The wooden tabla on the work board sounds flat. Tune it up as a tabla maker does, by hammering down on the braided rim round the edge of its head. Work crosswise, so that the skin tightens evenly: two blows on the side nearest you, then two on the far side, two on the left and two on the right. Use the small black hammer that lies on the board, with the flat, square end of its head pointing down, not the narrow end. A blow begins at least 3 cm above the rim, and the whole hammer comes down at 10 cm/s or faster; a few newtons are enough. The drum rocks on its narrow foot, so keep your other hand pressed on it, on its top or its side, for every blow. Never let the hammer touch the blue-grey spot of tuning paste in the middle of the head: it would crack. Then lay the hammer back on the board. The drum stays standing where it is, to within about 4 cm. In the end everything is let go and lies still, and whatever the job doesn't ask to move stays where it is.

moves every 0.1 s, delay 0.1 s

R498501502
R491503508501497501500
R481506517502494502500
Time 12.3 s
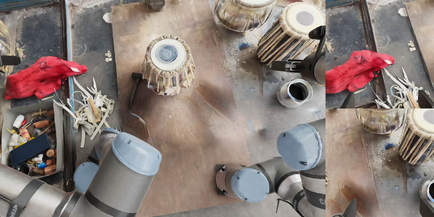C575 R596641323503586550600500494088 L371639331498588548600504497088

R467511528503489504500
R454515538505484505500
R441519546506480507500
R429523551508476507500
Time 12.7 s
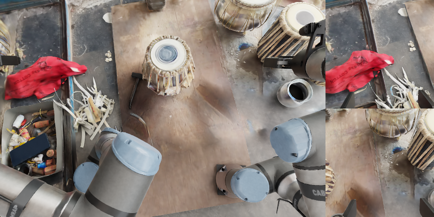C575 R588643330495585553600504503088 L371639331498588548600504497088

R419526552510472508500
R411528551511470509500
R406530547513467509500
R403530540514466509500
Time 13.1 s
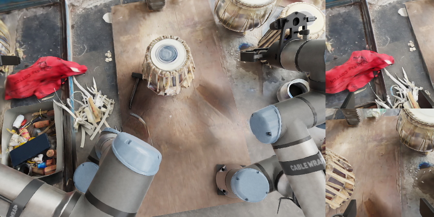C575 R569649343477579556596509527088 L371639331498588548600504497088

R402531532516465509500
R404530523517465509500
R408529514518465509500
R414527505518466508500
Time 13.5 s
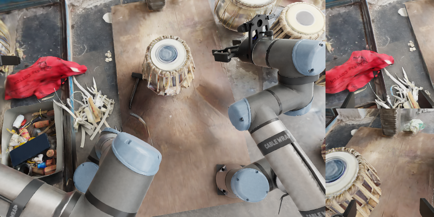C575 R545657351454569556583511554088 L371639331498588548600504497088

R421525497518468508500
R430522491517471507500
R439520486515474506500
R450517484514478506500
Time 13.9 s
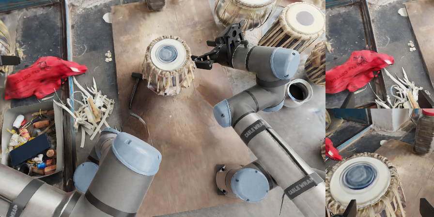C575 R527662350436558551566506575088 L371639331498588548600504497088

R461513485511482505500
R472510488508487503500
R482506492505491502500
R490504495503495501500
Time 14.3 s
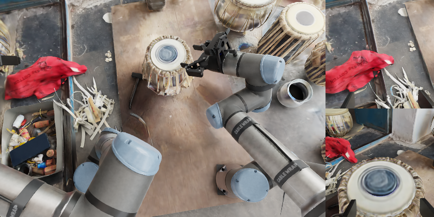C575 R518665347427551546554501584088 L371639331498588548600504497088

R494502497502497501500
R497501498
R498501499
hold
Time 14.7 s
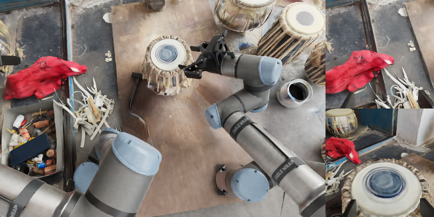C575 R517666346426550545552500585088 L371639331498588548600504497088

hold
hold
hold
hold
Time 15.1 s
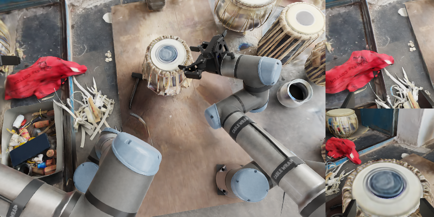C575 R516666346426550545552500585088 L371639331498588548600504497088

hold
R500501500500500499460
R500502501500500499460
R500503501500500499460
R501503501
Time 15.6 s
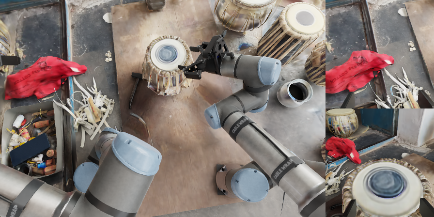C575 R516666346426550545552500586079 L371639331498588548600504497088

R500503501500500500460
R500503501500500500460
R500504501500500500460
R500504501500500500460
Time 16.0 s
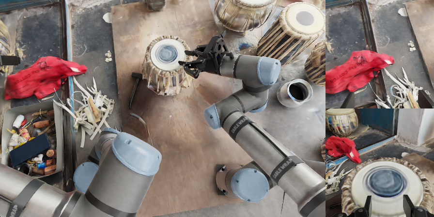C575 R516667346426550545552500586043 L371639331498588548600504497088

R500504501500500500460
R501504501500500500468
R501504501500500500483
R501504501500500501492
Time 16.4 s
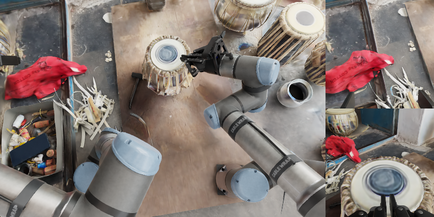C575 R516668347426550545552500586006 L371639331498588548600504497088

R501504501500501501495
R501504501
R500503501
R501503501
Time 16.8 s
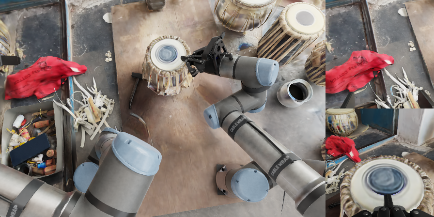C575 R516669347426550545552500585000 L371639331498588548600504497088

R500504501
R500503501
R500503500
R500503500
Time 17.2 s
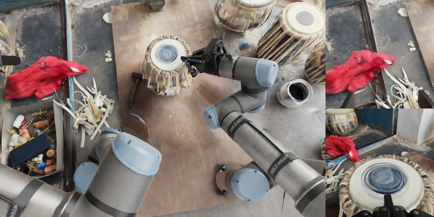C575 R516670347426550545552500585000 L371639331498588548600504497088

R500503500
R500503500
R500503500
R500503500
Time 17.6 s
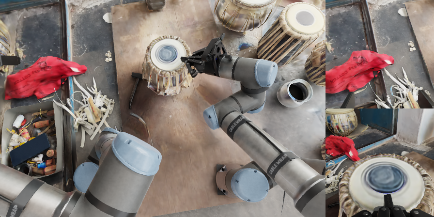C575 R516670347426550545552500585000 L371639331498588548600504497088

R500503500
R501503501
R501503501
R501503501
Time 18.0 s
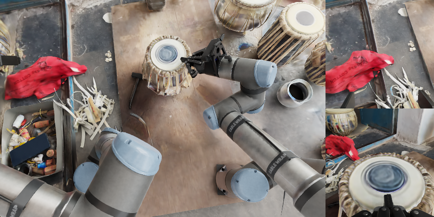C575 R516671347426550545552500585000 L371639331498588548600504497088

R501503500
R501503500
R501503500
R501503500
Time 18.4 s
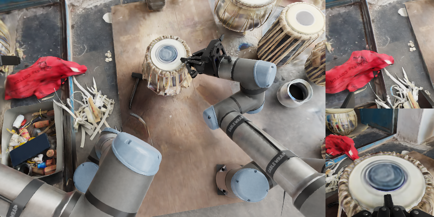C575 R516672347426550545552500585000 L371639331498588548600504497088

R500502501
R500503501
R500503501
R500500500
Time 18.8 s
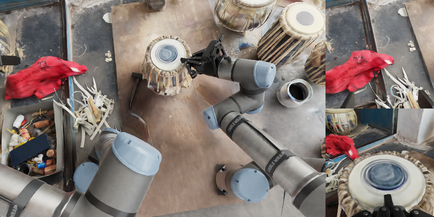C575 R516672347426549545552500585000 L371639331498588548600504497088

hold
R500499500
R501498499
R500497500
R500496500
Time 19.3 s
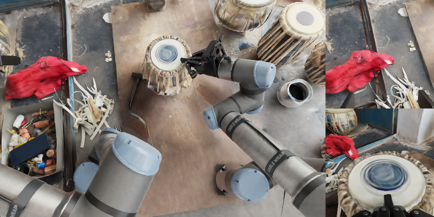C575 R516672347426550545552500585000 L371639331498588548600504497088

R500495501
R500496501
R500497501
R500499501
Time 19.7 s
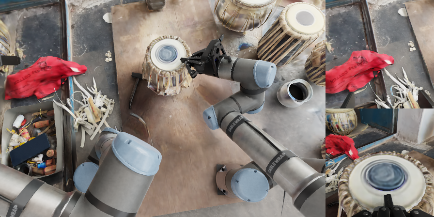C575 R516672347426550545552500585000 L371639331498588548600504497088

R500500501
R500501501
R500502501
R500502501
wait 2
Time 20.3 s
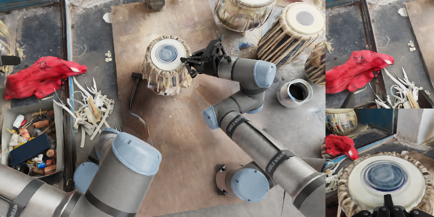C575 R516672347426550545552500585000 L371639331498588548600504497088

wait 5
L501502501500502500500
L505508506500506499500
L511517512499513498500
L519529519499521496500
L528540526499530495500
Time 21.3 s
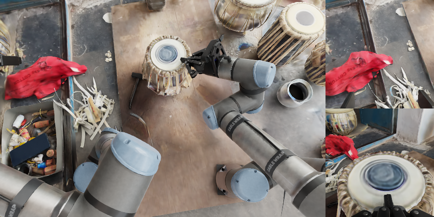C575 R516672347426550545552500585000 L373641332502588548600503491088

L537549531500537494500
L545556534501543493500
L553561535503547491500
L559563534504549490500
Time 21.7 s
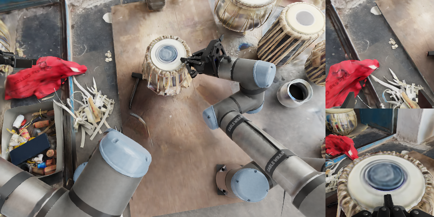C575 R516672347426550545552500585000 L382653340521587544592498460088

L563563531506549489500
L566560527508548489500
L565556523509545488500
L562551519510540489500
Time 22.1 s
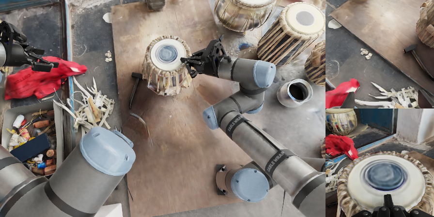C575 R516672347426550545552500585000 L396668347545582535568494427088

L556544515509535489500
L547536511508528491500
L536526507506520493500
L524517504504513495500
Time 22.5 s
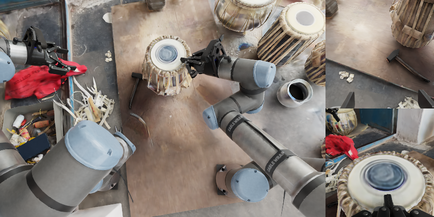C575 R516672347426550545552500585000 L409678351560576526544495411088

L514510502503507497500
L508505501501504498500
L504503500
L502502500
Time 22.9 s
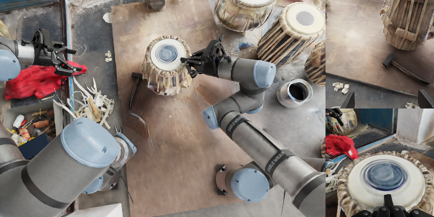C575 R516672347426550545552500585000 L412680351563574524539496408088

hold
hold
hold
hold
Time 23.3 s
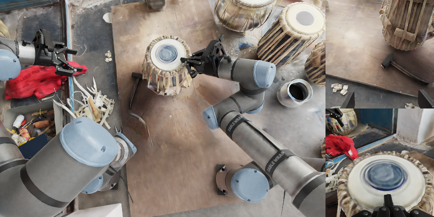C575 R516672347426550545552500585000 L413681351564574523538496408088

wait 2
L501501500501501501500
L505508500503506504500
L511518499506512507500
L518532498509521512500
L526545496513530516500
L533557495516539520500
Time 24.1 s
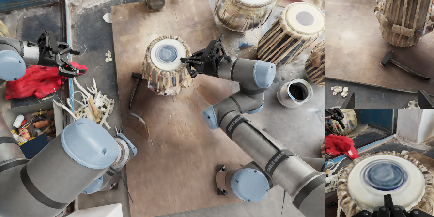C575 R516672347426550545552500585000 L416685351561577520527503404088

L539567493519547523500
L544574491522553525500
L547579488524559527500
L550580485525564528500
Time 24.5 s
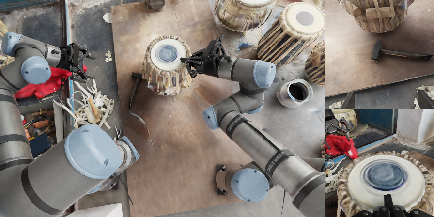C575 R516672347426550545552500585000 L425701350551585511486521403088

L551580482525567528500
L551577479525569528500
L550572476524569528500
L548566474523569527500
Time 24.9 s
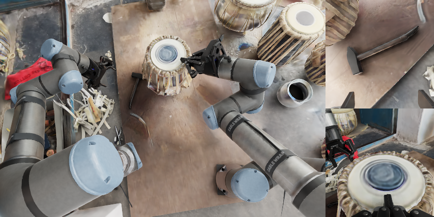C575 R516672347426550545552500585000 L437720346534594506432529433088

L545559472522566526500
L541551471520563525500
L536543471518558523500
L531535472515551521500
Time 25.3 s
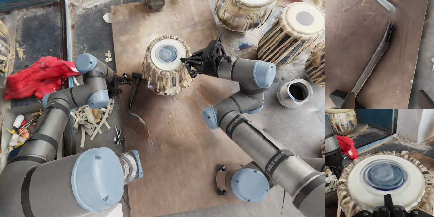C575 R516672347426550545552500585000 L448734339517598509403519485088

L526527475513544518500
L520520479510535515500
L514514484507525511500
L509509489505516507500
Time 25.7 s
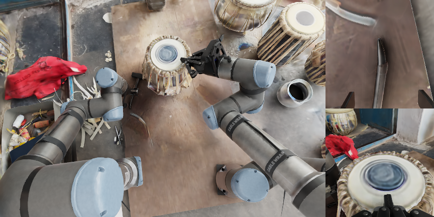C575 R516672347426550545552500585000 L454740334507599515402504521088

L505505493503509504500
L502503496502505502500
L501502498
hold
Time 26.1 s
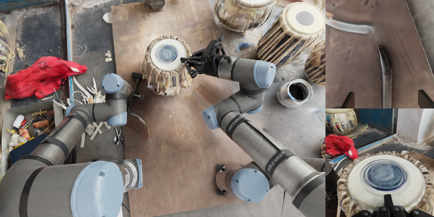C575 R516672347426550545552500585000 L455742332505598517404500528088

hold
hold
hold
hold
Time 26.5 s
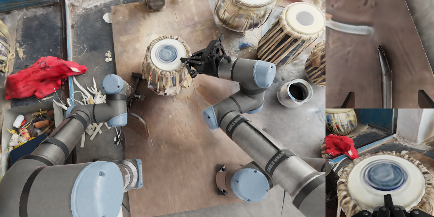C575 R516672347426550545552500585000 L455742332505598518404500529088

hold
hold
L500500500499500500460
L500501500499500500460
L500502500499500500460
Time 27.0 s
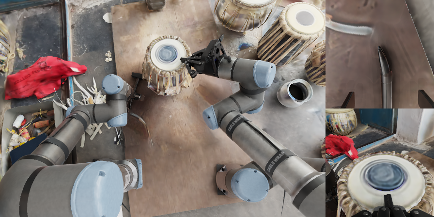C575 R516672347426550545552500585000 L455742332505598517404500529088

hold
L500502501500500500467
L500502501500500500482
L500502501501500500492
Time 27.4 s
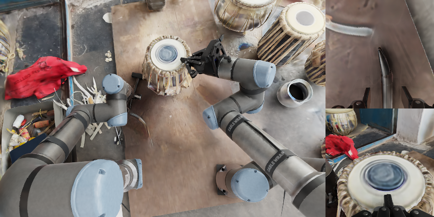C575 R516672347426550545552500585000 L455743332505598517404500529048

L500502501501500500492
L500502500
L500503499
L500503500
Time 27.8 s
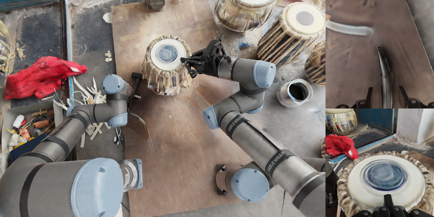C575 R516672347426550545552500585000 L455743332505598517404500529039

L500503500
L500503500
L500503500
L500503500
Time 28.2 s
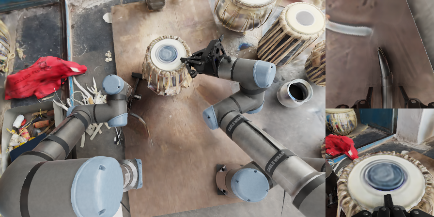C575 R516672347426550545552500585000 L455744332505598517404500529039

L500503500
L500503500
L500503500
L500503500
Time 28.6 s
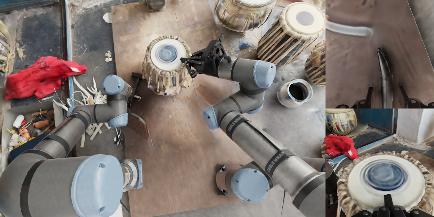C575 R516672347426550545552500585000 L455744332505598517404500529039

L500503499
L500503499
L500503499
L500503500
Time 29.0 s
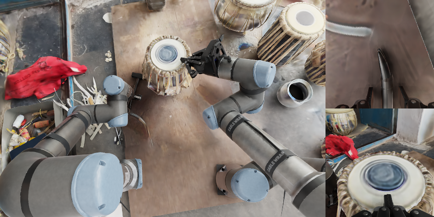C575 R516672347426550545552500585000 L455745332505598517404500529039

L500503500
L500500500
hold
L500499500
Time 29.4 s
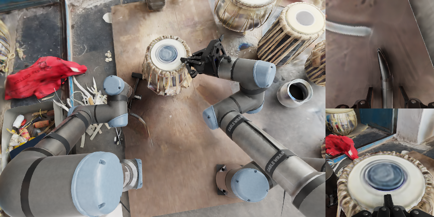C575 R516672347426550545552500585000 L455745332505598518404500529039

L500498501
L500497501
L500497501
L500497501
L500497501
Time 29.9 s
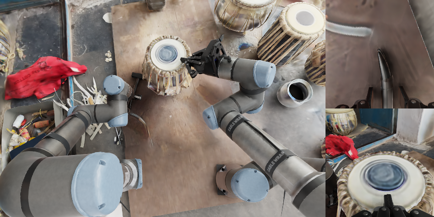C575 R516672347426550545552500585000 L455745332505598517404500529039

L500498501501500500461
L500498501501500500461
L500499501501500500461
hold
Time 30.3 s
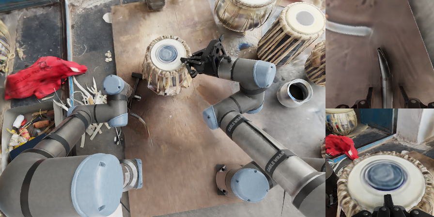C575 R516672347426550545552500585000 L455744333505598518404500529024

L500500500500500500476
L500501500500500500483
L500501499500500500483
L500501499500500500483
hold
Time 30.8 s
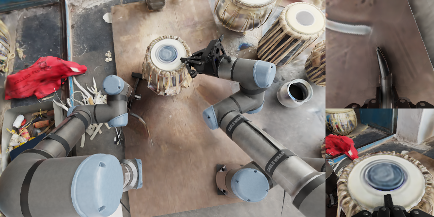C575 R516672347426550545552500585000 L455744333505598518404500529018

hold
hold
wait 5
L490482507497500497490
L480463514495500494490
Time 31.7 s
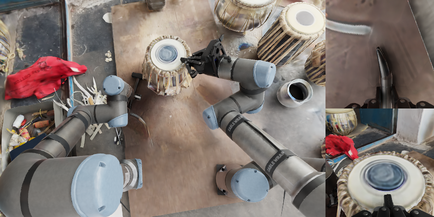C575 R516672347426550545552500585000 L455744333505598518404500529018

L474442520491500488490
L472427523488500483490
L476417519486500479490
L483433513488500483490
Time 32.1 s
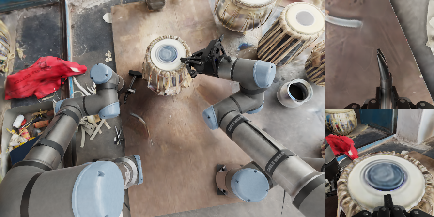C575 R516672347426550545552500585000 L449731337515598510405512528018

L487429508488500481490
L492425502487500480490
L495417497485501478490
L501411488484501476490
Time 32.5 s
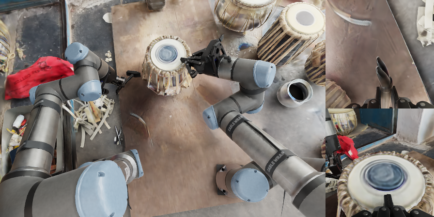C575 R516672347426550545552500585000 L447714339531595499408530526018

L502430489487500481490
L506429483487500481490
L511429476486500480490
L516425468485500478490
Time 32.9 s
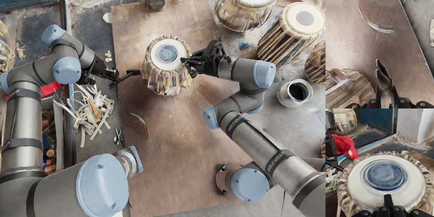C575 R516672347426550545552500585000 L447696336547587487415549522017

L523422460484500476490
L528422455483500475490
L523440464487500481490
L528443463486500480490
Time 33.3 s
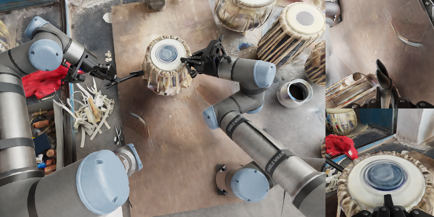C575 R516672347426550545552500585000 L453679326563574476427567514017

L533444461486500480490
L543441460485500478490
L551438459483500476490
L560438466483500475490
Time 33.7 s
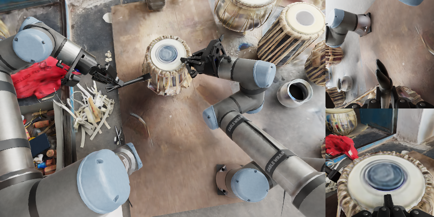C575 R516672347426550545552500585000 L461666317574559468439579505017

L548452476487501481490
L552453482486501480490
L556453492486501480490
L564450499484500478490
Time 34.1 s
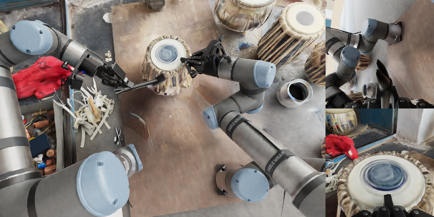C575 R516672347426550545552500585000 L474654311583541461454589496017

L570447509483500476490
L573447517482500475490
L556459516486500481490
L538472513490500487490
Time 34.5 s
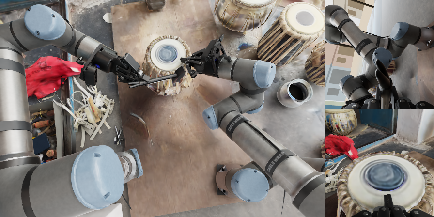C575 R516672347426550545552500585000 L491641313589518457473595483017

L522484508494500493490
L511492504497500497490
L505496502
L502497501
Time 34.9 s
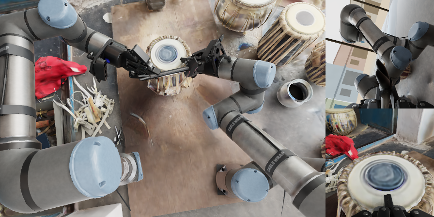C575 R516672347426550545552500585000 L496638315589511457478595478017

hold
hold
hold
hold
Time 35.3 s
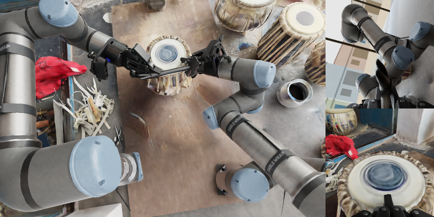C575 R516672347426550545552500585000 L496637315589510456478595478017

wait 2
L488502500503500502490
L460505502511498509490
L422511505520496520490
L388516506526492532490
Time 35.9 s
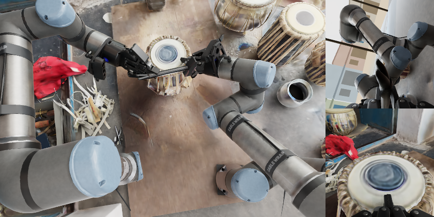C575 R516672347426550545552500585000 L491638315589516457475595482017

L370519507527489540490
L395516505521490534490
L413513503515490529490
L444507502509493519490
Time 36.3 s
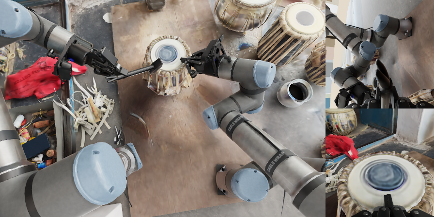C575 R516672347426550545552500585000 L464642317583548471449586499017

L466504501505496512490
L482502501503498506490
L491501500501499503490
L496500500
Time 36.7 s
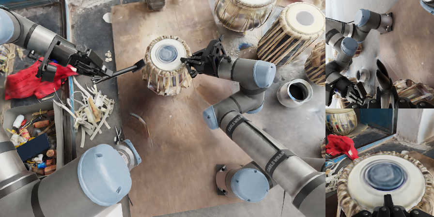C575 R516672347426550545552500585000 L456643317578557475441581501017

hold
hold
hold
hold
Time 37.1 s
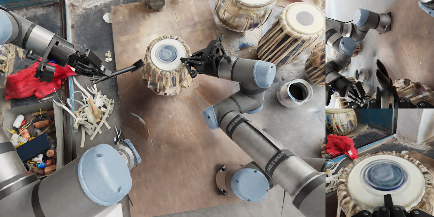C575 R516672347426550545552500585000 L455643317578558476441581500017

hold
L500503502500499500490
L498510508500497500490
L494521516500494500490
L490536526500491500490
L485551535501487500490
L481565543501483500490
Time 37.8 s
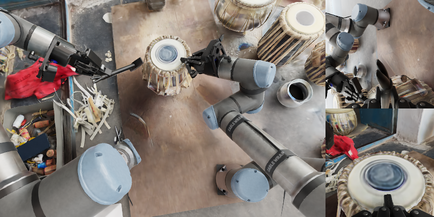C575 R516672347426550545552500585000 L453649321579558480440580498017

L478576547501480499490
L476586549501477499490
L475593549501476498490
L476597546501474497490
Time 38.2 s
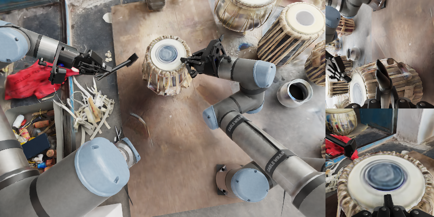C575 R516672347426550545552500585000 L448667333581558495442581488017

L478598541501473496490
L481596534501473495490
L485592527501473495490
L489586520501474494490
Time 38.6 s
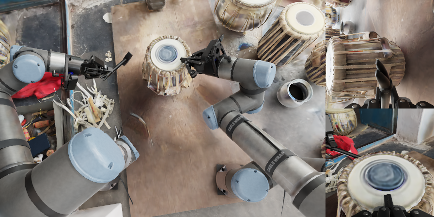C575 R516672347426550545552500585000 L442690343582556514448582477017

L493579514502475494490
L498570508502477494490
L501560503502479494490
L504550500502481494490
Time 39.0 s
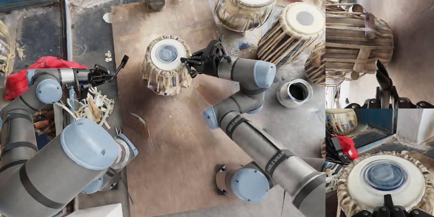C575 R516672347426550545552500585000 L441709347580551532458585469017

L505540498502484494490
L506530497502487495490
L505521496501491496490
L504513497501494497490
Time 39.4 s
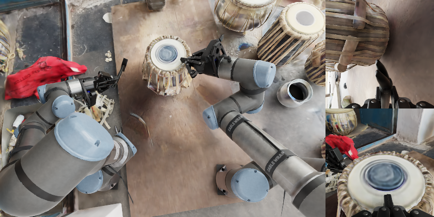C575 R516672347426550545552500585000 L441718346577547543465587465017

L503508498500497498490
L502504499
L501503499
L501502499
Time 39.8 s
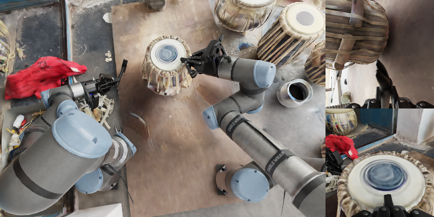C575 R516672347426550545552500585000 L442719346577546545468588465017

hold
hold
hold
hold
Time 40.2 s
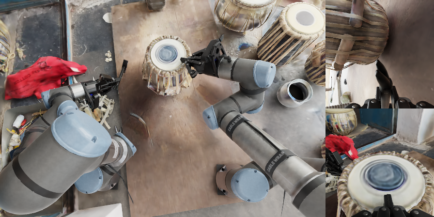C575 R516672347426550545552500585000 L442720346577546545468588464017

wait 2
L502503498504503507490
L505507495507506513490
L507512493510508520490
L509515491512510524490
L510517491513510526490
L510518491513510527490
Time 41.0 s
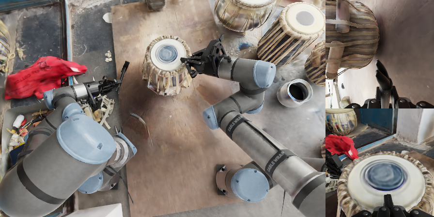C575 R516672347426550545552500585000 L444723344571555544452584474017

L510518491511513527490
L510517491508516526490
L509517491504518526490
L509517491502519526490
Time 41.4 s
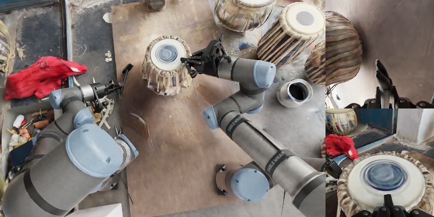C575 R516672347426550545552500585000 L446727342563566541432573488017

L508518492499519527490
L507517493499518528490
L505513495499513522490
L504513496498511521490
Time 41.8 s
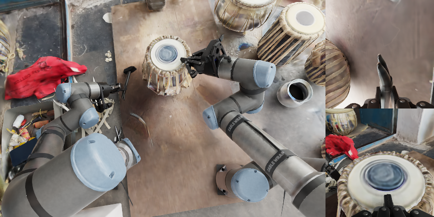C575 R516672347426550545552500585000 L448732340553579532417556499018

L504513496498509520490
L504512497498508518490
L503512497498507518490
L503512498498507518490
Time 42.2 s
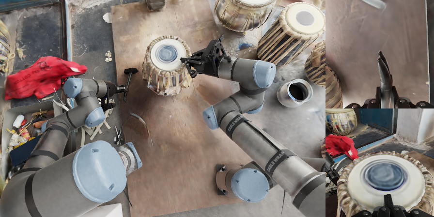C575 R516672347426550545552500585000 L449735338542587527409542505017

L502511498498506517490
L502511499498505516490
L502510499498504515490
L501509499498503513490
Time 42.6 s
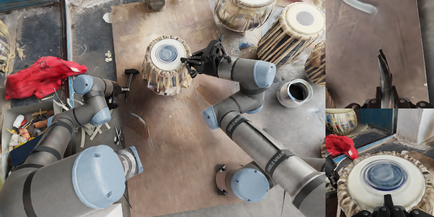C575 R516672347426550545552500585000 L450738338531592524405529509017

L501508500498502512490
L501507500498502511490
L501506500498502510490
L501505500499501509490
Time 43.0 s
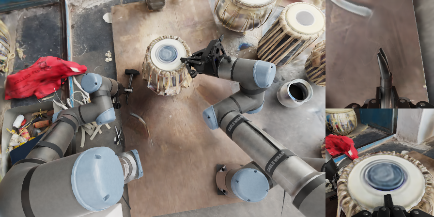C575 R516672347426550545552500585000 L450740337522595521403520511017

L501505500499501508490
L501504500499501506490
L500504500499501506490
L500503500499501506490
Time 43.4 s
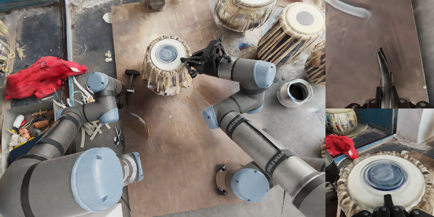C575 R516672347426550545552500585000 L451741337516597520402514511017

L500503501499500506490
L500503501499500506490
L500503501499500507490
L500503501499500507490
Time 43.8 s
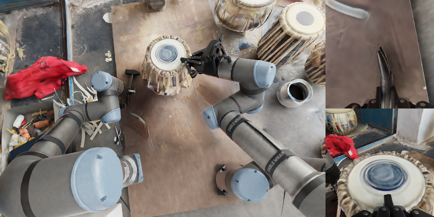C575 R516672347426550545552500585000 L451742337512597519401510512017

L500504501499500507490
L500504501499500507490
L500504501499500507490
L500503501499500507490
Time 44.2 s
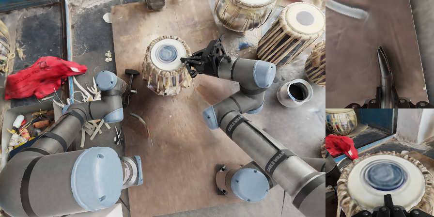C575 R516672347426550545552500585000 L451743337506598518401504512017

L500502501500500505522
L500501500500500503522
L500501500500500502522
L500501500500500501522
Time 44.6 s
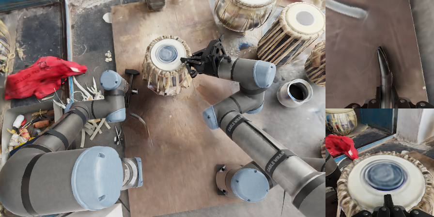C575 R516672347426550545552500585000 L451743337503598518401500512026

L500500500500500501514
hold
hold
hold
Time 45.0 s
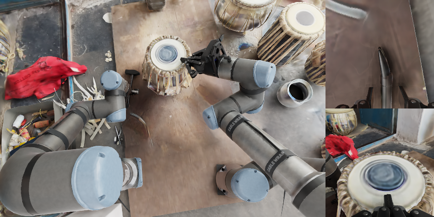C575 R516672347426550545552500585000 L451744337502598518401500512040

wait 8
L500501501
L500501502
L500502502
L500501503
L500501503
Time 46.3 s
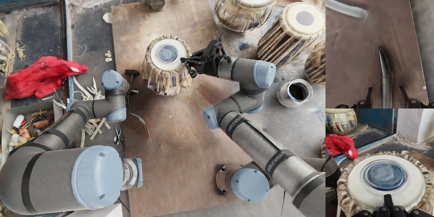C575 R516672347426550545552500585000 L451744338502598518401500512040

L501501503
L501502502
L501502501
L501503500
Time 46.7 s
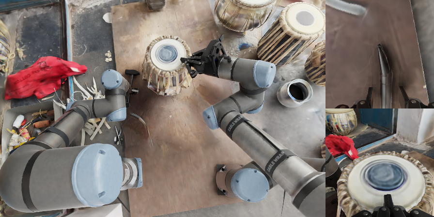C575 R516672347426550545552500585000 L451744338502598518401500512040

L500503500
L500503500
L500503499
L500504499
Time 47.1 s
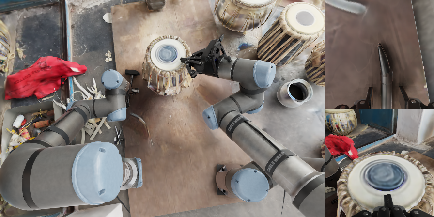C575 R516672347426550545552500585000 L451745339502598518401500512040

L500504499
L500504499
L500504499
L500504499
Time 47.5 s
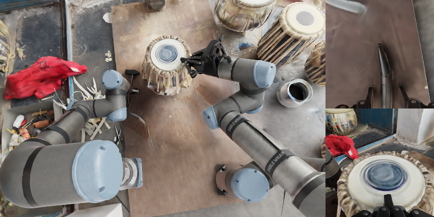C575 R516672347426550545552500585000 L451745339502598518401500512040

L500504498
L500500500
L500500500
L500499500
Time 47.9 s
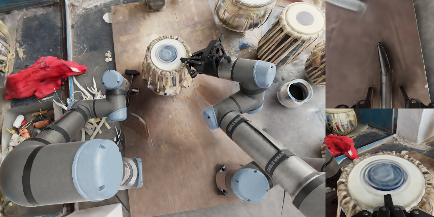C575 R516672347426550545552500585000 L451745339502598519401500512040

L500498500
hold
hold
hold
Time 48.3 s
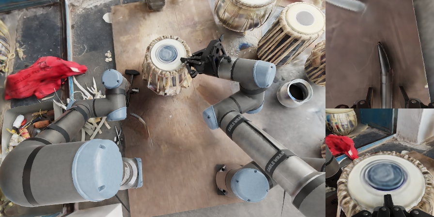C575 R516672347426550545552500585000 L451745339502598518401500512040

L500498500501500500460
L500499500501500500460
L500499500501500500460
hold
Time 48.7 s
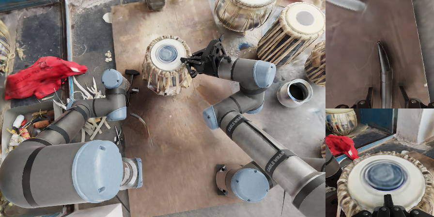C575 R516672347426550545552500585000 L451744339502598519401500512025

L500501499500500500475
L500501499500500500483
L500501499500500500483
L500501499500500500483
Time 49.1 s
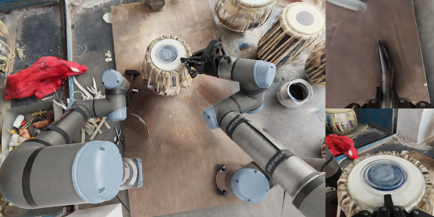C575 R516672347426550545552500585000 L451744339502598519401499512018

hold
hold
hold
hold
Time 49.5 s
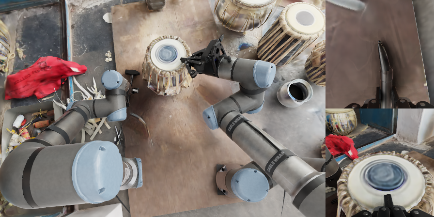C575 R516672347426550545552500585000 L451744339502598520401499512017

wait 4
L500496500496500493490
L499492500492500486490
L499486501489500479490
L498481503488499475490
L497478504487498472490
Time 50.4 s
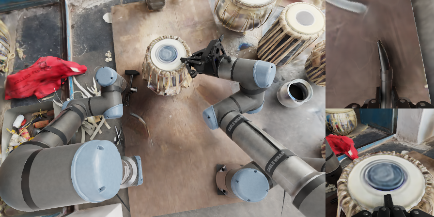C575 R516672347426550545552500585000 L451743339513598513401512512018

L496476504487498471490
L496476505486497471490
L495475506486497471490
L495476507486496471490
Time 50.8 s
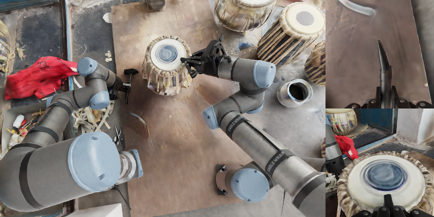C575 R516672347426550545552500585000 L450738340536593502407536507018

L494476508486495471490
L493476508486494471490
L493477509486493471490
L492476509486492471490
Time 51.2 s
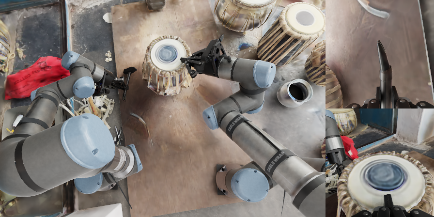C575 R516672347426550545552500585000 L449732341557582493418557498017

L492476510486492471490
L491472510487492472490
L490468510487492473490
L493452500490496477490
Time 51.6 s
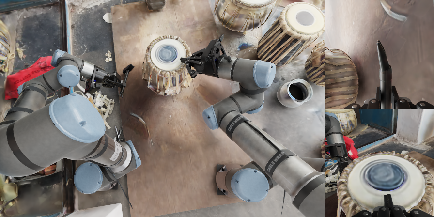C575 R516672347426550545552500585000 L447727343575565488434574485017

L496438491492500481490
L501426479494503485490
L506419470495505487490
L510417462496506488490
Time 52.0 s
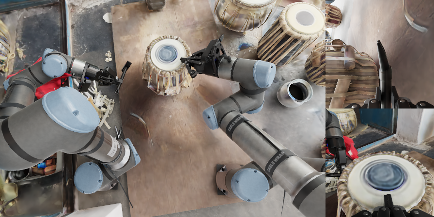C575 R516672347426550545552500585000 L447712340585551484447582480017

L509436469497505492490
L511437466497505492490
L514437462497505492490
L517432457497506491490
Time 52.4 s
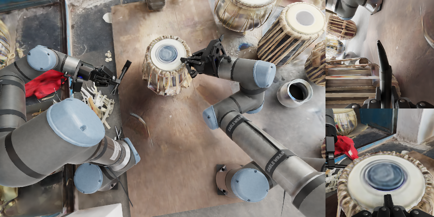C575 R516672347426550545552500585000 L449696331587544479452585480017

L523429452497506490490
L528428449497507490490
L523445461498505492490
L529446462498505492490
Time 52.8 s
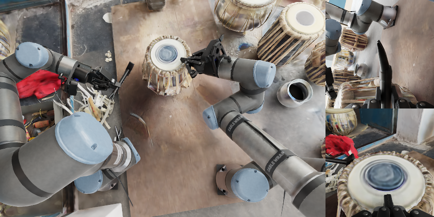C575 R516672347426550545552500585000 L455680320589536473458589480017

L535446463498505492490
L546443466497506491490
L555440469497507490490
L563439479497507489490
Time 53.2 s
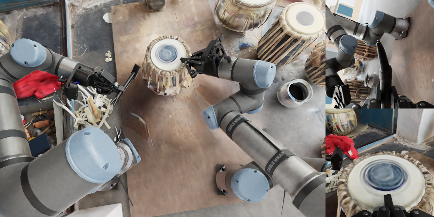C575 R516672347426550545552500585000 L464667312590530469463591480017

L568439488497507489490
L553454495497505492490
L554454505497505492490
L556455513497506492490
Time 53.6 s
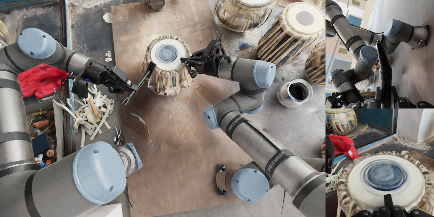C575 R516672347426550545552500585000 L478654309591521463470593479017

L560451522497506491490
L564447529497507490490
L550459524497505492490
L535471517498504495490
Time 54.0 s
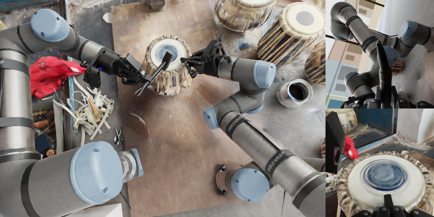C575 R516672347426550545552500585000 L492642314590514458476595479017

L520483510499502497490
L510491505
L505495503
L502497502
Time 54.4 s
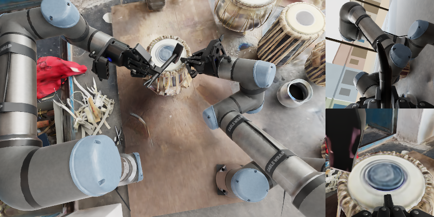C575 R516672347426550545552500585000 L497639316589511457478595478017

L501498501
hold
hold
hold
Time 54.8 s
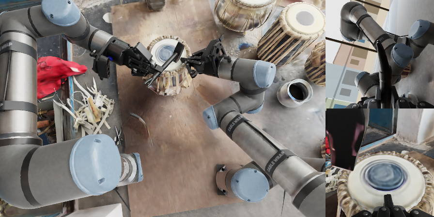C575 R516672347426550545552500585000 L498638317589511457478595478017

hold
hold
hold
R500501500
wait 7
R500502500
R500501500
R500501500
R500501500
R500501500
R500501500
R500501500
R500501500
R500501500
R500501500
R500501500
R500501500 L498515499
R500501500 L494548494
R500501500 L492579486500501499490
R500501500 L491587482
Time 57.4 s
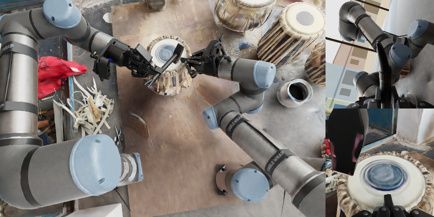C575 R516672347426549546552500585000 L497644316589511457478595478017

R500501500 L493570484
R500501500 L495547488
R500501500 L497526493
R500501500 L498514497
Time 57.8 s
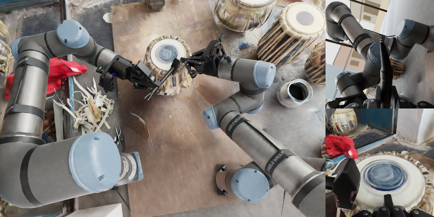C575 R516672347426549546552500585000 L495660312589510456478595479019

R500501500 L499507499499500500481
R500501500 L499504500499500500480
R500501500 L500503500499500500480
R500501500 L500503501
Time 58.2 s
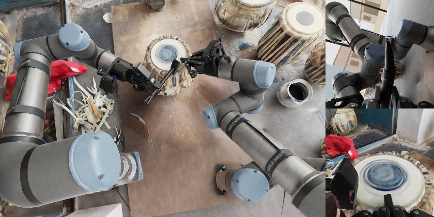C575 R516672347426549546552500585000 L495661312589510456479595478020

R500501500 L500502501
R500501500 L500502501
R500501500
R500501500
R500501500 L502484505
R500501500 L506451512
R500501500 L509433514
R500501500 L508440511500500500481
R500501500 L506457507500500500483
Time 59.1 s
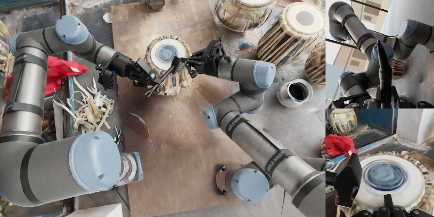C575 R516672347426549546552500585000 L496651315589510456479595478017

R500501500 L503475503500500500483
R500501500 L502488501500500500483
R500501500 L501494500
R500501500 L500498500
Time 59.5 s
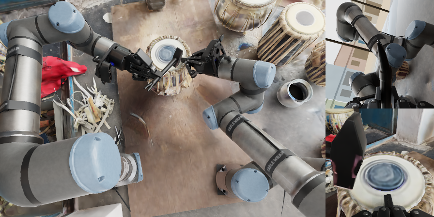C575 R516672347426549546552500585000 L497644316589510456479595478017

R500501500
R500501500
R500501500 L500502500
R500501500 L500502500
R500501500 L497520497
R500501500 L492553488
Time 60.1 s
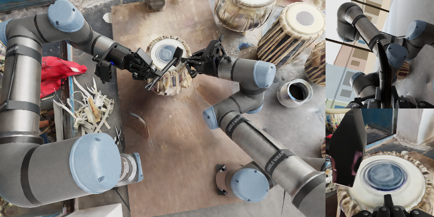C575 R516672347426549546552500585000 L497644316589510456479595478017

R500501500 L489569483
R500501500 L490561485
R500501500 L493543488
R500501500 L496525493
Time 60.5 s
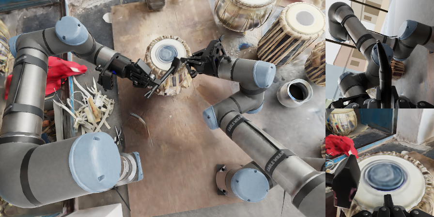C575 R516672347426549546552500585000 L495658312589510456479595478018

R500501500 L498513497500500500482
R500501500 L499507499500499500481
R500501500 L499503500500499500480
R500501500 L500502501500499500480
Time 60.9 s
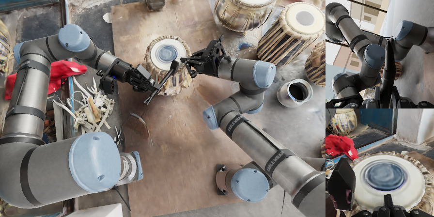C575 R516672347426549546552500585000 L495661311589510456478595478020

R500501500
R500501500
R500501500
R500501500 L502483507
R500501500 L507450514
R500501500 L510432516
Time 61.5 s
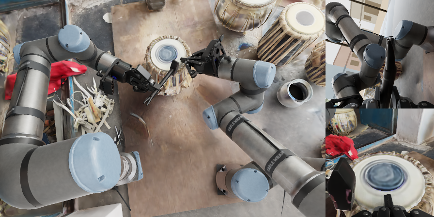C575 R516672347426549546552500585000 L495660312589510456479595478019

R500501500 L509439513500500500481
R500501500 L507456509500500500483
R500501500 L504475505500500500483
R500501500 L502487503500500500483
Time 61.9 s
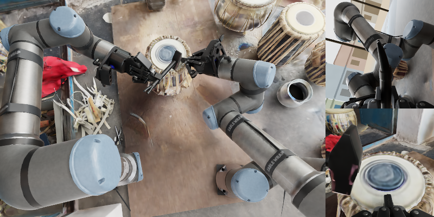C575 R516672347426549546552500585000 L497646315589510456479595478017

R500501500 L501494501
R500501500 L500497501
R500501500
R500501500
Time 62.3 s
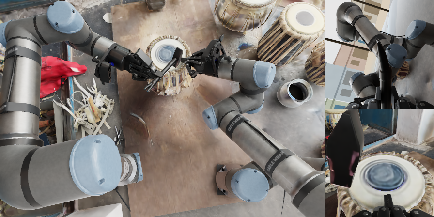C575 R516672347426549546552500585000 L497644315589510456479595478017

R500501500 L500502500
R500501500 L500502500
R500501500 L498501509
R500501500 L494497532
R500501500 L488494564
R500501500 L483494594
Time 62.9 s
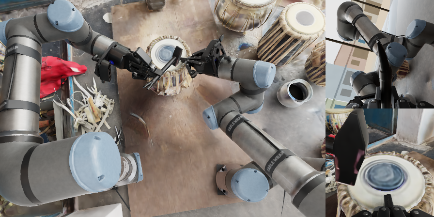C575 R516672347426549546552500585000 L496644319589510456479595478017

R500501500 L480498612
R500501500 L481503613
R500501500 L485507594
R500501500 L490507564
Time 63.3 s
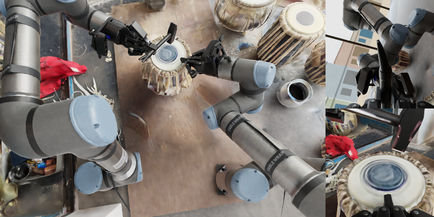C575 R516672347426549546552500585000 L492643345589510456479595478017

R500501500 L494505538
R500501500 L497503520
R500501500 L499501509
R500501500 L499500504
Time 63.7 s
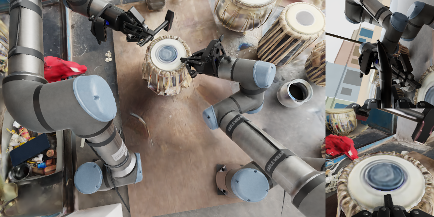C575 R516672347426549546552500585000 L490645355589510456479595478017

R500501500
R500501500
R500501500
R500501500
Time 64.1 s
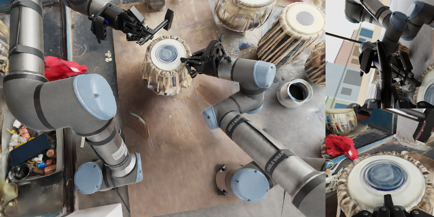C575 R516672347426549546552500585000 L490645355589510456479595478017

R500501500
R500501500 L499511498
R500501500 L495534494
R500501500 L492558489
R500501500 L491563486
R500501500 L493551488
R500501500 L495534491
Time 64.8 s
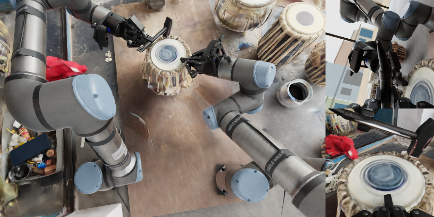C575 R516672347426549546552500585000 L489657353589510456479595478018

R500501500 L497519495
R500501499 L498511498500500500481
L499506499500500500480
L499503500500500500480
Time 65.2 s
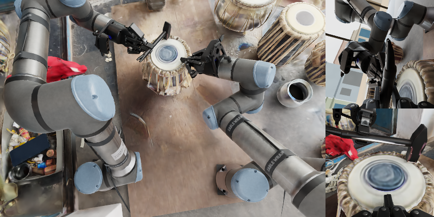C575 R516672347426549546552500585001 L488661351589510456479595478021

L500502500500500500480
L500502500
L500502500
L501491503
L504468509
L508444513
L509437513
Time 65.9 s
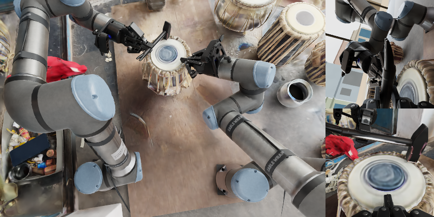C575 R516672347426549545552500585001 L488657353589510456479595478018

L508449509500500500483
L506466506500500500483
L503482503500500500483
L502491501
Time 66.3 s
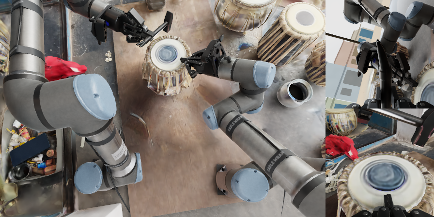C575 R516672347426549545552500585001 L490645355589510456478595478017

L501496501
hold
hold
hold
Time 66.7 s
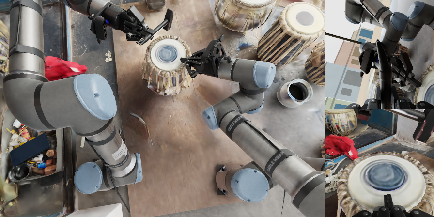C575 R516672347426549545552500585001 L490644355589510456478595478017

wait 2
L498512498
L495536494
L491559488
L490564486
L492550487
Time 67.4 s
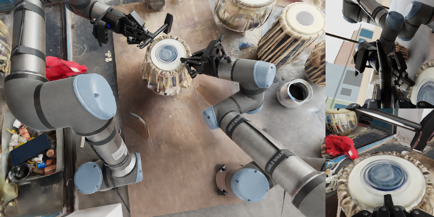C575 R516672347426549545552500585001 L489653354589510456478595478017

L495533491
L497519495
L498510498500500500481
L498506499500500500480
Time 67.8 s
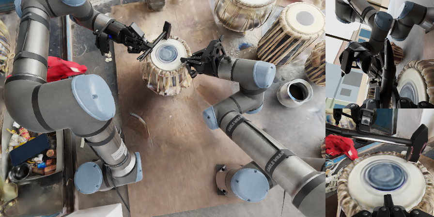C575 R516672347426549546552500585001 L488661352589510456479595478021

L499503500500500500480
L499502500
L499502500
L499502500
L500491503
L503468509
L507444513
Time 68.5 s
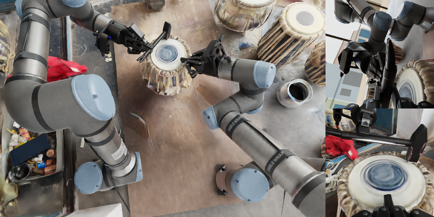C575 R516672347426549546552500585001 L488660352589510456479595478020

L509437513
L507449509500500500482
L505465505500500500483
L503481502500500500483
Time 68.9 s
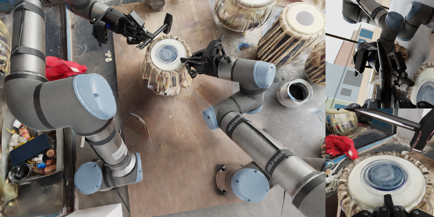C575 R516672347426549545552500585000 L490647355589510456479595478017

L501491501
L501496500
L500498500
hold
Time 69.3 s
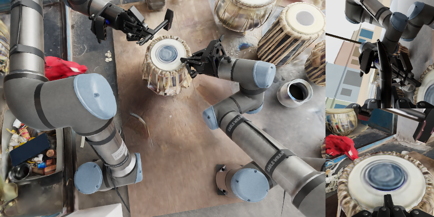C575 R516672347426549545552500585000 L490645355589510456479595478017

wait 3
L487500487
L461499457
L439499425
L436500415
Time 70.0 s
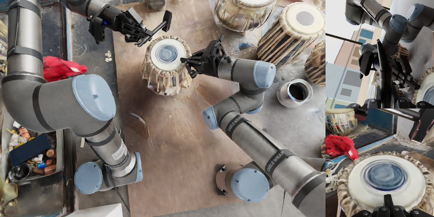C575 R516672347426549545552500585000 L485644350589510456478595478017

L450501430
L469502452
L484502473
L492501487
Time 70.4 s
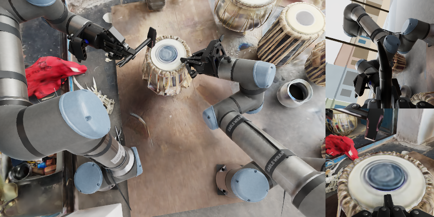C575 R516672347426549545552500585000 L473644334589510456478595478017

L497501495
hold
L502500504
L503499505
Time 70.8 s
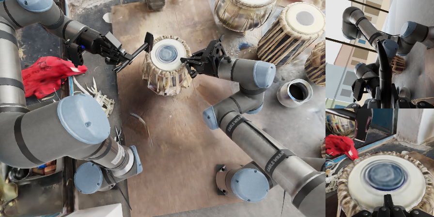C575 R516672347426549545552500585000 L472645331589510456479595478017

L503499505
L503499505
L502500503
hold
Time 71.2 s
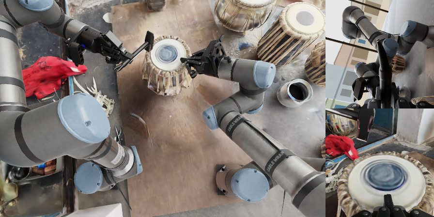C575 R516672347426549545552500585000 L473644332589510456479595478017

hold
hold
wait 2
L496518496
L491551489
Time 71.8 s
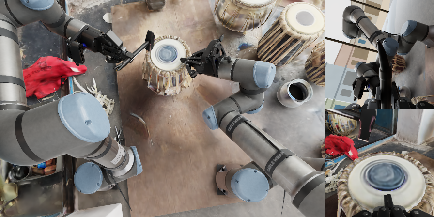C575 R516672347426549545552500585000 L473645333589510456479595478017

L489568485
L491560487
L494543490
L497524494
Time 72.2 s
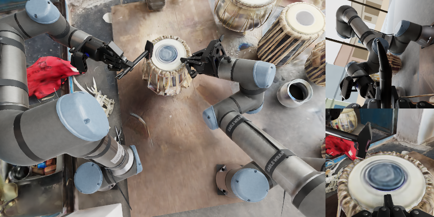C575 R516672347426549545552500585000 L471658329589509455479595478019

L498513498501499501481
L499507500501499500480
L499504500500499500480
L500503501500499500480
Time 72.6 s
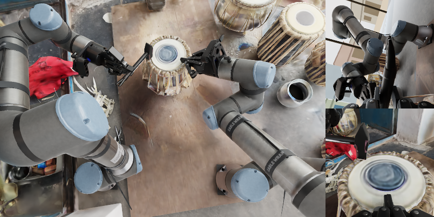C575 R516672347426549545552500585000 L470661329589510456479595478021

L500502501
hold
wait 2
L502484506
L506450513
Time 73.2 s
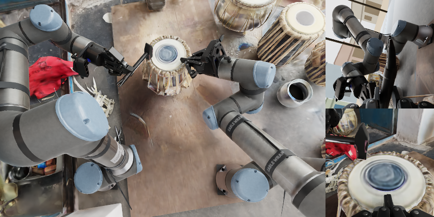C575 R516672347426549545552500585000 L470661329589509456479595477021

L509432515
L509439512500501500480
L507456508500500500483
L505475504500500500483
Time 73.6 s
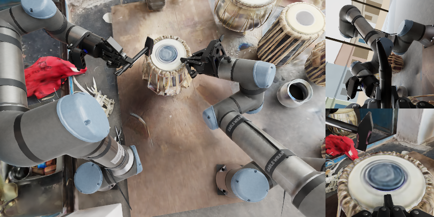C575 R516672347426549545552500585000 L472647332589510456479595478017

L502488503500500500483
L501494502
L501497501
hold
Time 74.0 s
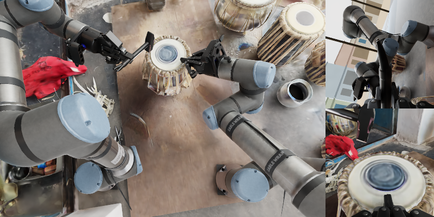C575 R516672347426549545552500585000 L473644332589510456479595477017

hold
hold
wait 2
L496519497
L492553490
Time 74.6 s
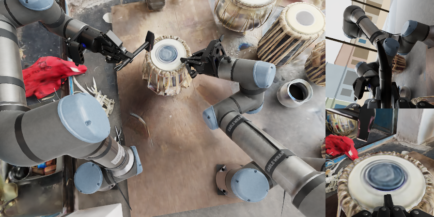C575 R516672347426549545552500585000 L473644332589510456479595478017

L490569486
L491561487
L494543490
L496525493
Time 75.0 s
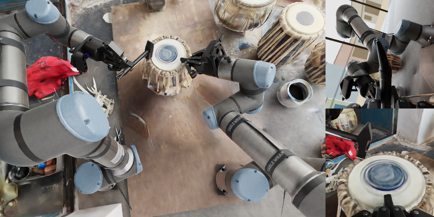C575 R516672347426549545552500585000 L471658330589509456479595477019

L498514497501500501481
L498507499501500501480
L499504500501500500480
L499502500500500500480
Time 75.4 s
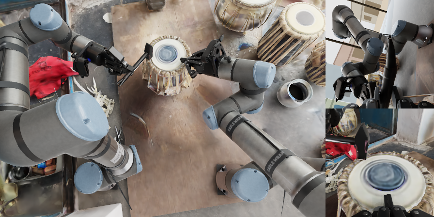C575 R516672347426549545552500585000 L470661329589510456478595478021

hold
hold
L501484505
L506450512
L509433514
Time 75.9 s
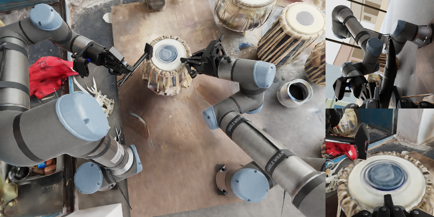C575 R516672347426549545552500585000 L470660329589510456479595478020

L509440512500500500481
L507456508500500500483
L504475504500500500483
L502487502500500500483
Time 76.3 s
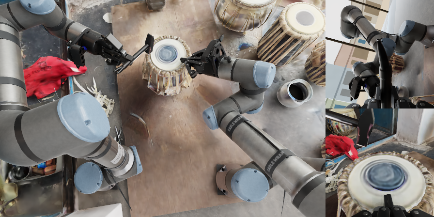C575 R516672347426549545552500585000 L472646332589510456479595478017

L501494501
L500497500
hold
hold
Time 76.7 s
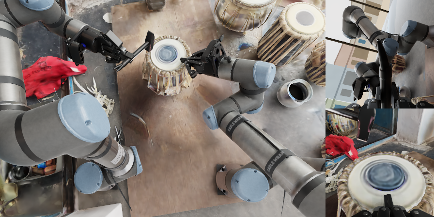C575 R516672347426549545552500585000 L473644333589510456479595478017

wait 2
L511501504499500501490
L540500514498500503490
L579498523496500506490
L614495528494500507490
L599495523495500506490
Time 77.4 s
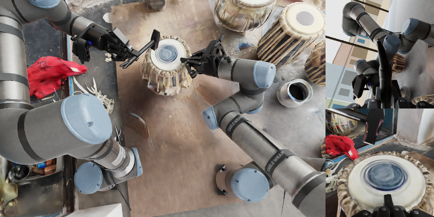C575 R516672347426549545552500585000 L484644336589512455476594476017

L607493518495500505490
L590493511496500503490
L566494507497500502490
L543496504
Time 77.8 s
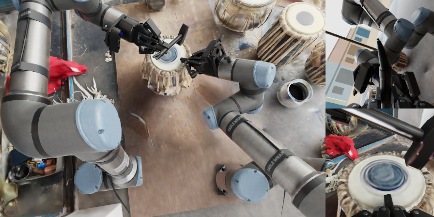C575 R516672347426549545552500585000 L508642340588513455472592472017

L524498502
L512499501
L506500501
L502500501
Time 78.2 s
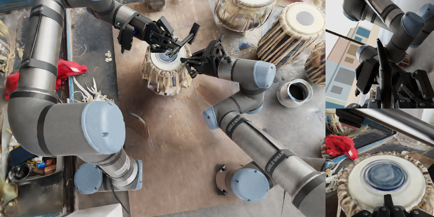C575 R516672347426549545552500585000 L514642341588513455471591471017

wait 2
L498500500
L498500500
L495518497
L491551490
L489568485
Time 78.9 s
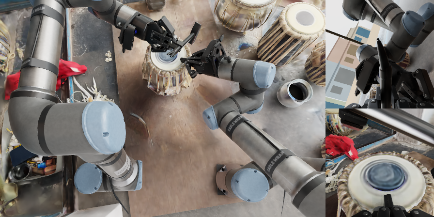C575 R516672347426549545552500585000 L514644341588513455471591471017

L491560486
L494543489
L497524492
L499513496
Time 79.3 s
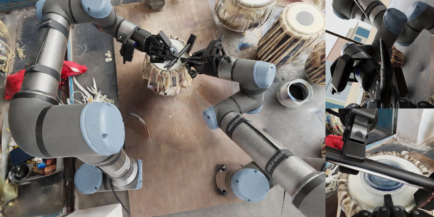C575 R516672347426549546552500585001 L512657338588513455471591471019

L499507498500499500481
L500504499500499500480
L500502500500499500480
hold
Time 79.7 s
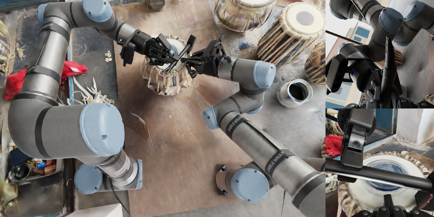C575 R516672347426549546552500585001 L512659337588513455471591471020

hold
hold
L503483505
L507450512
L510433514
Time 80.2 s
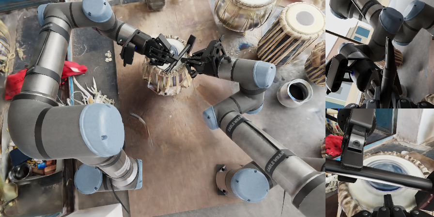C575 R516672347426549545552500585000 L512657338589514456472592471019

L509440511499500500481
L507457507499500500483
L505475503499500500483
L503487501500500500483
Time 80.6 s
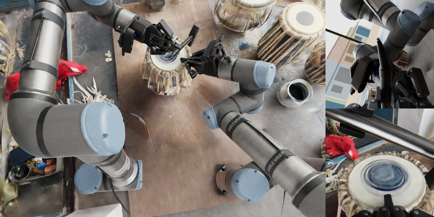C575 R516672347426549545552500585000 L513643341589513455472591471017

L502494500
L501498500
hold
hold
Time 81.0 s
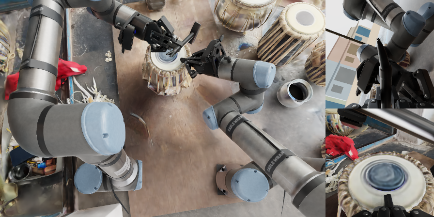C575 R516672347426549545552500585000 L514641341589513455472591471017

L500502500
L500502500
L497520497
L492553490
L490569485
L491559487
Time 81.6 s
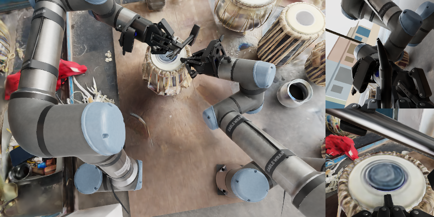C575 R516672347426549545552500585000 L513649340588513455472591471017

L493542490
L496523493
L497512497
L498506499500500500481
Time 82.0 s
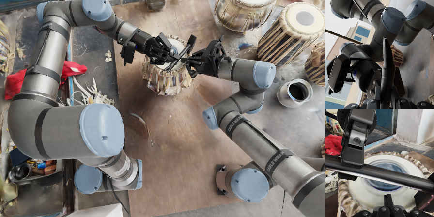C575 R516672347426549546552500585001 L512658337588513455472591471020

L498503500500500500480
L499502501500500500480
L499502501
L499501501
L499478501
L499455501
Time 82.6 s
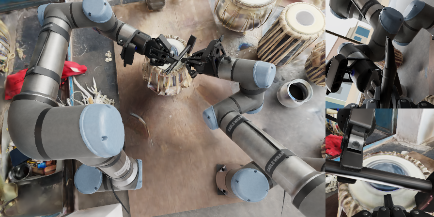C575 R516672347426549546552500585001 L512659337588513455472591471020

L493443504503498506490
L486438506508495511481
L472439512511494516483
L460441517513493518483
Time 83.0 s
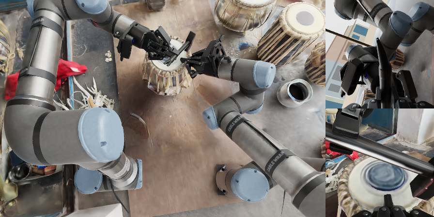C575 R516672347426549545552500585000 L510646338588520457467591474017

L449443522513493518483
L442444525512493517490
L454458520509494512490
L467471514506496508490
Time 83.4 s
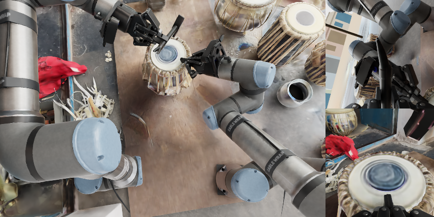C575 R516672347426549545552500585000 L498633343586536465456587481017

L481483508504498504490
L490491504502499502490
L495495502
L497497501
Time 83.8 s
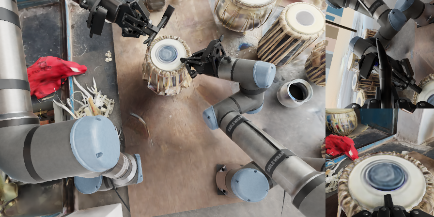C575 R516672347426549545552500585000 L494629345586540468453586482017

L498498500
hold
hold
hold
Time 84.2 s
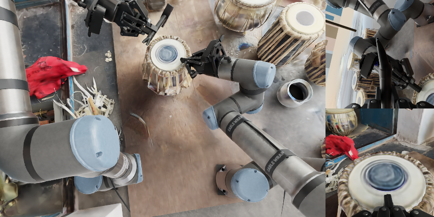C575 R516672347426549545552500585000 L493628345586540468453586482017

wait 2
L498505502
L492518506501499501490
L481537513502499502490
L468561519503498503490
L456585522504498504490
L445607522505498505490
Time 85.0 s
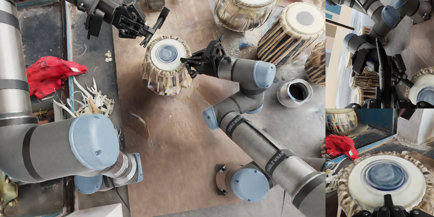C575 R516672347426549545552500585000 L488638349585542470451586484017

L454589517503498504490
L449601512504498505490
L445612506504498506490
L455591503503498505490
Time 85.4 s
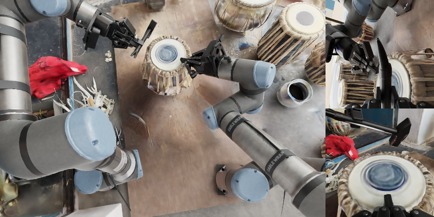C575 R516672347426549545552500585000 L476662353584547473448584486017

L451603496504498505490
L449610487504497506490
L447620479504497506490
L459596480503498505490
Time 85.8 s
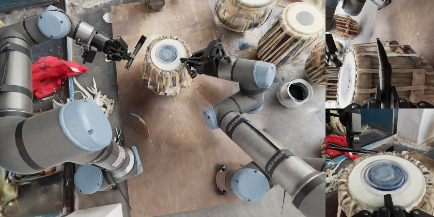C575 R516672347426549545552500585000 L464687352582552476445582488017

L462594474503498505490
L467587470503498505490
L470583468502498505490
L475573468502498505490
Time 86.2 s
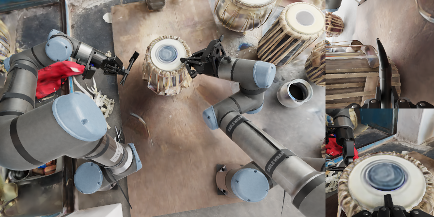C575 R516672347426549545552500585000 L454710346580556479441580489017

L482556474501498504490
L489537482501499503490
L494522489
L497512494
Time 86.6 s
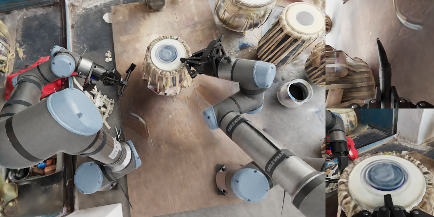C575 R516672347426549545552500585000 L450722340579559481439578489017

L499506497
L499504498
L500502499
hold
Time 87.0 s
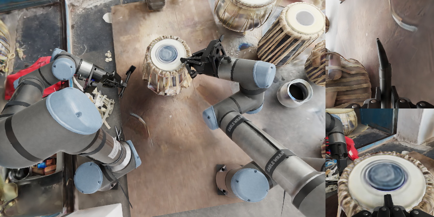C575 R516672347426549545552500585000 L450724339578559481439578489017

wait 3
L502505499503502505490
L503511497507503511490
L504513496508504513490
L505516494511505517490
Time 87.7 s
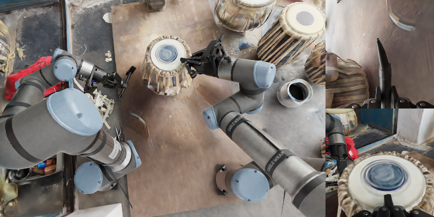C575 R516672347426549545552500585000 L450726339575563482435575492017

L505518494512506520490
L505516494511505518490
L505516494512505520490
L505516495513505521490
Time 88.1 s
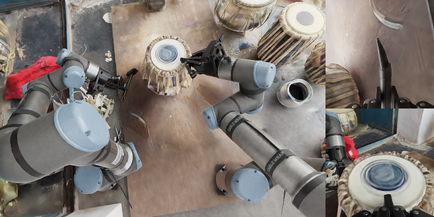C575 R516672347426549545552500585000 L451730337564575485424565502017

L504514496511504518490
L504514496512503519490
L504513496512503519490
L503512496511503518490
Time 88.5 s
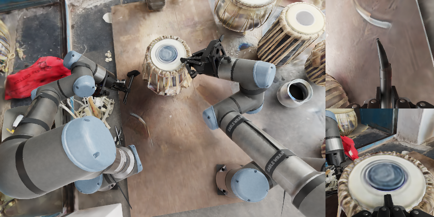C575 R516672347426549545552500585000 L452734336550586491415551510017

L503512497511502518490
L503511497510502517490
L502511497510502516490
L502510498509502515490
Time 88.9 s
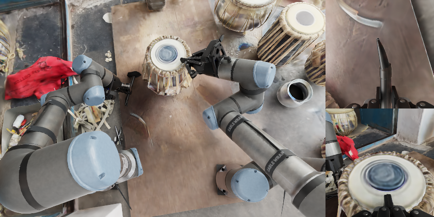C575 R516672347426549545552500585000 L453737335537593498408537516017

L502507498507501511490
L502506499506501510490
L502506499506500509490
L501506499506500509490
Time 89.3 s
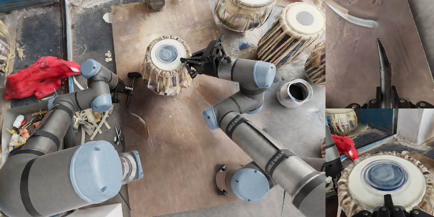C575 R516672347426549545552500585000 L453739335528596503406527519017

L501506499506500509490
L501505499505501508490
L501505500505501508490
L501504500504501507490
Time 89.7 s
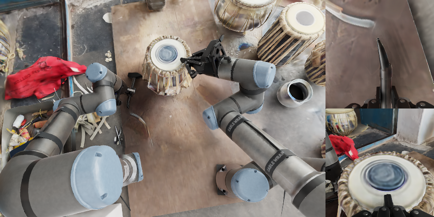C575 R516672347426549545552500585000 L453740335521598507404519520017

L501503500504500506490
L501503500503500506490
L501503500503500506490
L501504500504500506490
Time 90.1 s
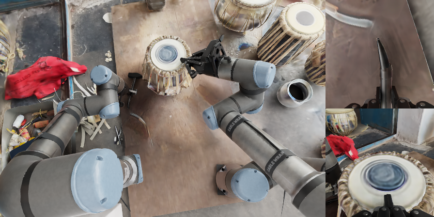C575 R516672347426549545552500585000 L453741335516598510403513521017

L501504500504500506490
L501504500504500506490
L501504500504500506490
L501504500504500506490
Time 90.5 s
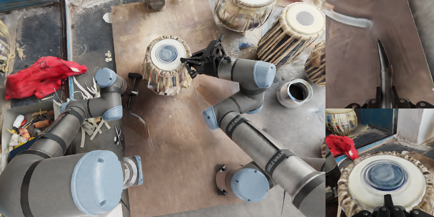C575 R516672347426549545552500585000 L454742335511599513403508521017

L501504500504500506490
L500504500504500506490
L500503500503500505490
L500502500502500504490
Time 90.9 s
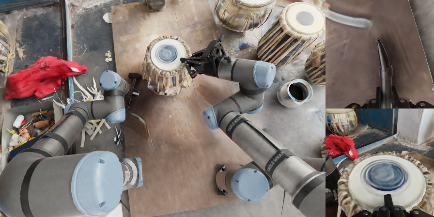C575 R516672347426549545552500585000 L454743335506598516402502522017

L500501500502500503490
hold
hold
hold
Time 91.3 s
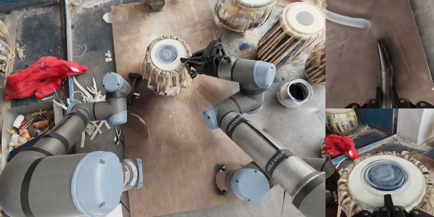C575 R516672347426549545552500585000 L454744335504598518402500522017

hold
hold
hold
hold
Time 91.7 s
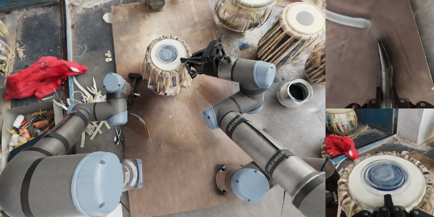C575 R516672347426549545552500585000 L454744335503598518402499522017

L500500500499500499522
L500500500499500499522
L500500500499500499522
L500499500500500500522
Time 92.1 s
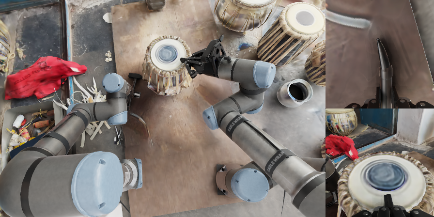C575 R516672347426549545552500585000 L454744334504598517402500522025

L500499501500500500514
hold
hold
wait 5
R501488501500500500526 L500484499500500500526
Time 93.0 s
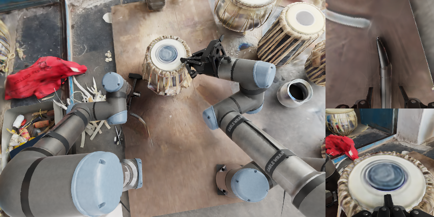C575 R516672347426549545552500585000 L454743335504598517402500522039

R501475501500500500526 L500468500500500500526
R505460498500500500540 L497453504500500500540
R509446496501500500540 L493443510500500500540
R518439489501500500540 L487438519500500500533
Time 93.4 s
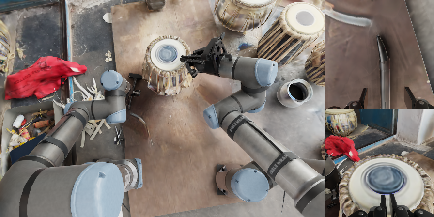C575 R517667347426550545552500585024 L454736335504598518402500522066

R526436484501500500540 L481436527500500500522
R523449486501500500540 L484450523500500500510
R517464489500500500540 L488466517500500500508
R510478494500500500540 L493480510
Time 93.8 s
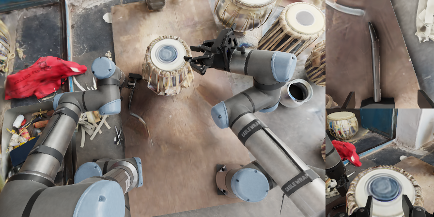C575 R522654344426550545552500585057 L450722341504598518402500522088

R505488497500500500531 L496490505
R503493499500500501519 L498496502
R501495499501500501511 L499498501
R501497500501500501505
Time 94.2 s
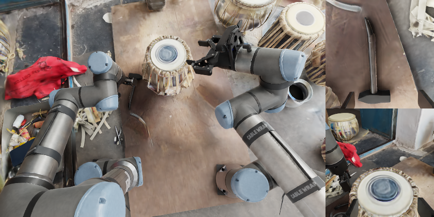C575 R523651343426550545552500585086 L449720342504598518402500522087

R500498500
hold
hold
hold
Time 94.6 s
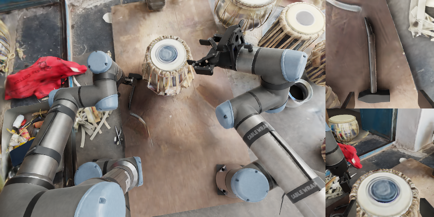C575 R523650343426549546552500585087 L449719342504598518402500522087

hold
R500502500
hold
hold
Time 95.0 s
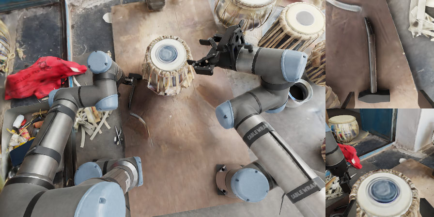C575 R523650343426549546552500585087 L449719342504598518402500522087

hold
hold
hold
hold
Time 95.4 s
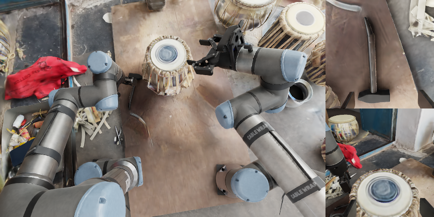C575 R523651343426549546552500585087 L449719342504598518402500522087

hold
hold
hold
hold
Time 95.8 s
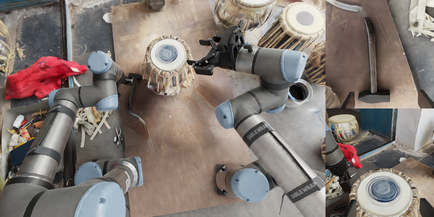C575 R523651343426549546552500585087 L449719342504598518402500522087

hold
hold
hold
hold
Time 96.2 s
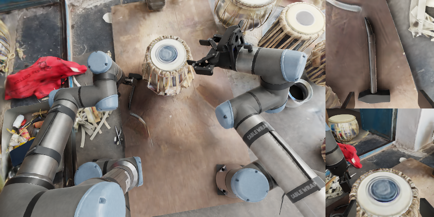C575 R523651343426549546552500585087 L449719342504598518402500522087

done
